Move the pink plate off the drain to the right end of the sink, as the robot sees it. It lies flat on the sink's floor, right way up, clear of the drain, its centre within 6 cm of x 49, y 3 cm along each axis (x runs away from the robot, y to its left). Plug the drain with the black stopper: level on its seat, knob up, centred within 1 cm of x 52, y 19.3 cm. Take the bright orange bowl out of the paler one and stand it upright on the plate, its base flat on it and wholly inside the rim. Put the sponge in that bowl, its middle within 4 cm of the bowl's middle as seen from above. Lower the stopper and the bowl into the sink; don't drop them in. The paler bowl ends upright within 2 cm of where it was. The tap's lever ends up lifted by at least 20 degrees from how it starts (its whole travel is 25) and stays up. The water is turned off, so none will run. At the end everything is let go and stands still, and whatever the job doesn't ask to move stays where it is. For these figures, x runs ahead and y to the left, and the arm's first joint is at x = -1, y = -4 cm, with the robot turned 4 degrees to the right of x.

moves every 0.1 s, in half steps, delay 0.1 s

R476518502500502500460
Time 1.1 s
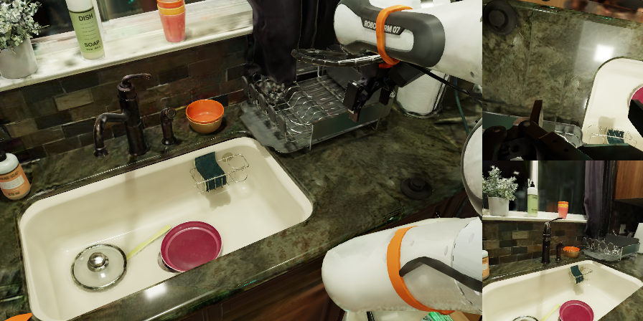C542 R571640442505600507419508442088e577563318

R454538504500502500460
R414570509500506497460
R381594513500508497460
R361612514500508497460
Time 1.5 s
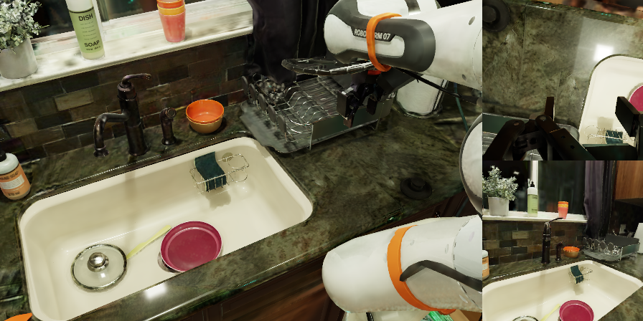C542 R564645442506600507418508443062e576563320

R355618514500510497460
R357620515500510497460
R358618517500510497461
R358618517500510497470
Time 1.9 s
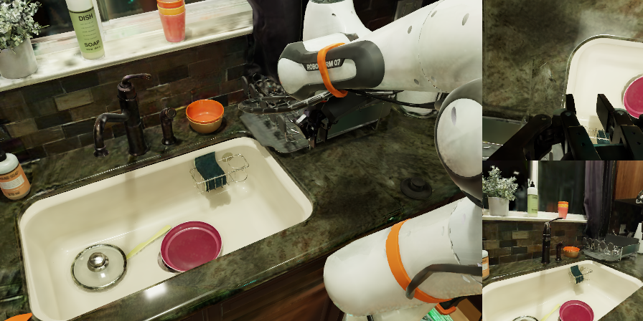C542 R540665444508599507416511446020e570559332

R356618518500512497480
R355620519500512497489
R353620521499512498500
R354620525499510498500
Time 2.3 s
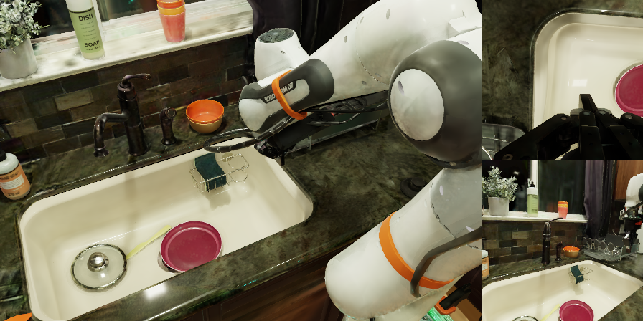C542 R519682444510599507414512450000e561558348

R355622529500510497500
R361630530499510496500
R365636529501510494500
R371646526500506497500
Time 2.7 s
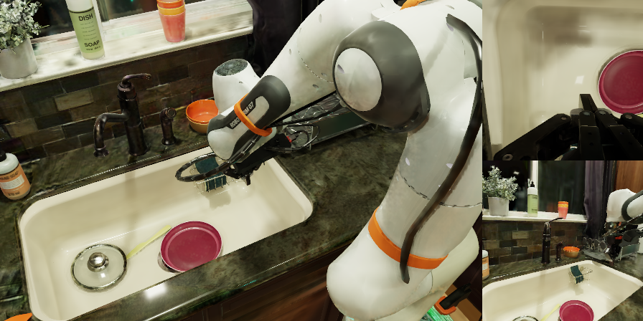C542 R499700445511599506412513454000e548562367

R376652523
R383660519
R391662515
R405650517
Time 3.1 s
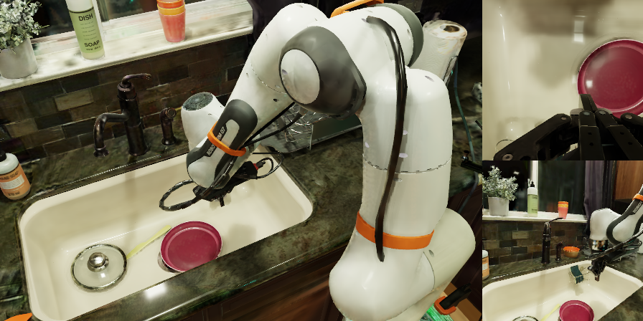C542 R483722444512599505412513455000e535573383

R419636518
R437604521
R452576524
R469542523
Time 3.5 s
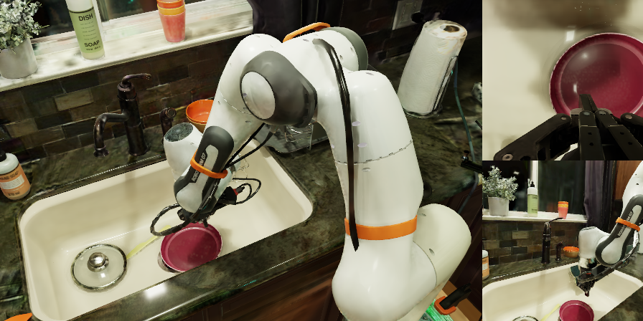C542 R473740444512599504412513455000e524585392

R482518523
R491504520
R494498518
R496496514
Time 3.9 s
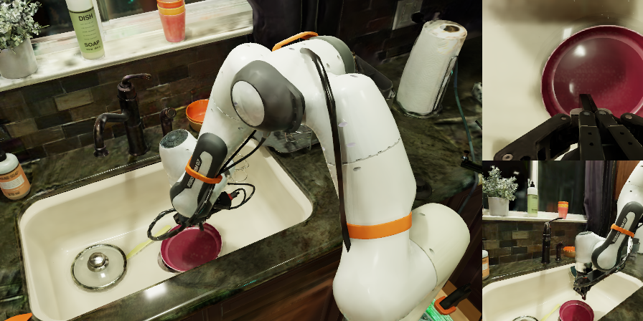C542 R471742445512599505411513455000e521588394

R498498510
R498500504
hold
hold
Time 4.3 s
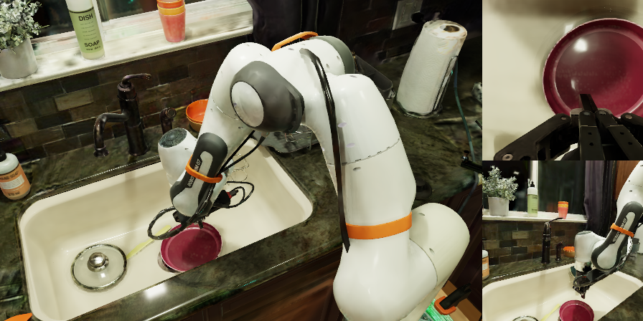C542 R471742446512599506412514455000e521589394

hold
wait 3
R504532499
R510562500
R511590501
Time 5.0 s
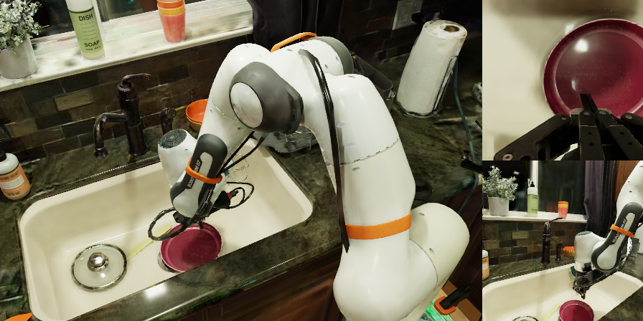C542 R471744446513599506412514455000e520591395

R511604501
R507596502
R502580506
R506560508
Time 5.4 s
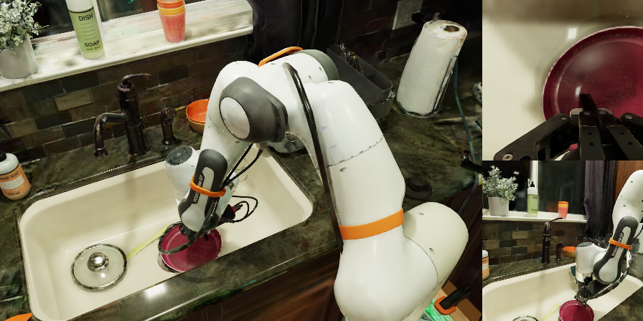C542 R474758446513599506412514455000e516599399

R512548511
R526530512
R536516512
R544504513
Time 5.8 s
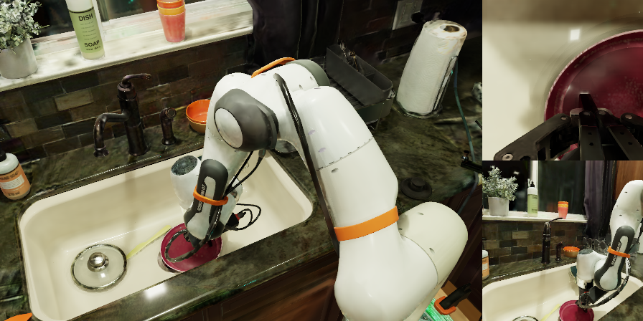C542 R477764447513599506412515455000e514604401

R550498510
R570494509
R590490508
R613488508
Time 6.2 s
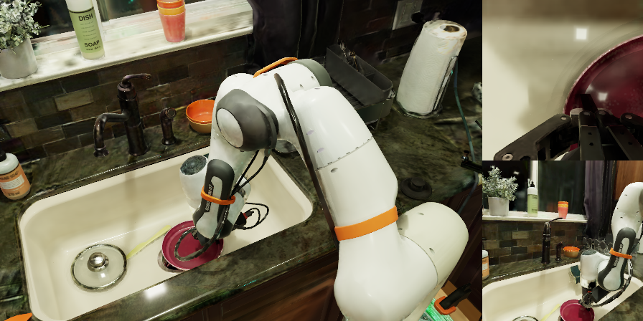C542 R482765450513599508411515456000e516604402

R627488506
R629488502
R625488497
R607488491
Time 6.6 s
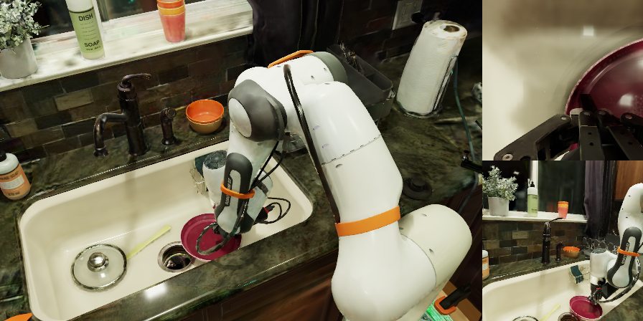C542 R500764455513599508411515457000e522601405

R588488490
R558490483
R534492482
R519492479
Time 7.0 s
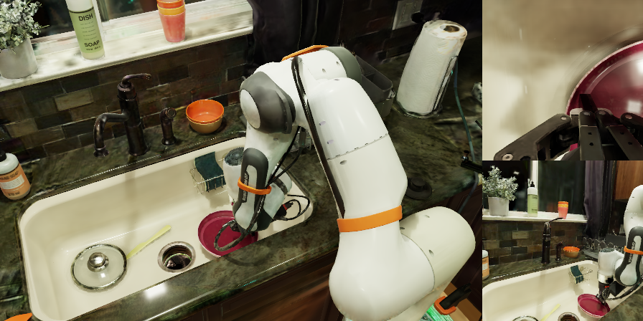C542 R509764456513599508411515457000e526600407

R515492480
R515492480
R515492480
R512492483
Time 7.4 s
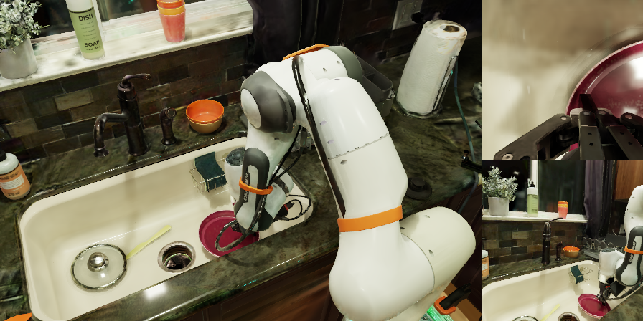C542 R510763455513599507411515456000e527600407

R508492488
R503494495
R497496500
R493496504
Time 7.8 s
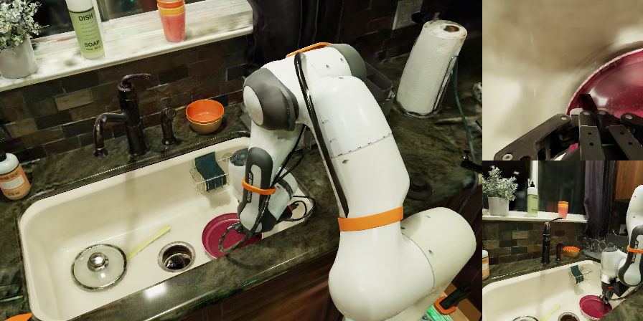C542 R512763453513599506412514455000e528599407

R491496505
R491496505
R494496505
R497498505
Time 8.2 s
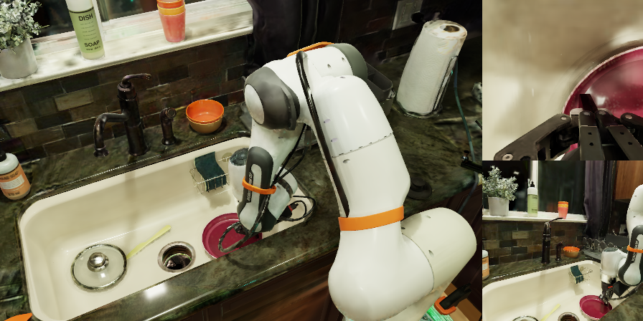C542 R511763453512599506412514455000e528598407

R498500504
hold
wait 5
R492474499
R483446498
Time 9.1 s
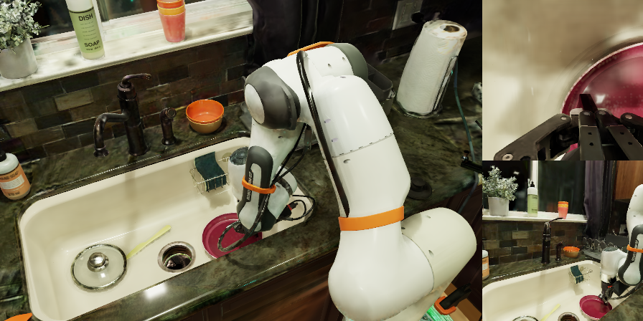C542 R511762454512599506412514455000e528597407

R483402496500508500500
R488368492498514501500
R501334486495524504540
R512314480495528507540
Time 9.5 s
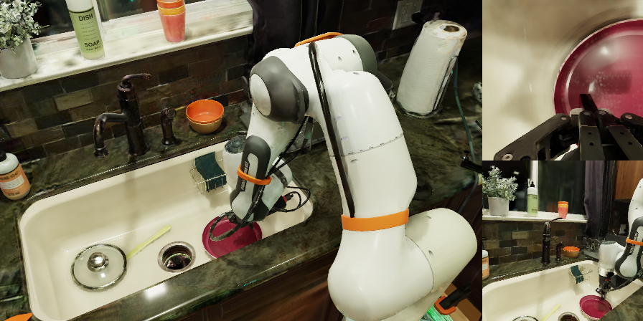C542 R506749456510599507409512461001e533588401

R521304475494532508540
R525302471494532508540
R528306469495534509540
R530310470495534509531
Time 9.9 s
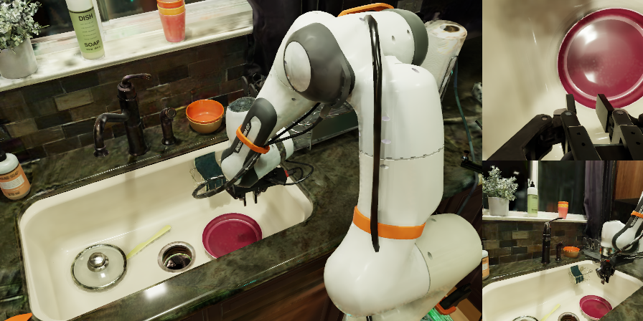C542 R507721457505600503403506478037e544572387

R551324473496540508522
R573336478499546508513
R608368486504562502505
R633396491509578498500
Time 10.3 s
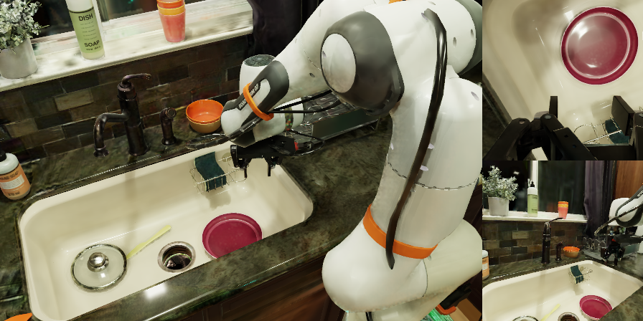C542 R515696457501600502400501500059e553562369

R657430495512586493500
R671454499514588491500
R679468502512586490500
R680474504512586490500
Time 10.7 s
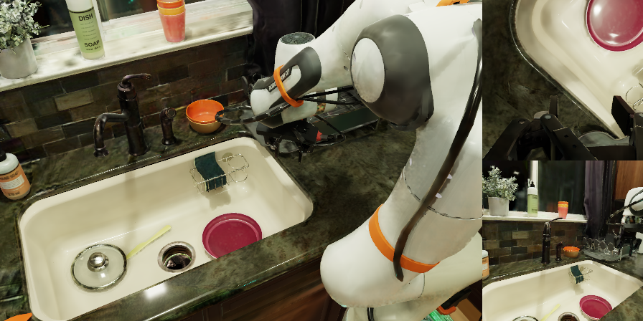C542 R539686459505600507410502543059e559558357

R678476508514584488500
R677476509514584488500
R674484503514582488500
R675492498512580490500
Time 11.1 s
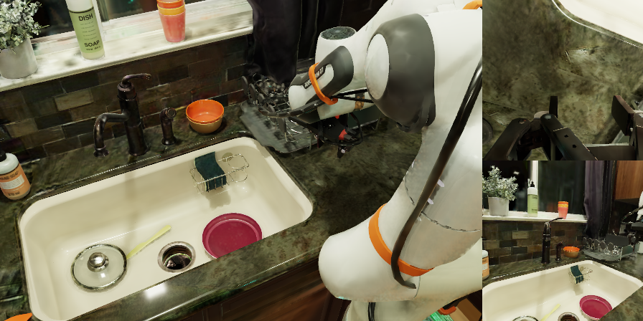C542 R566683461513599509435502576059e562558354

R673504486509564492500
R672514479506546495500
R666528471505534496500
R662540467505528496500
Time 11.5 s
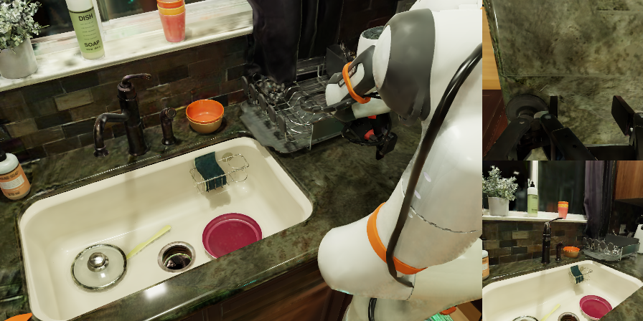C542 R589683459518598507458501591059e565558353

R642546470503520497500
R624546475500514497500
R592538483500510497500
R570530491500506497500
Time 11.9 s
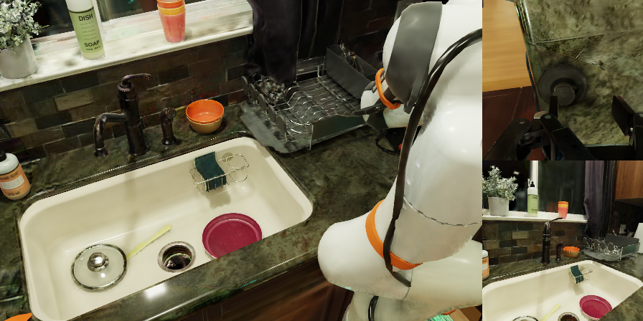C542 R612688452519598505471500596059e568558356

R543520501
R525512508
R515508511
R513506513
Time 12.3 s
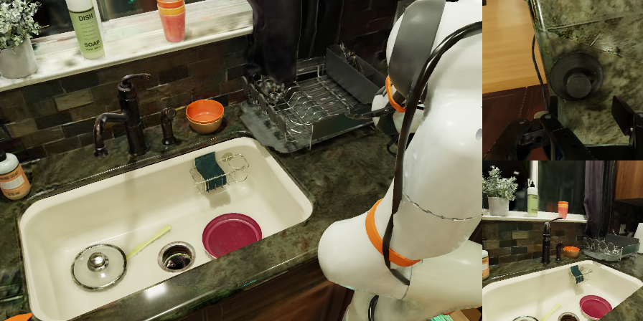C542 R616690451519598505473500596059e569559357

R512506511
R512506511
R510508509
R508506506
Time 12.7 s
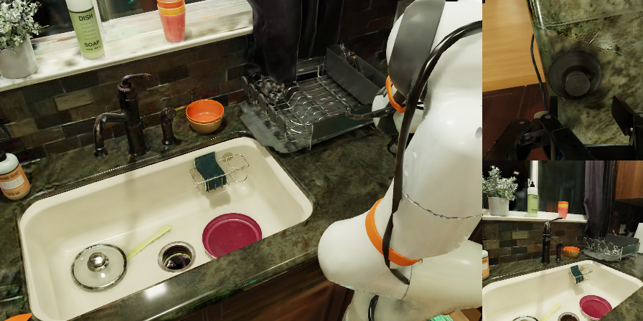C542 R617690452519598506472500596059e570559358

R504504505
hold
R497498503
R496498501
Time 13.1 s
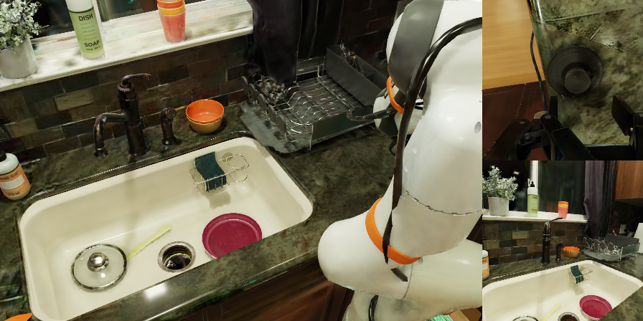C542 R618691453520598505471500596059e570559360

R496498498
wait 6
R502520499
R506542498
R510564500
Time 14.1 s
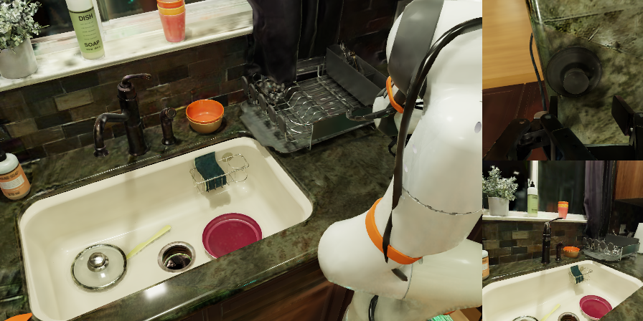C542 R618692453520598506471500596059e570559361

R513580500
R513576503
R511566504
R512552505
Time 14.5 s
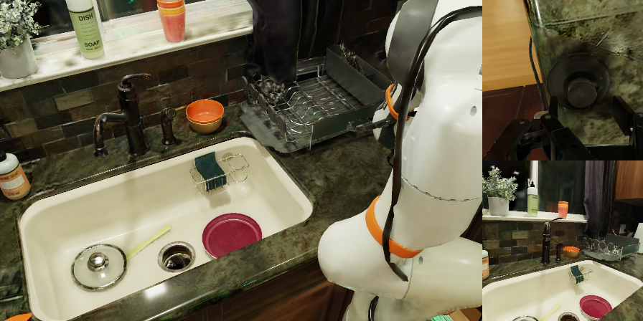C542 R619701452520598505471500596059e572561367

R514542507
R512526508
R511516507
R509508508502500499460
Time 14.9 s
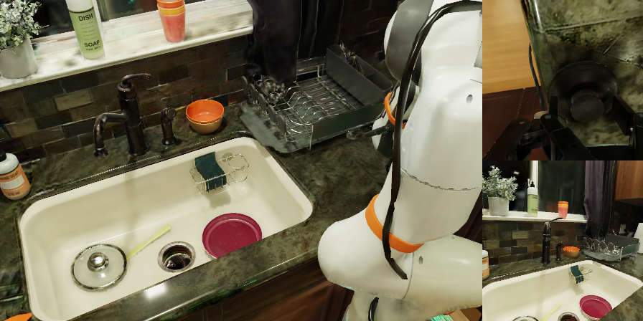C542 R619706452519598505471501596059e573562372

R509506508502500499460
R509504508502500499460
R508506506502502499460
R507506505500502500461
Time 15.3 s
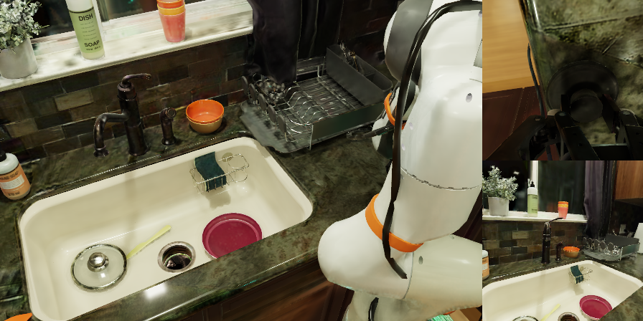C542 R619706453520598506471500596033e573563372

R507506502499502498466
R507506502499500498466
R504506502500500500466
R503506500
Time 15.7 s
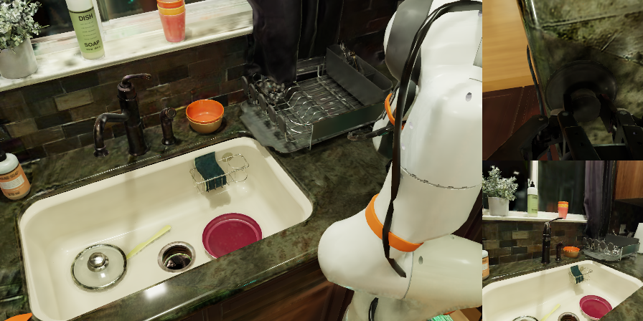C542 R620706453520598506471500596033e573563372

R503506500
R502506499
R502506499
R500506500
R500506500
R499506498
R499506498
R499506498
R499506498
R499506498
R499506498
R499506498
R499506498
R499506498
R499506498
R499506498
R493476498
R486448496
R465426505498490501490
R441406513497478503490
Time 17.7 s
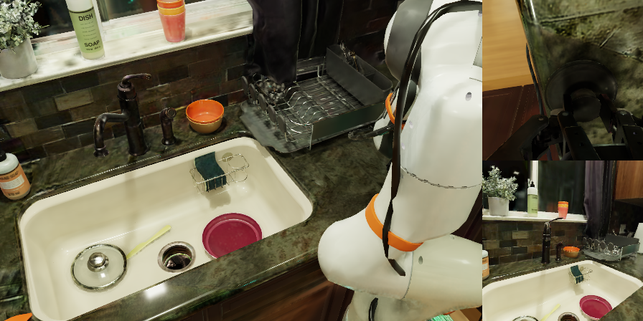C542 R621705454521598506472500596033e573563372

R398410533494454505490
R365420550492434509490
R338436562491420510490
R328448568489412512490
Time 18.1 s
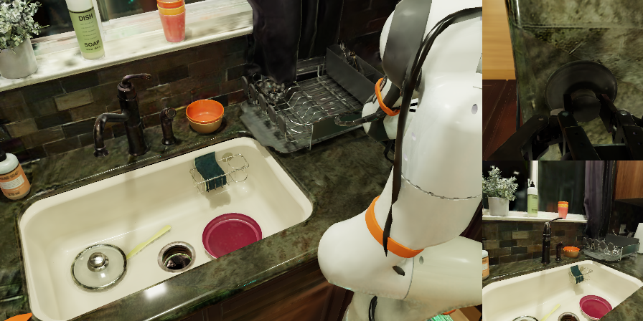C542 R610696461518598509451501587033e570561368

R321458557489408512490
R319462549489406512490
R324472529491404510490
R328478515492402509490
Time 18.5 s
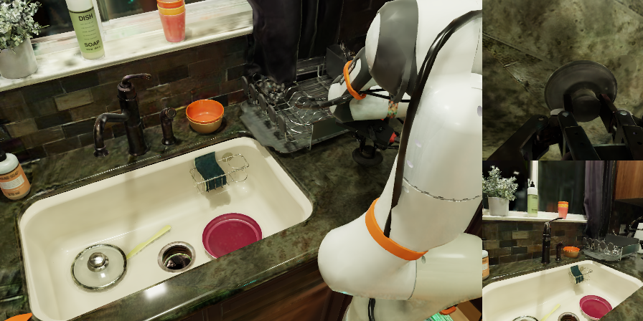C542 R581692473509599512415501552033e565561368

R331484497495402507490
R335486483498402507490
R334490469499400506490
R331492456502400506490
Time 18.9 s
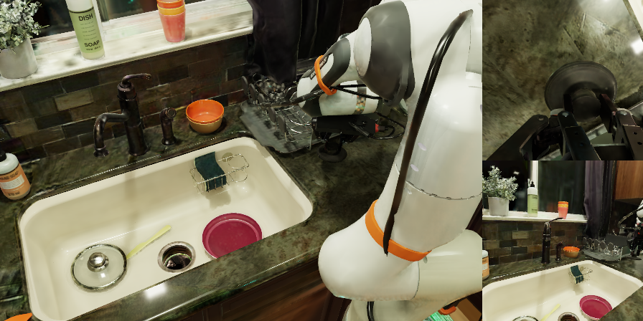C542 R558692474501599512400500506033e561561369

R329496444502400506490
R328496437505400506490
R329494434506400508490
R331494435506400508490
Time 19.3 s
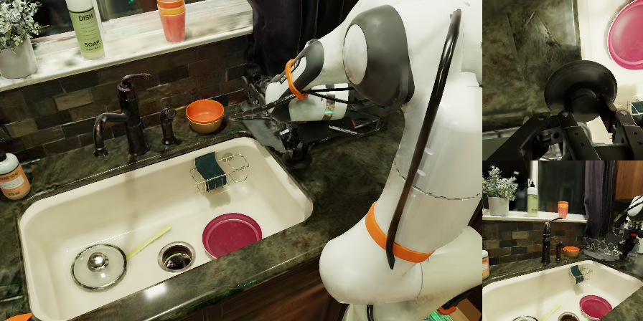C542 R533694468493599511410498457033e557561369

R333494436506400508490
R334494438506400508490
R332498439506400508490
R332498445506400508490
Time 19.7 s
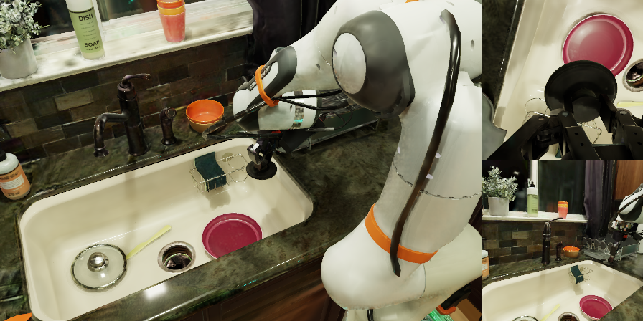C542 R512696461486599508436497423033e554561369

R334506448506400508490
R337514451506400508490
R347532450504404507490
R354548452502410506490
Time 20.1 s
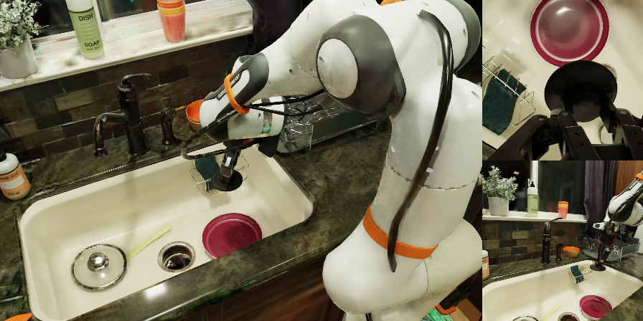C542 R486699452482598502487500401033e547564374

R362574453499424506490
R368596454501438504490
R382620458501448504490
R393636459501452502490
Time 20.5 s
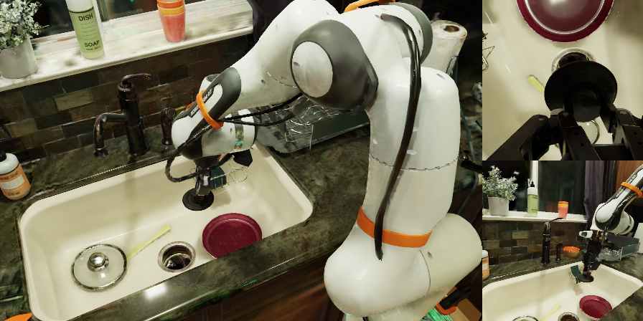C542 R470711446480598496516499401033e540571383

R404644463501454502490
R409646466501456502490
R427632478503464503490
R440620487504474502490
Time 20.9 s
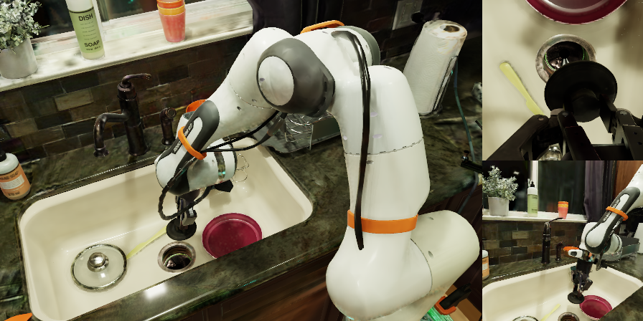C542 R456736438481598490538498407033e529586397

R460590499504482502490
R474564506506488501490
R482528510506490501490
R486502509504492499490
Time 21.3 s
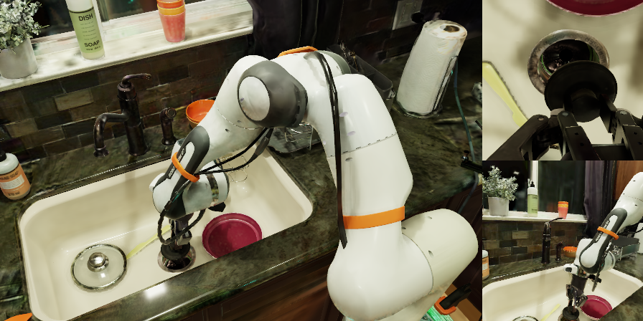C542 R453750437480597489541498409033e523597404

R489484506504492499490
R490476503506490498490
R493476501506490498490
R496478498506490498490
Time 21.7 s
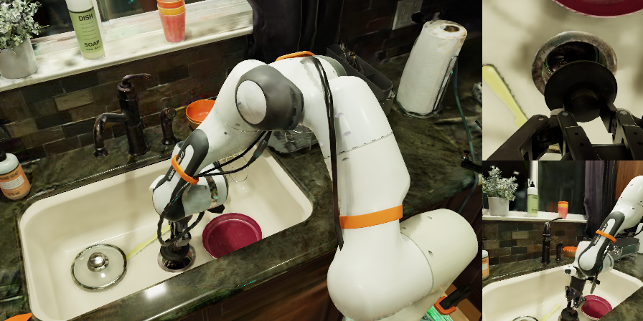C542 R451752438480597490542499409033e522600404

R497478497503492497490
R500480497
R506482498
R510488497
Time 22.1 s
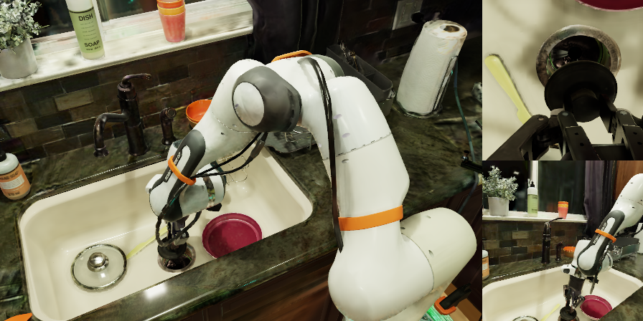C542 R450750439480598491545501411033e521599403

R511494494
R509500492
R506502492
R503502495
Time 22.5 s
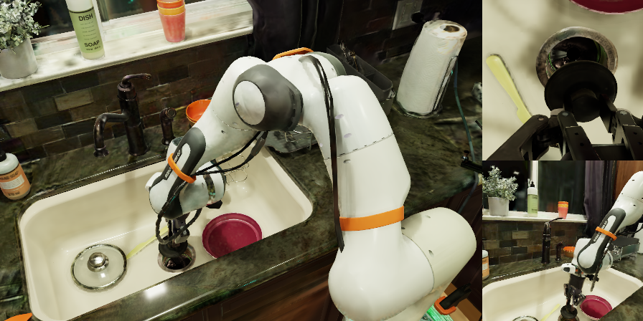C542 R451749438482598491545500411033e522597402

hold
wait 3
R499520506
R499542508
R500562510
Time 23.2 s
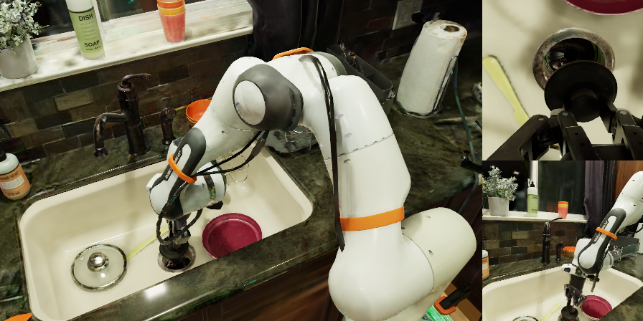C542 R452750438482598490545500411033e521598403

R498578510
R490576513
R484568516
R481558518504502505490
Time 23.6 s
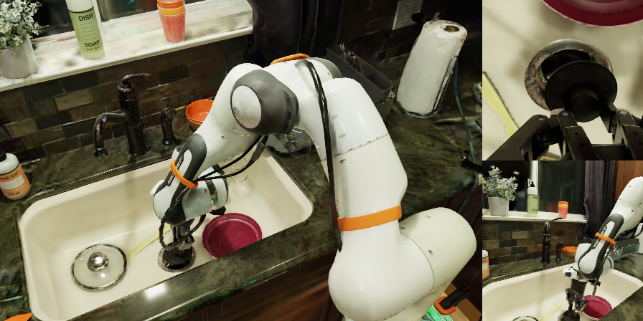C542 R454757437483598489545497411033e520602405

R481552518504500505490
R483548517504500505490
R483548517505500503490
R484548516505500503490
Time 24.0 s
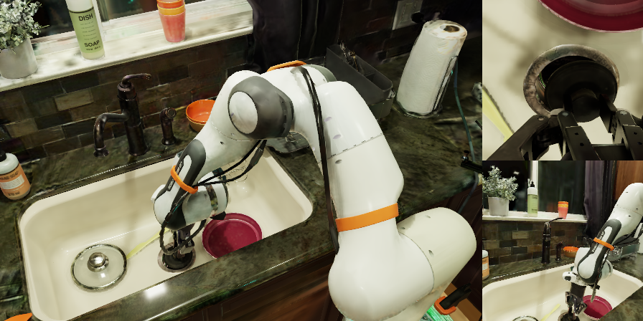C542 R453761437483598489544497410033e519606406

R484548516
R483542514
R483536514
R485532513
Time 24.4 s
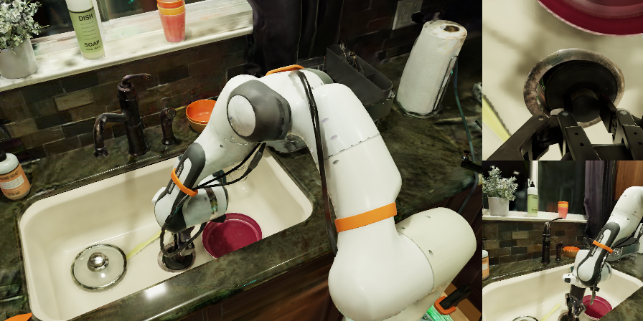C542 R453763438482598489544498410033e519608407

R486530512
R488530510
R488530510
R489528506
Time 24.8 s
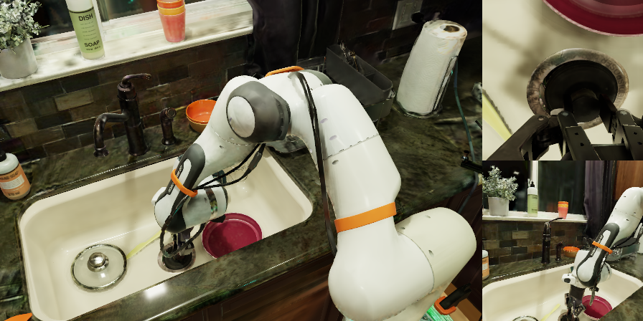C542 R452765439482598490545499410033e519610407

R493522504
R494508505
R494498505
R498490504
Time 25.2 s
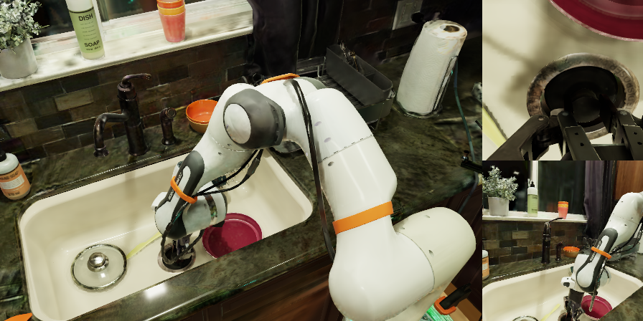C542 R451769439481598491545500411033e517613408

R501488502
R500490500
R500490500
R500490500
R500490500
R500490500
R500490500
R500498500
R500508500
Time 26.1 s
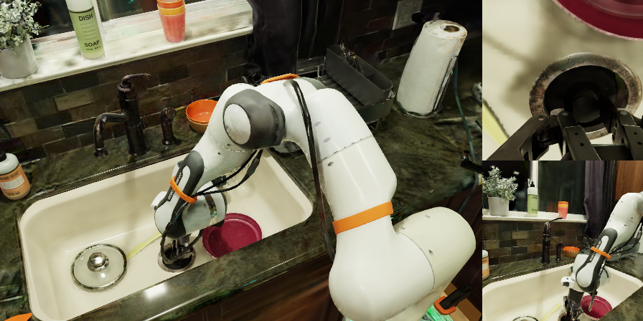C542 R451768439481598491545500411033e517613408

R500520500
R500528500
R500538500
R500546500
R500546500
R500542500
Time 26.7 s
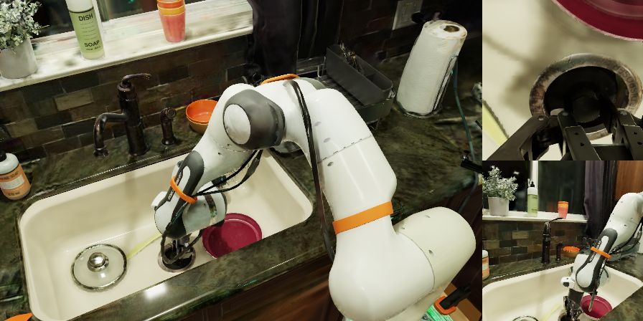C542 R452769439482598491545500411033e517613408

R500538500500500500514
R500534500500500500511
R500530500500500500511
R500530497500500500507
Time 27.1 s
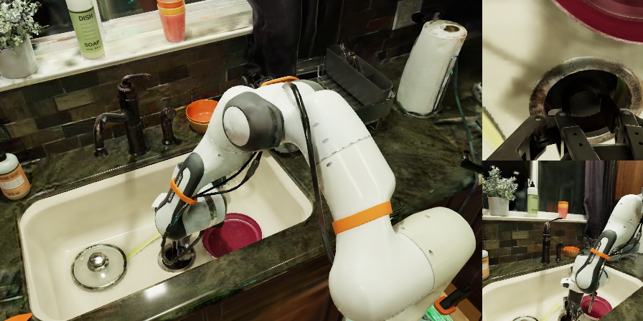C542 R451770440482598491545500411041e517615409

R502528496
R502524496
R500514497
hold
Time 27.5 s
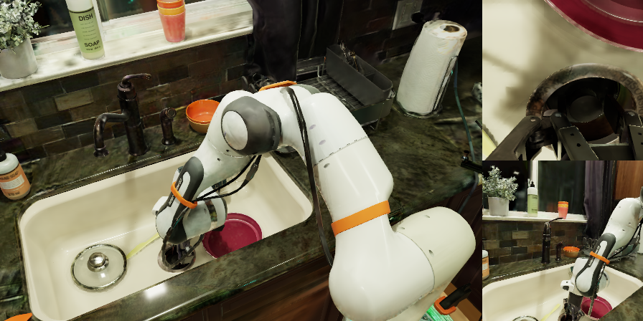C542 R452774439482598491545500410044e516618409

R498496501
R498492501
R500492500
R503494497
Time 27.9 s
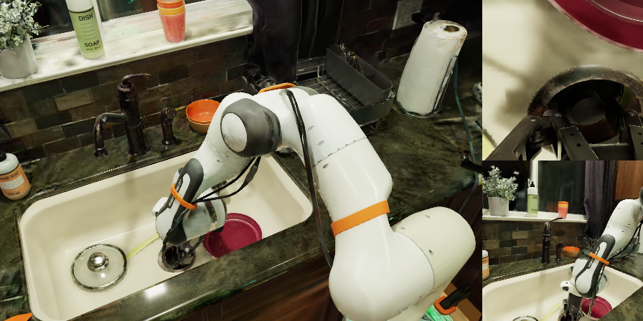C542 R451775440481598491544500410044e516618409

R503494497
R503494497
R503494497
R503494497
R503494497
R505496496
R505496496
R505496496
R505498496
R505498496
R503500497
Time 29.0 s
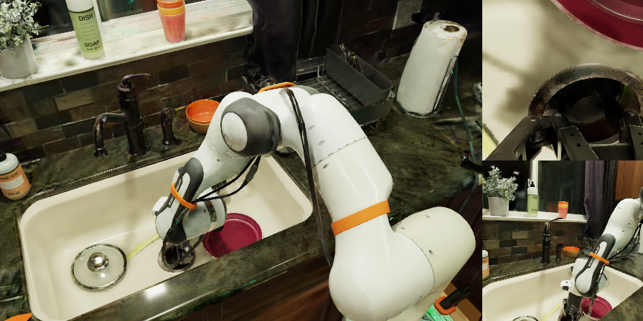C542 R451774440481598491545500411044e516618409

hold
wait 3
R504494499
R507486496
R512480495
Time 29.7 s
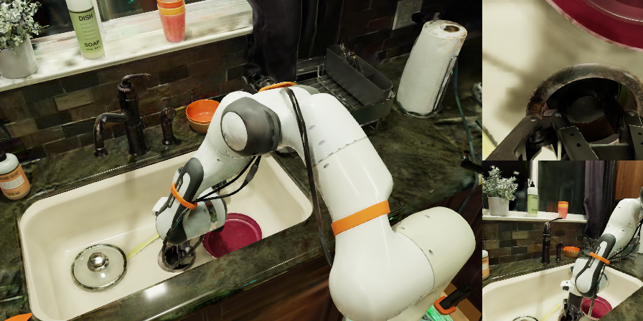C542 R452774439482598491545500411044e516617409

R513476494
R513472497
R513468497
R511466501
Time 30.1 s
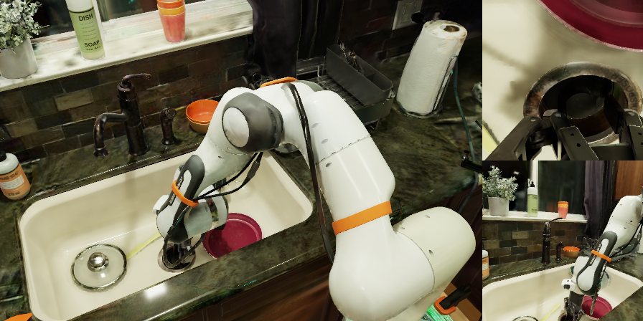C542 R453770439482598491545500411044e517614408

R511464501
R510458502
R511454504
R511442507
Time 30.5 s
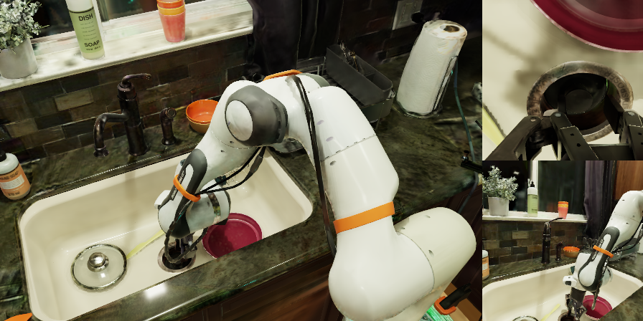C542 R455766440482598492545500411044e519610408

R511434507
R517408514
R524386522498500501500
R537358532500500497490
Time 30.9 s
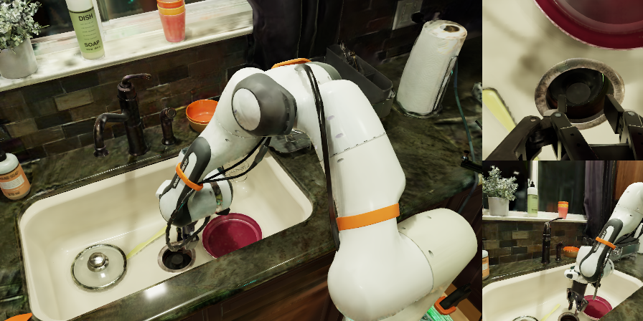C542 R457757442483598492544500410044e522602406

R548338538502500496490
R554326541502498493492
R557324541504498492500
R557328546504498492500
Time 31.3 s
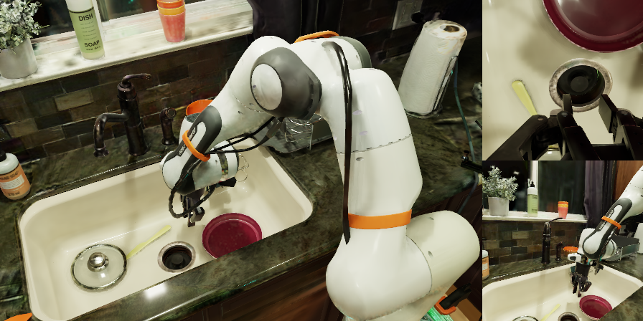C542 R464732451486599493544500410034e531586398

R555334553505498493500
R553344570509498495500
R549354584515500496500
R543366605519500497500
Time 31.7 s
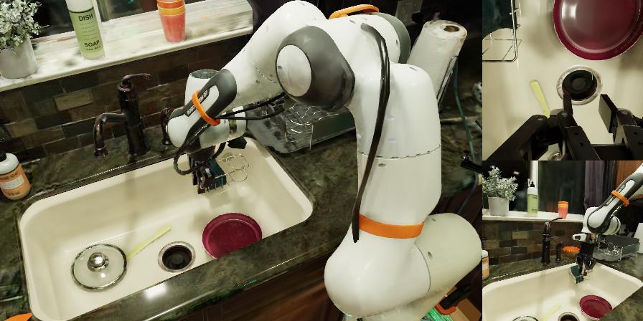C542 R473708460490599497544501410034e539574389

R534374622523500499500
R526384637524498501500
R521392647524498501500
R513416650524498501500
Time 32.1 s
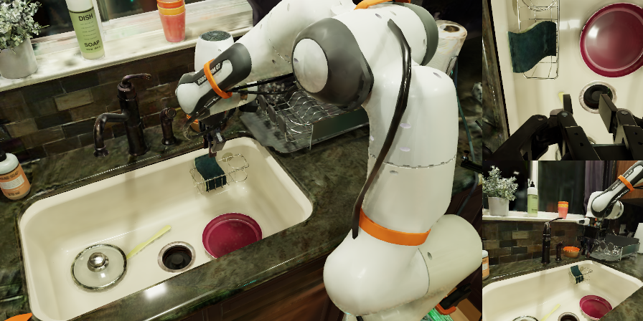C542 R480689478491599509543512411034e543570385

R503438651523498502500
R488474645514498501500
R475506643507498502500
R467528623
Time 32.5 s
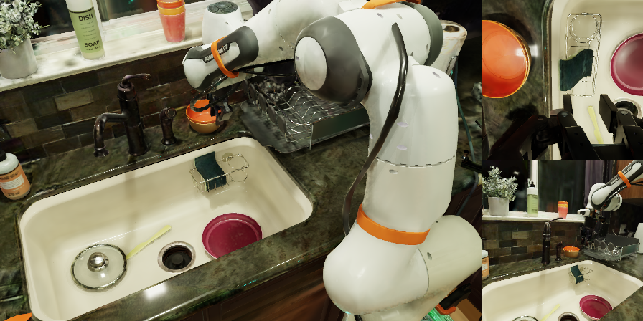C542 R483679496492598519543520412034e544572388

R465540608
R469536578
R472524554
R477514538
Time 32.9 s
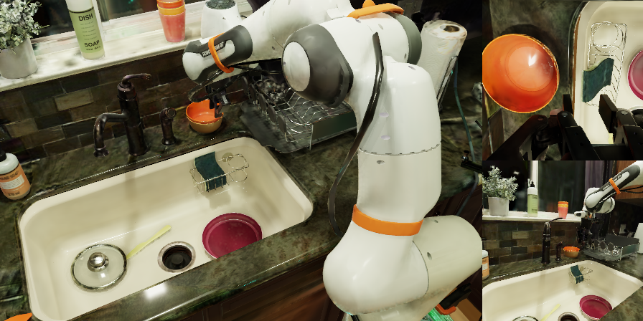C542 R481683505492598519543520412034e542578395

R480506529
R481506524
R482508523
R484510518
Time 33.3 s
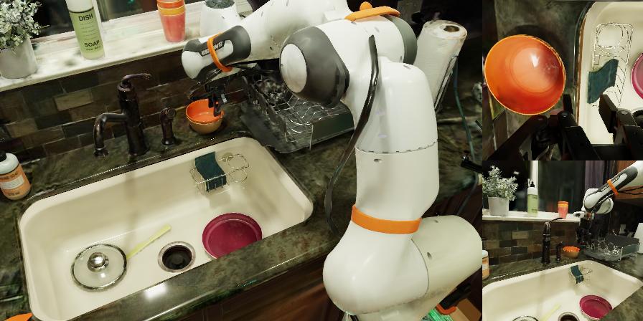C542 R480683507491598519543521412034e541579397

R486508514
R491504508
R494500502
R499496498
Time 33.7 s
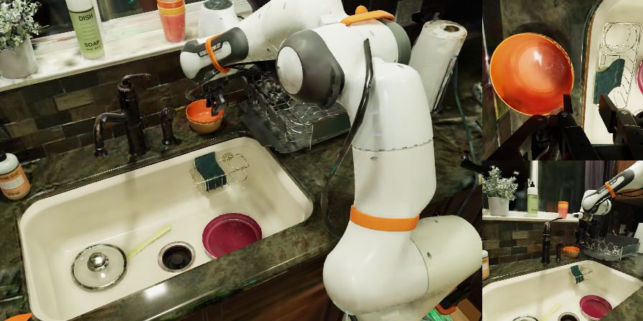C542 R478684509490598519544521413034e540582399

R502496496
R505496496
R505498496
R505498496
R503498495
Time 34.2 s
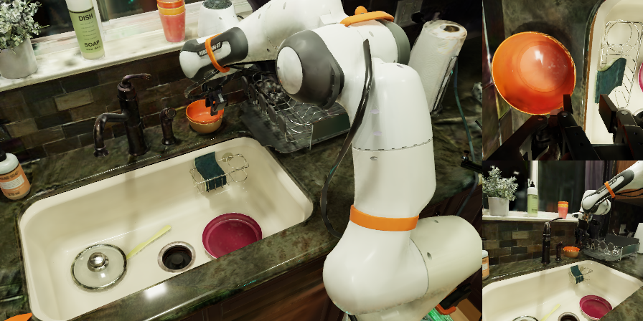C542 R478684510490598519544521413034e540582399

R502498496
R502498496
R502498496
R503518503
R503538513
R503556519
R502568527
R497564531
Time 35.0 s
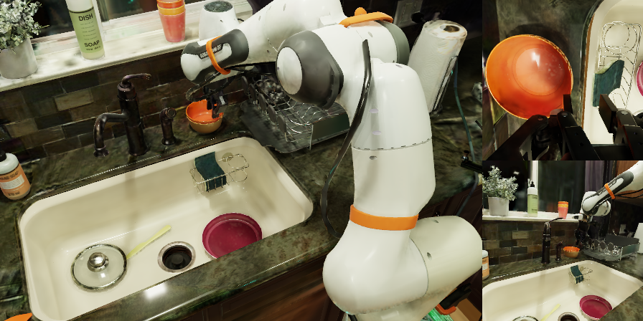C542 R480689509491598517544519412034e540583401

R491554533
R488542533
R487534531
R487524529
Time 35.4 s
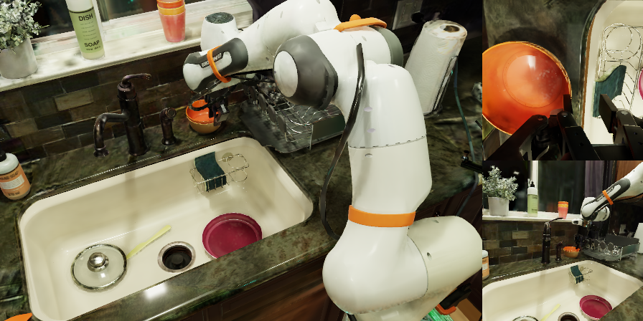C542 R480695510491598516544518412034e539586403

R489518527
R489512525
R491510523
R491508523
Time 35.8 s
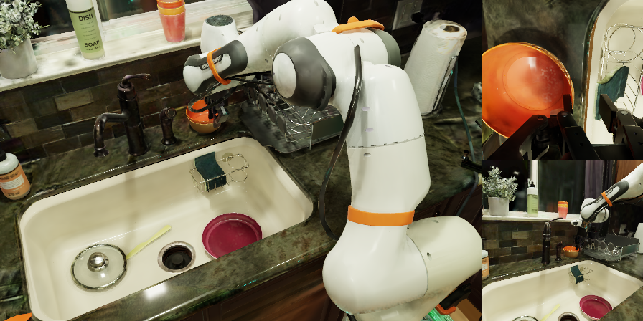C542 R480696511491598516544518412034e539588404

R491510520
R493510519504500502465
R495508512503500500465
R496504508502500499467
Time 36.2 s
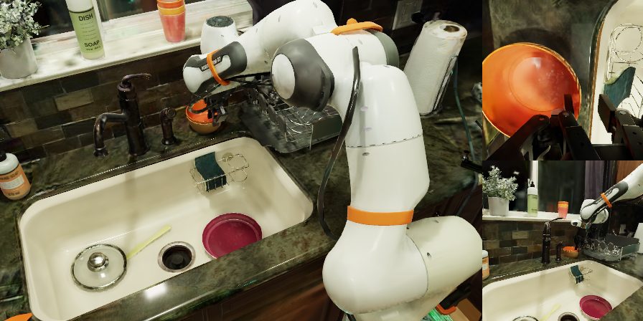C542 R479697513490598518544521412023e539589405

R498500504502500499477
R497498500500500500486
R500496497
R502498496
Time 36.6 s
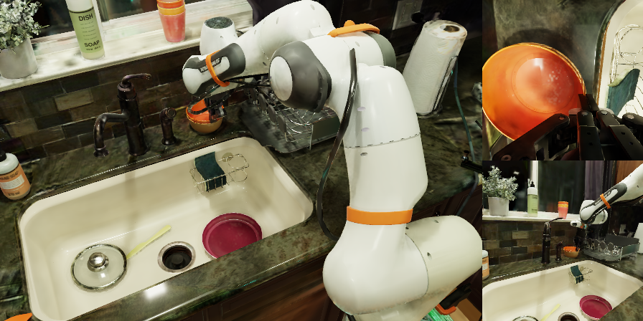C542 R478698514490598519544521413003e538590406

R502498496
R502498496
R502498496
R502498496
R502498496
R502498496
R502498496
R502498496
R502498496
R502498496
R502498496
R502498496
R502498496
R502498496
R502498496
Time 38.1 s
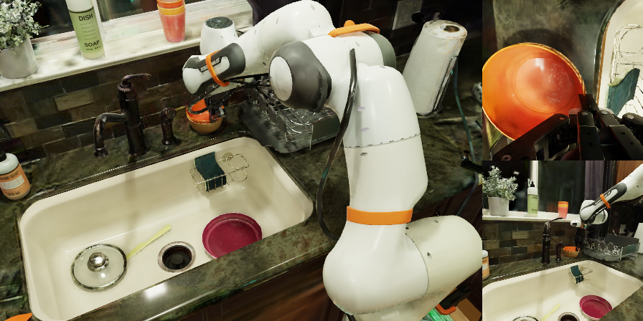C542 R478697514490598519544521412003e538589405

R502498496
R502498496
R502500496
R502500496
R502486496
R502472496
R502446496
R502424496
R501412486500502500497
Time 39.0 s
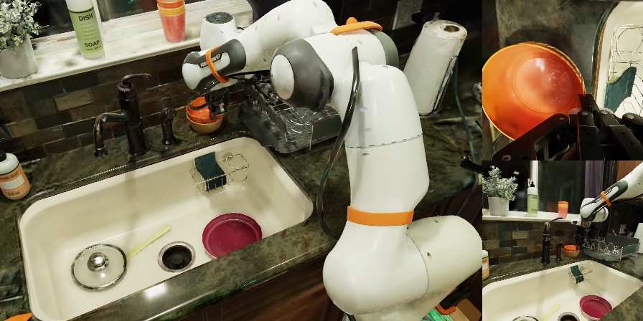C542 R479693514490598518544521412003e539587404

R501406476500506500497
R504430439500528500497
R508458403500552500497
R512488358500576500497
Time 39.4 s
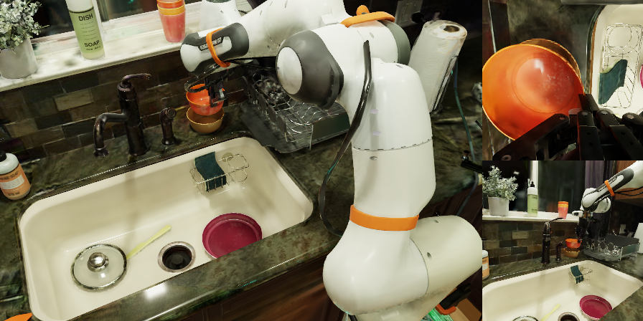C542 R480680508492598518535520408003e540580396

R517506330502590499497
R520526324505598496497
R523540327507600496497
R519566341510600497497
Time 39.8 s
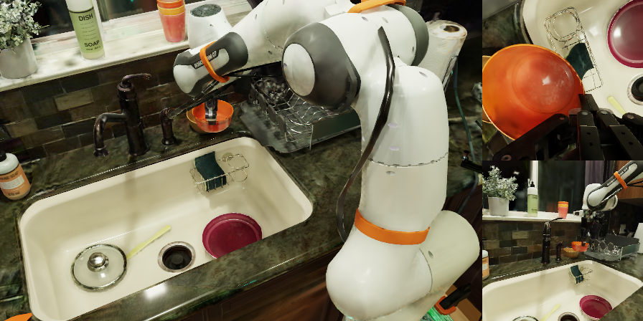C542 R481683483502599516490516402003e540571384

R514588354512600498497
R506614376510596500497
R497632393510592500497
R491644411510588500497
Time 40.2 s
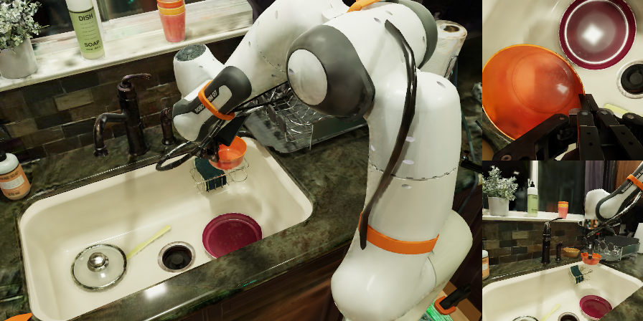C542 R483696462512598514449518416003e539567377

R483656426510586500497
R478668445510574500497
R475678461510562500497
R477670485510538500497
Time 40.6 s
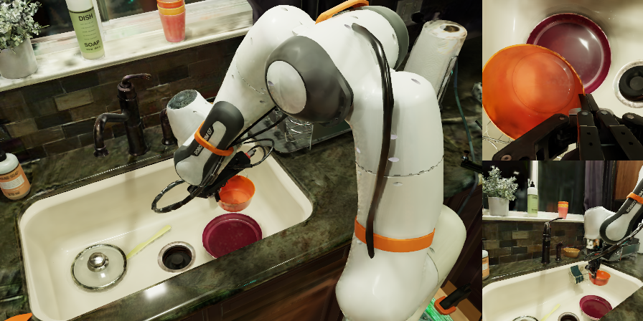C542 R483720445518598507417519448003e530573380

R481660503508520501497
R480626519508508501497
R477598529508504501497
R474560532508500501497
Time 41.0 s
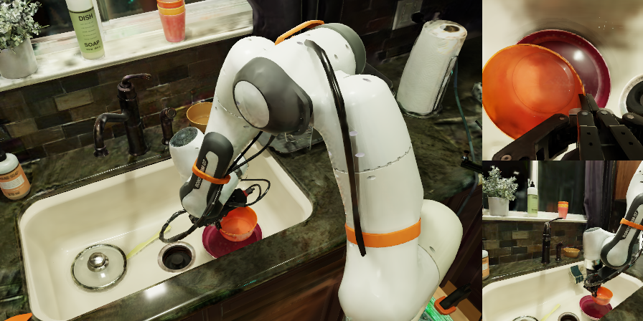C542 R484740441519598506412520456003e521582387

R473534530508498501497
R473518527508498501497
R474512525508498501497
R477512522508498501497
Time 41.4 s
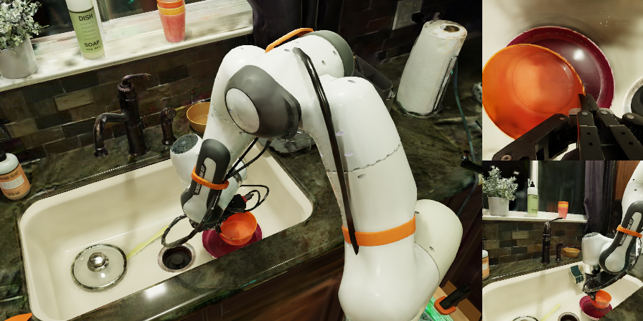C542 R484742443519598506412520456003e519585389

R478514521508498501497
R483514517506498501497
R488514510
R494510508
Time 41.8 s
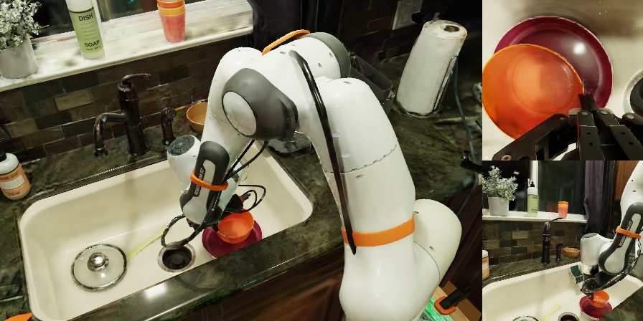C542 R481743445519598509413521456003e518586389

R498504504
hold
R502496499
R502494499
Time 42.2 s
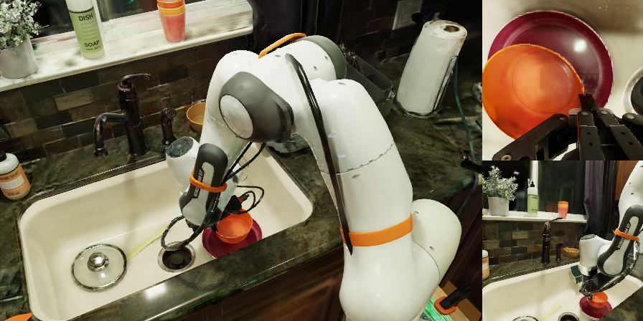C542 R480745446519598509413521456003e516589390

R500494497
R500494497
R502494496
R502494496
R502494496
R502494496
R500512500
R497530503
R495540504
R494550505
R494552505
R494548508
R495544507
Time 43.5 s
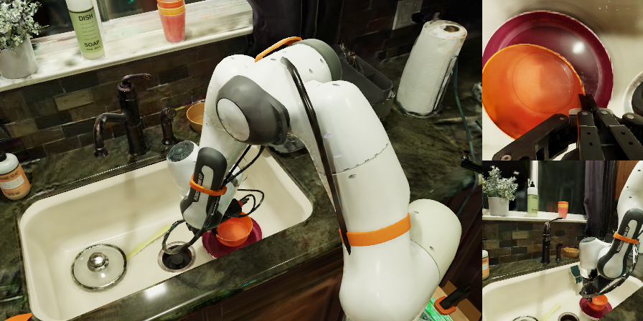C542 R481749445519598509413521456003e515591391

R495540507
R496532508
R496526508
R495520509
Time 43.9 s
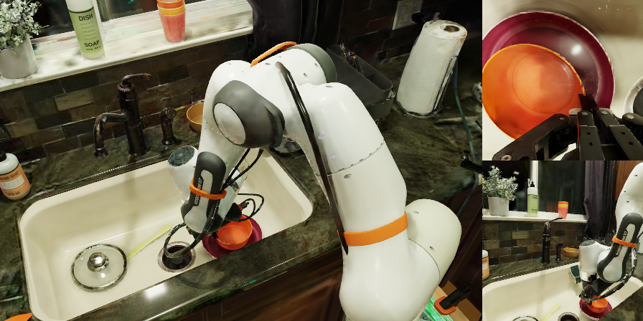C542 R480752445518598509413520456003e514593392

R496518508
R496516508502500499527
R498516507502500499527
R498512504502500499526
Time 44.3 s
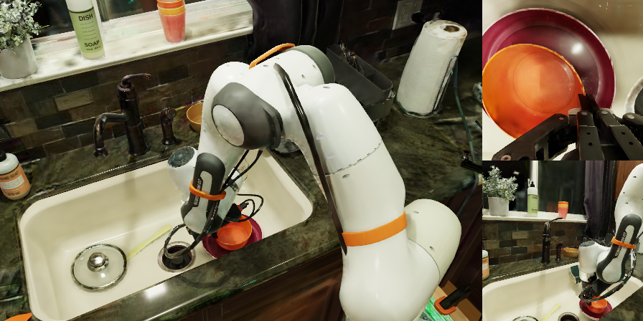C542 R480753446519598509413521456012e513594393

R498508501500500500517
R498502501500500500508
hold
hold
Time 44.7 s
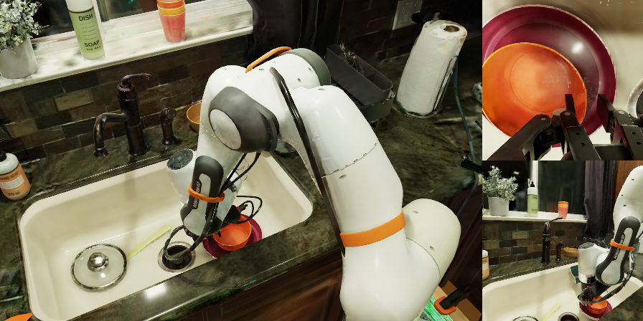C542 R480754446519598509413521456030e512595393

hold
R503498497
R503498497
R503498497
R503498497
R503498497
R503498497
R503498497
R503498497
R503498497
R503498497
R503498497
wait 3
R500496500
R500496500
R500496500
R495468497
R488440495
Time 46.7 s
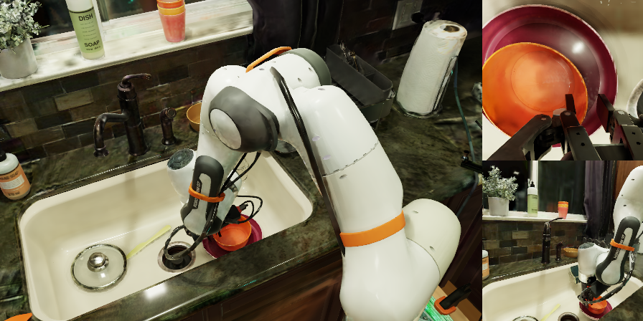C542 R480754446519598510413521456029e513594392

R486410512506500508500
R488388526510498512500
R499376558520496525540
R508372587528494534540
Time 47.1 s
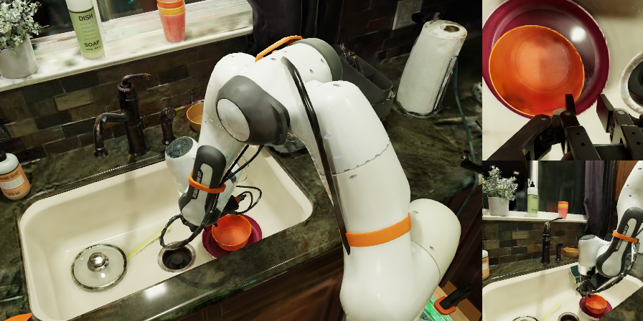C542 R477743450514598514412519457030e517588390

R514374608535494542540
R516378614536492543540
R509394620537492542539
R500412625539490541530
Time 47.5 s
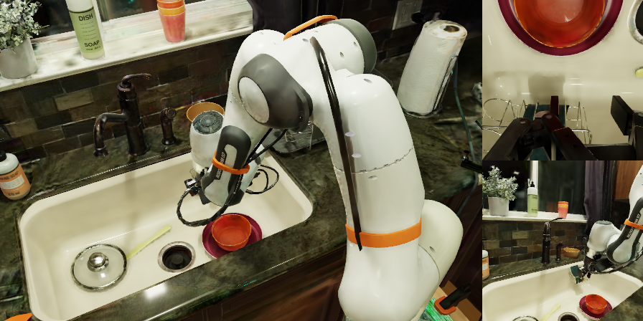C542 R478721469490594534409505458067e526580388

R489446621534492529521
R481476618529492520512
R474504600523494509500
R468520589519494507500
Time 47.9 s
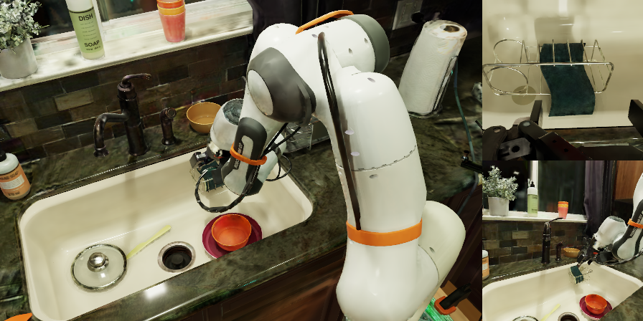C542 R479712483477586546409499458088e528580390

R471526566513494503500
R477524548510496500500
R483518535507498499500
R485512528507498499500
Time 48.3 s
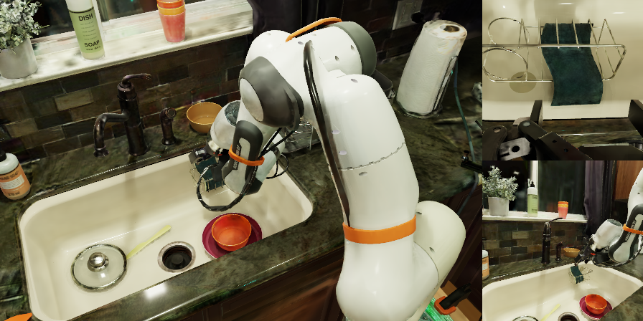C542 R477714489475583550410499456088e526584393

R486508524506498498500
R488508523506498498500
R487510519
R490510513
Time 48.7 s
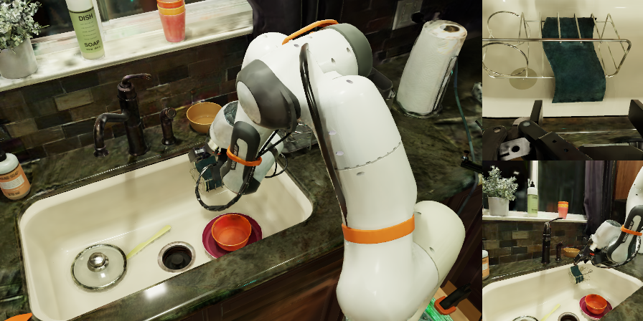C542 R476714492475582551410500456088e524586394

R495508507
R500502503
hold
R504496499
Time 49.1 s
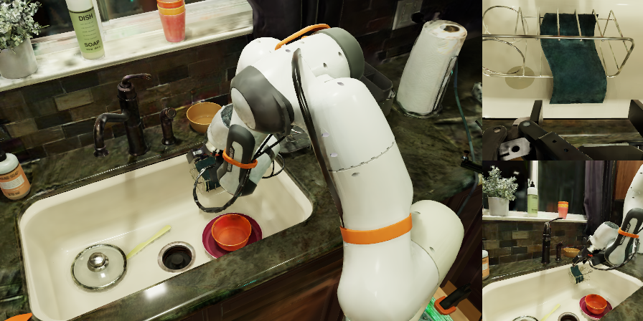C542 R475716493475582552410501455088e522588395

R503496497
R502496496
R502496496
R502496496
R502496496
R502496496
R502496496
R495512509
R491530523
R487546537
R483560548
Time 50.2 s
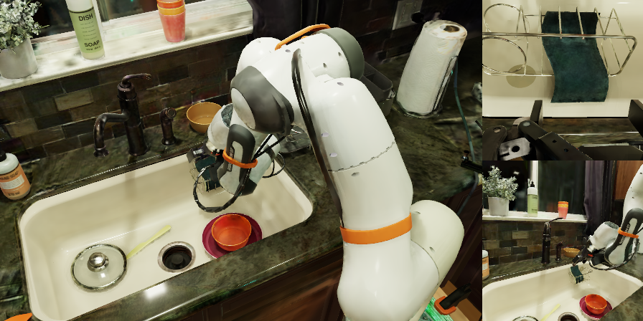C542 R475716494475582552410501456088e522589395

R483562548
R483558542
R484550534
R483544530
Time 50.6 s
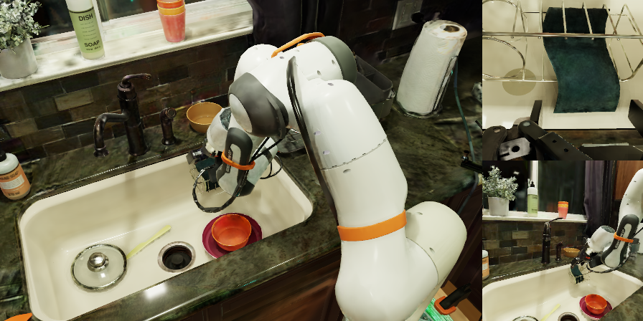C542 R473722498475582552410501456088e521594400

R488534523
R491528518
R493522514
R496520511
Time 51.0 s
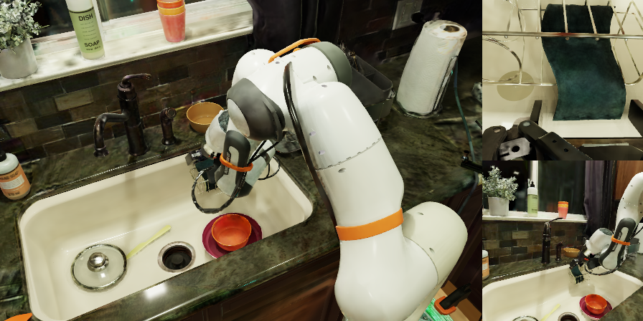C542 R472725500475581552411501455088e520597402

R495518509497500500460
R496518508497500500460
R498516507497500500460
R499512506499500498460
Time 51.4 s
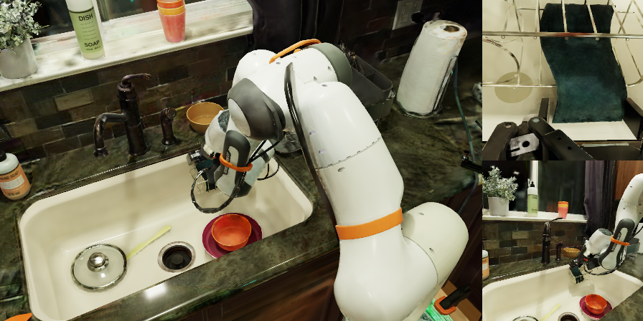C542 R472726501474582552410500455067e521598403

R498508504500500500460
R498504501500500500460
R498502501500500500460
R500502500500500500460
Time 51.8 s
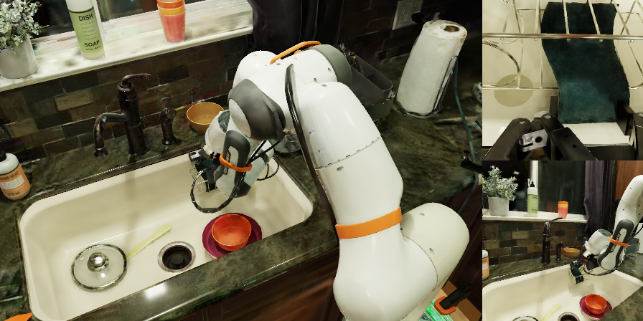C542 R472727501475582552410500455059e520599403

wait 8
R500478500509500505490
R500456500518500509490
R500424497520500509490
R501396494519500507490
R504368486514500507490
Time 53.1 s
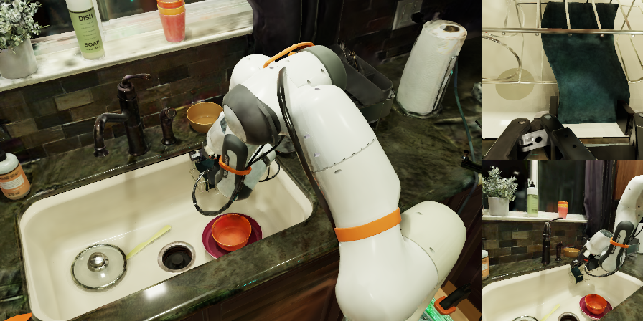C542 R471723502472578557411501455059e519598401

R511346475509500505490
R529362447500500500490
R540380426493502498490
R558432382480502491490
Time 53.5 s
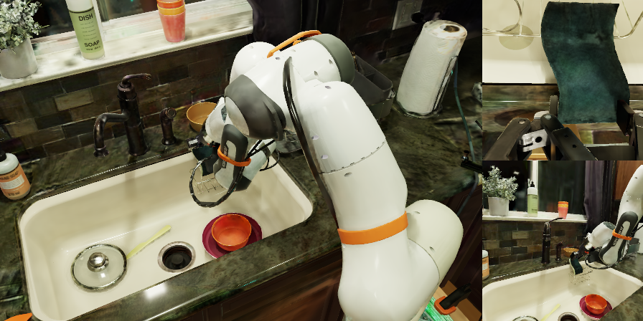C542 R471706502471575560410500455059e521589395

R570474343470500486490
R573520322465498483490
R571548316461498481490
R560580338462498482490
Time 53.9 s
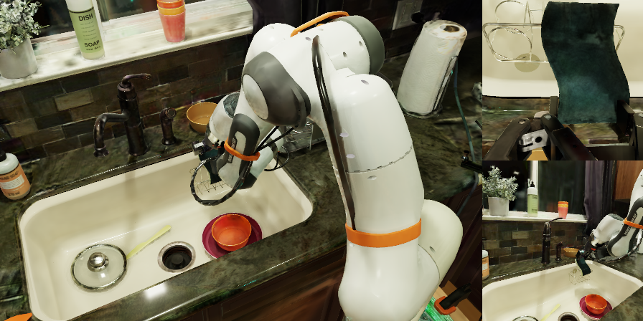C542 R479709484478585548410501456059e527580389

R551600364466498484490
R539604400473498489490
R528602427478498489490
R520584452484498493490
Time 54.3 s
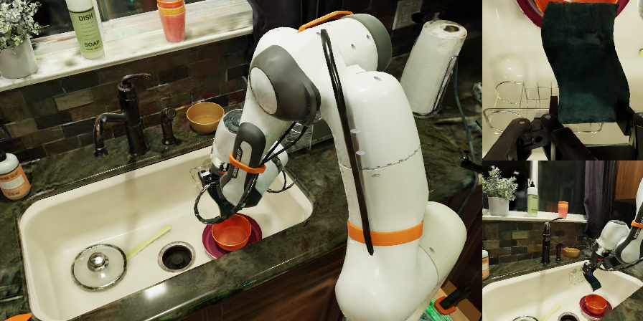C542 R484725467484593534410501456059e529580390

R514564467488498495490
R507534484495498497490
R503510495
R503496497
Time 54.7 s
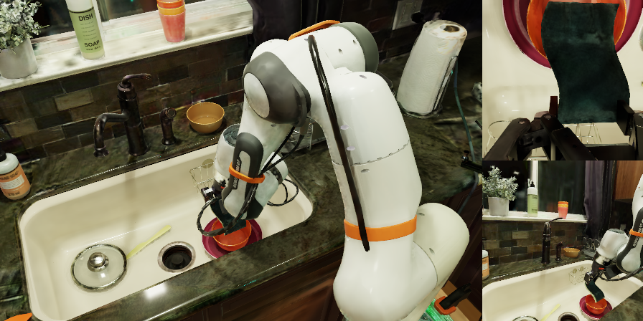C542 R486734464486595529410501455059e527584394

R502490496
R503490495
R503490495
R503490495
R503490495
R503490495
R505490493
R505492493
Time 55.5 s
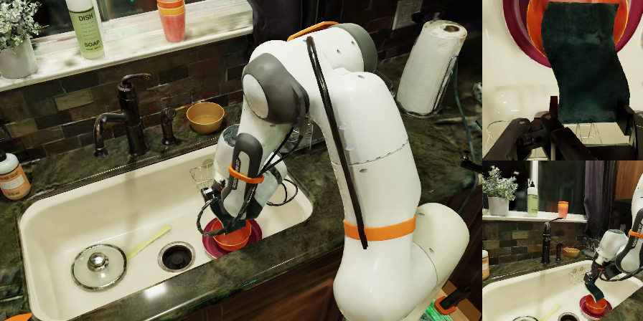C542 R485734464486595529411501455059e527584394

R505494493
R505496493
R505498496
hold
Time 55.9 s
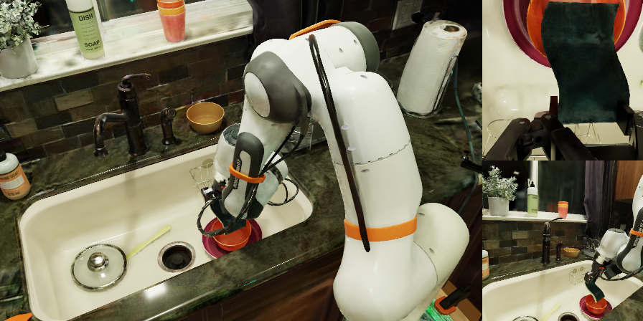C542 R486733463486595529411501455059e527583394

hold
hold
hold
hold
hold
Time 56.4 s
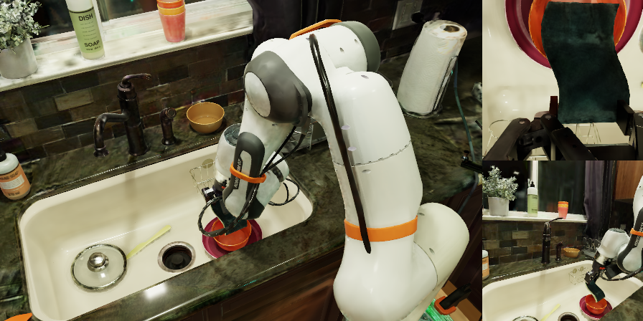C542 R486733463486595529411501455059e527583394

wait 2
R500524503
R498548504
R498568504
R495584507503500503490
R490578513
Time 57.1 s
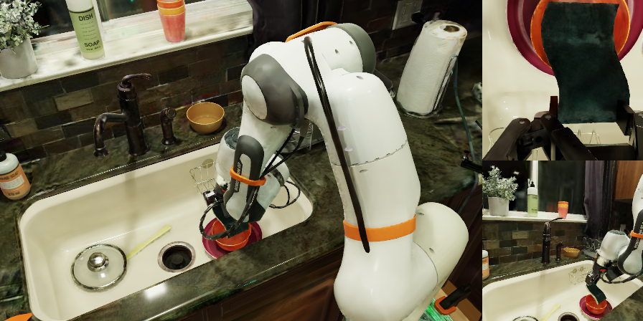C542 R488738462487595528411502454059e525586395

R488570517504502505490
R487558519504504505490
R485548520504504505490
R487536519504504505490
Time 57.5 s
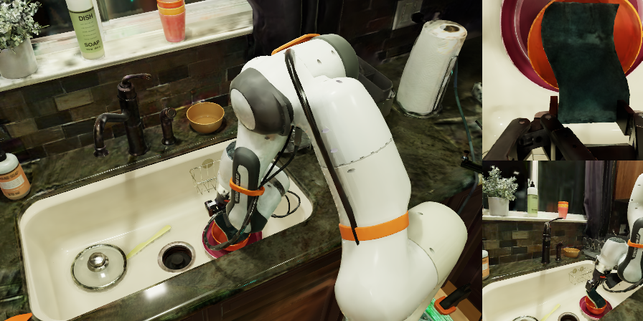C542 R488745462487595529412502453059e521592398

R487526516504504505490
R489518515503504503529
R489514515503504503529
R490514513503504503529
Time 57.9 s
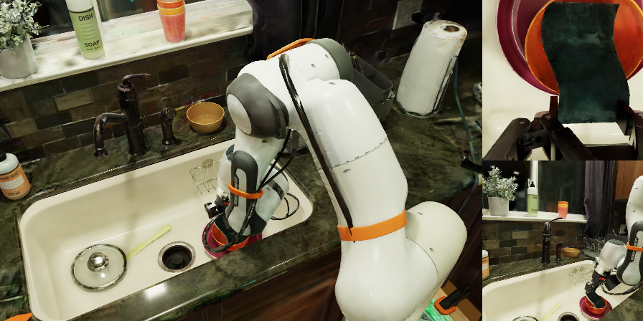C542 R487747462487595529412502453062e520594399

R492514512503504503523
R492514509503504503514
R495512507501502502505
R497508505
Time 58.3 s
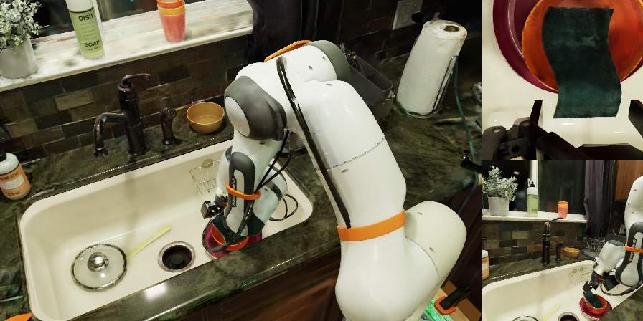C542 R486748463486594530411501455088e519595399

R500502503
hold
R500496500
R502496499
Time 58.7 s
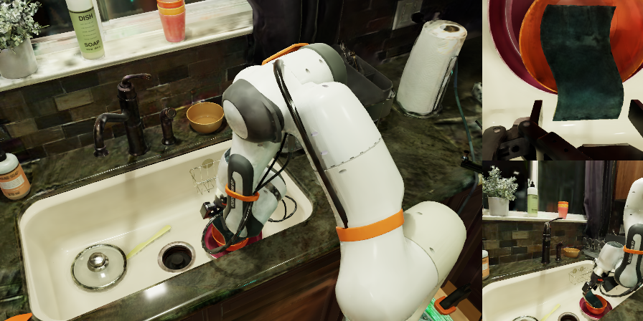C542 R486749464486594530411501455088e518596399

R502496499
R502496499
R502496499
R502496499
R502496499
R502496499
R502496499
R502496499
R502496499
R502496499
R502498496
R502498496
R503500495
R503500495
R503500495
hold
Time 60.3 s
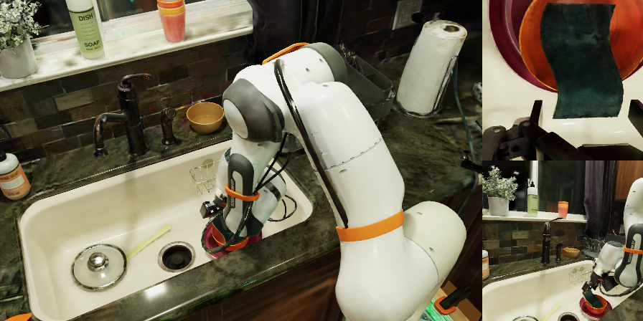C542 R486749464486594530411501455088e519596399

R502470499
R500442500
R497404500
R494376499
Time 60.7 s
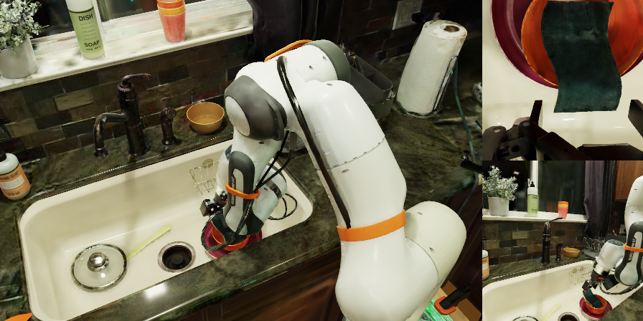C542 R486743465486594531410501456088e522591397

R476354502501492502460
R461340506505484503460
R448336509507480505460
R442338515508478504460
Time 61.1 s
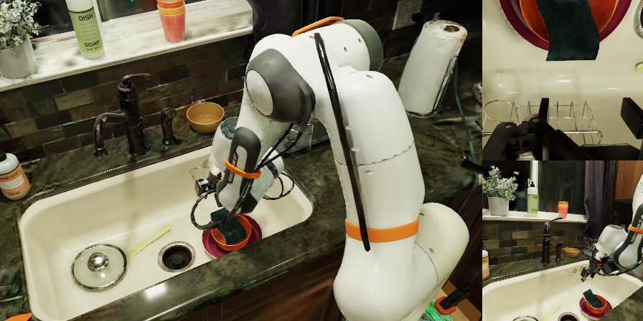C542 R480722467482593533412499453067e531579390

R439342517510478502460
R437344521511478504460
R432346525511478504460
R428348529511480504461
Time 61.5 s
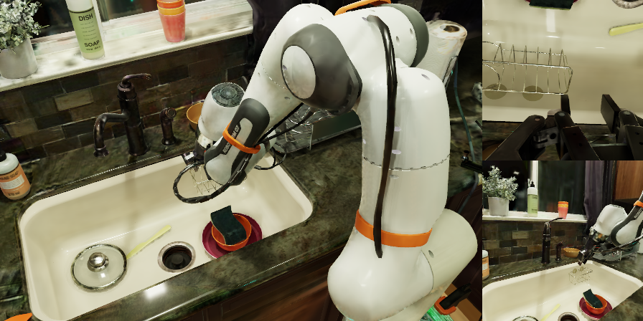C542 R470697470475590536417499445029e541569381

R426348533511480504470
R423348535509480505480
R426350536507484505489
R427350537505488503500
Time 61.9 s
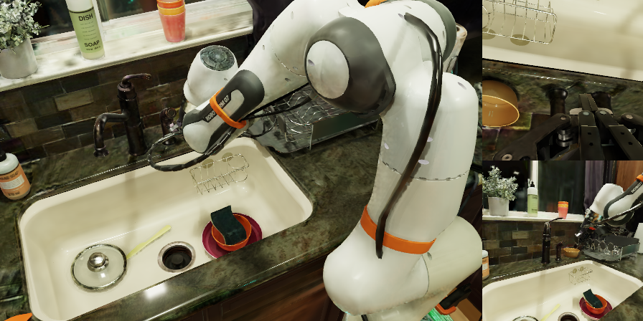C542 R460674474470587539422500438000e546564374

R436364535501492502500
R443378534498494501500
R455410530
R464434525
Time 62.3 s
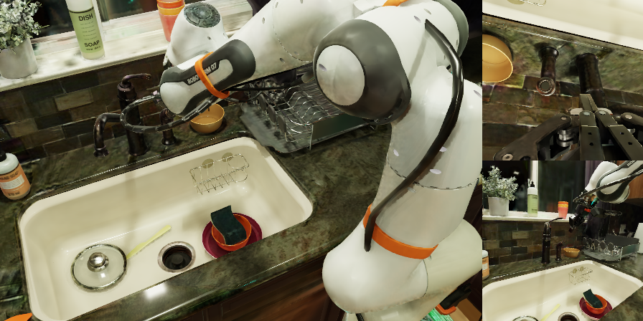C542 R453656477469586539423501436000e547563369

R471466519
R477486514
R481498511
R482502510
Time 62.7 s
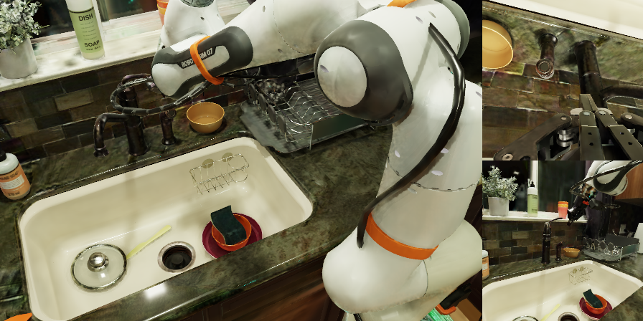C542 R452649478469587539423501436000e547562369

R482502510
R483502511
R485504510
R491504508
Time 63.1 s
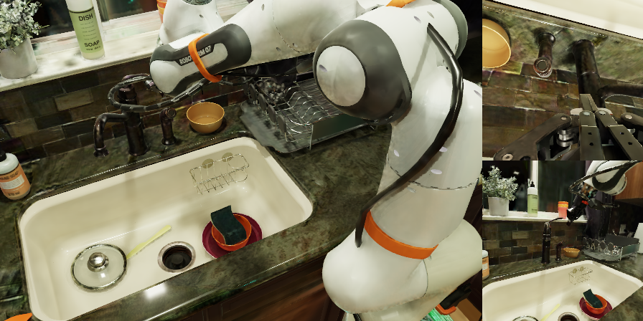C542 R450649479468587538424500435000e546563370

R494504505
hold
hold
R503498497
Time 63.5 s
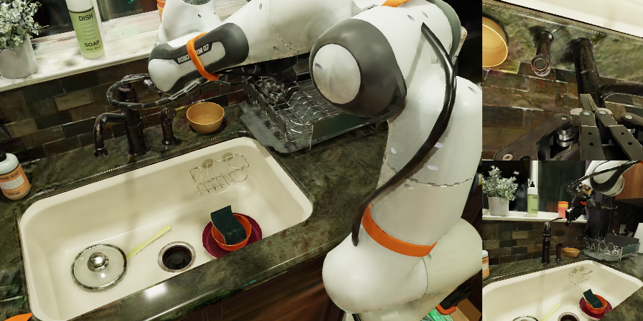C542 R449650480467587537424500435000e546563371

R503498497
R503498497
R506498498
R506498498
R506498498
R503498497
R503498497
R503498497
R491490505
R477480514
R467472520
R456466526
R449468532
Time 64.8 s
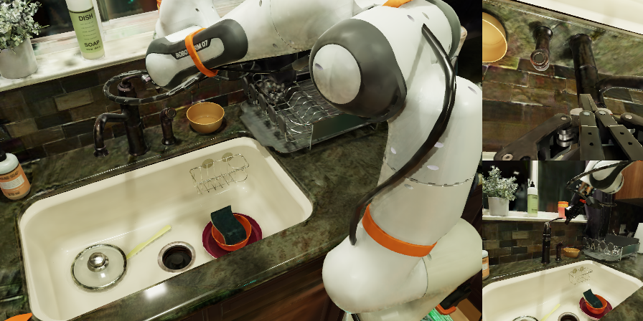C542 R447645481467587537425500434000e545564372

R444474536
R442478540
R438480544
R436478548
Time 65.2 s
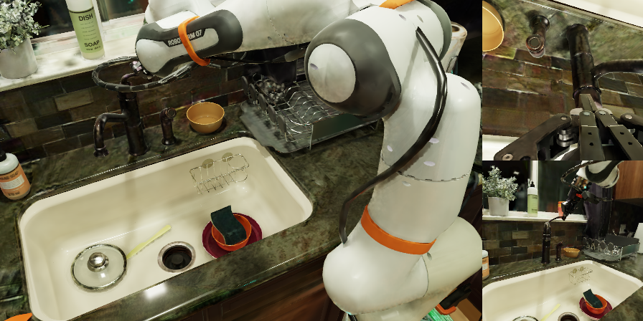C542 R443641483468587536425500434000e544565374

R436480548
R449490542
R461498535
R472504529
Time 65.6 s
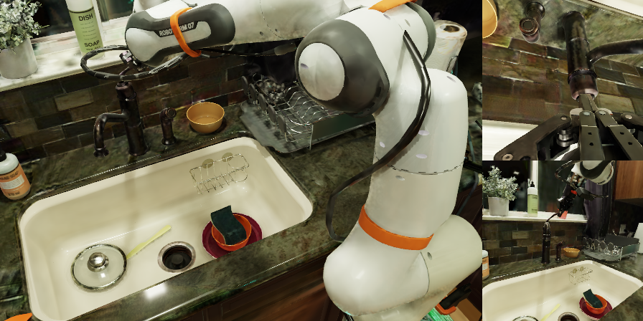C542 R437638486467587536425499433000e542567378

R479506525
R482506523504504499500
R484506518
R487504513
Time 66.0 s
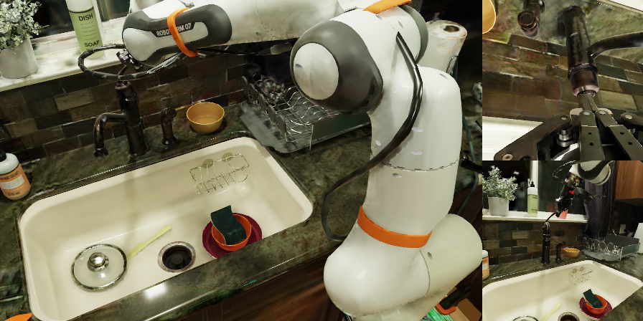C542 R435638488468587537425500434000e540569380

R494502508
R498498504
R503496500
R503494500
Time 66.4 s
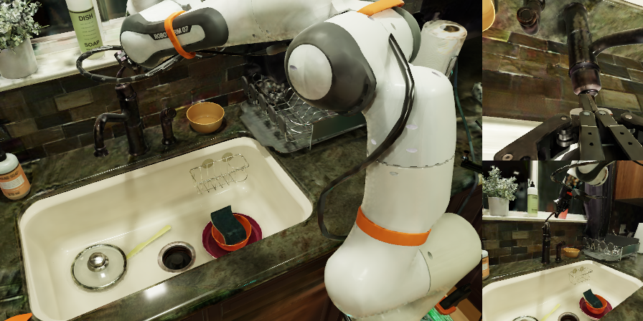C542 R434639489468587538424500435000e539569381

R503494500
R502494499
R502494499
R502494499
R502494499
R502494499
R502494499
R528508484
R553522469
R586526447501500502540
R615532425497500500540
R614530418496498498540
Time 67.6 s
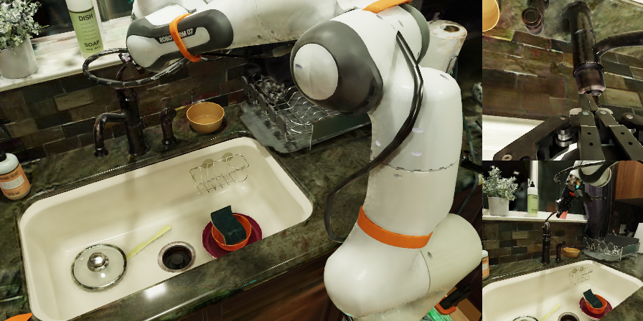C542 R440639488467585540424500435011e542567377

R605524420495498497540
R576522435496498495540
R549522449496498495540
R529526463496498498540
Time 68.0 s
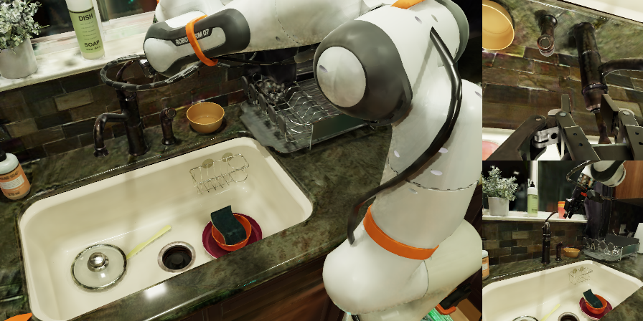C542 R450638481468586540423501436046e547562368

R519528473494498499540
R516530479494498499533
R515528480494496499524
R512522483496498498515
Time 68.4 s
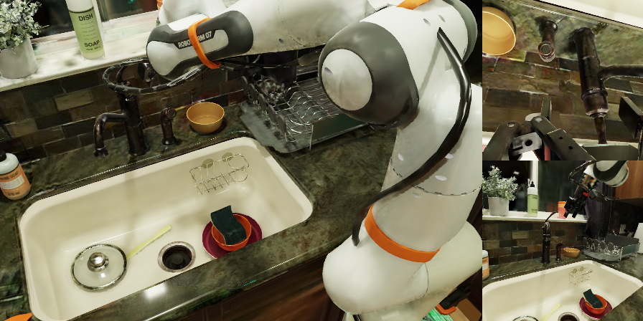C542 R452640479468586539424500435081e548561366

R508512485499498498507
R502502490
R501498494
R499496498
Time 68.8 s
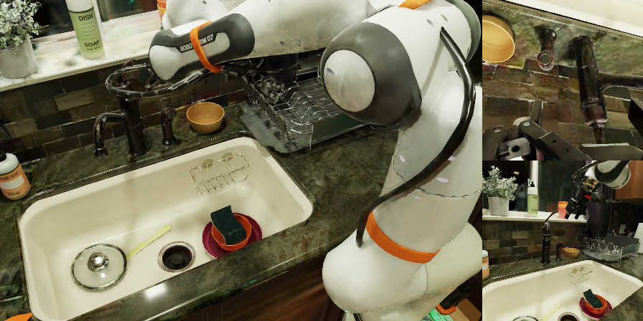C542 R453642477468587538424501435088e548561365

hold
hold
hold
hold
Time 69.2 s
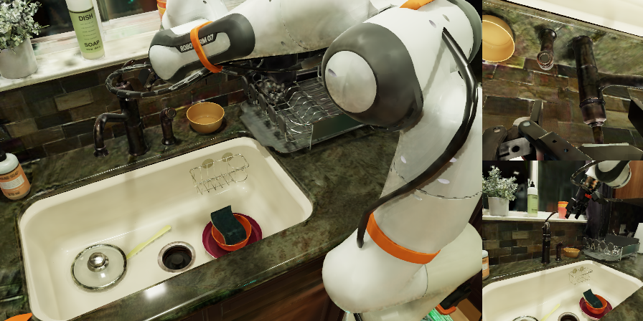C542 R453642477468586538424501435088e548561365

hold
hold
hold
hold
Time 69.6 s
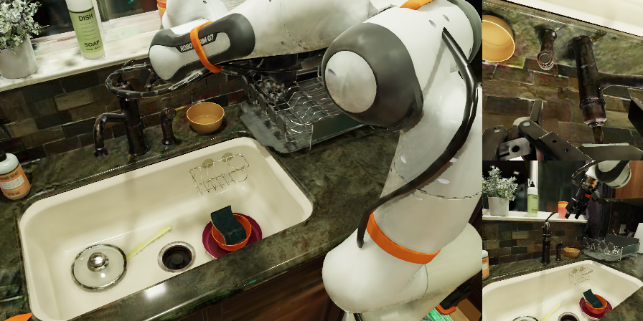C542 R453642477468586538424501435088e548561365

hold
hold
hold
hold
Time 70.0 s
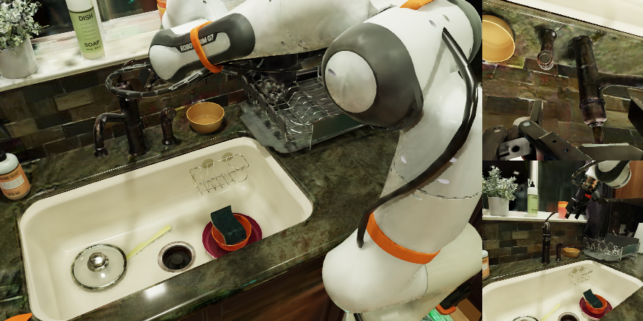C542 R453642477468586538424501435088e548561365

hold
hold
hold
hold
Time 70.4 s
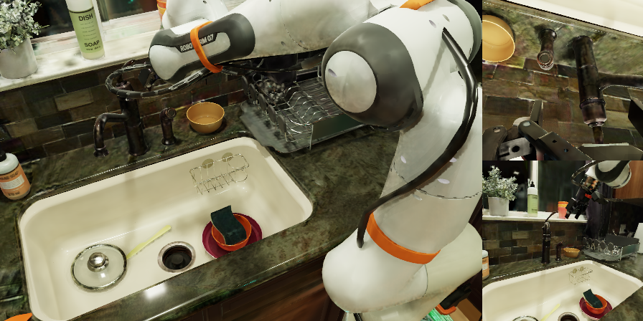C542 R453642477468586538424501435088e548561365

done
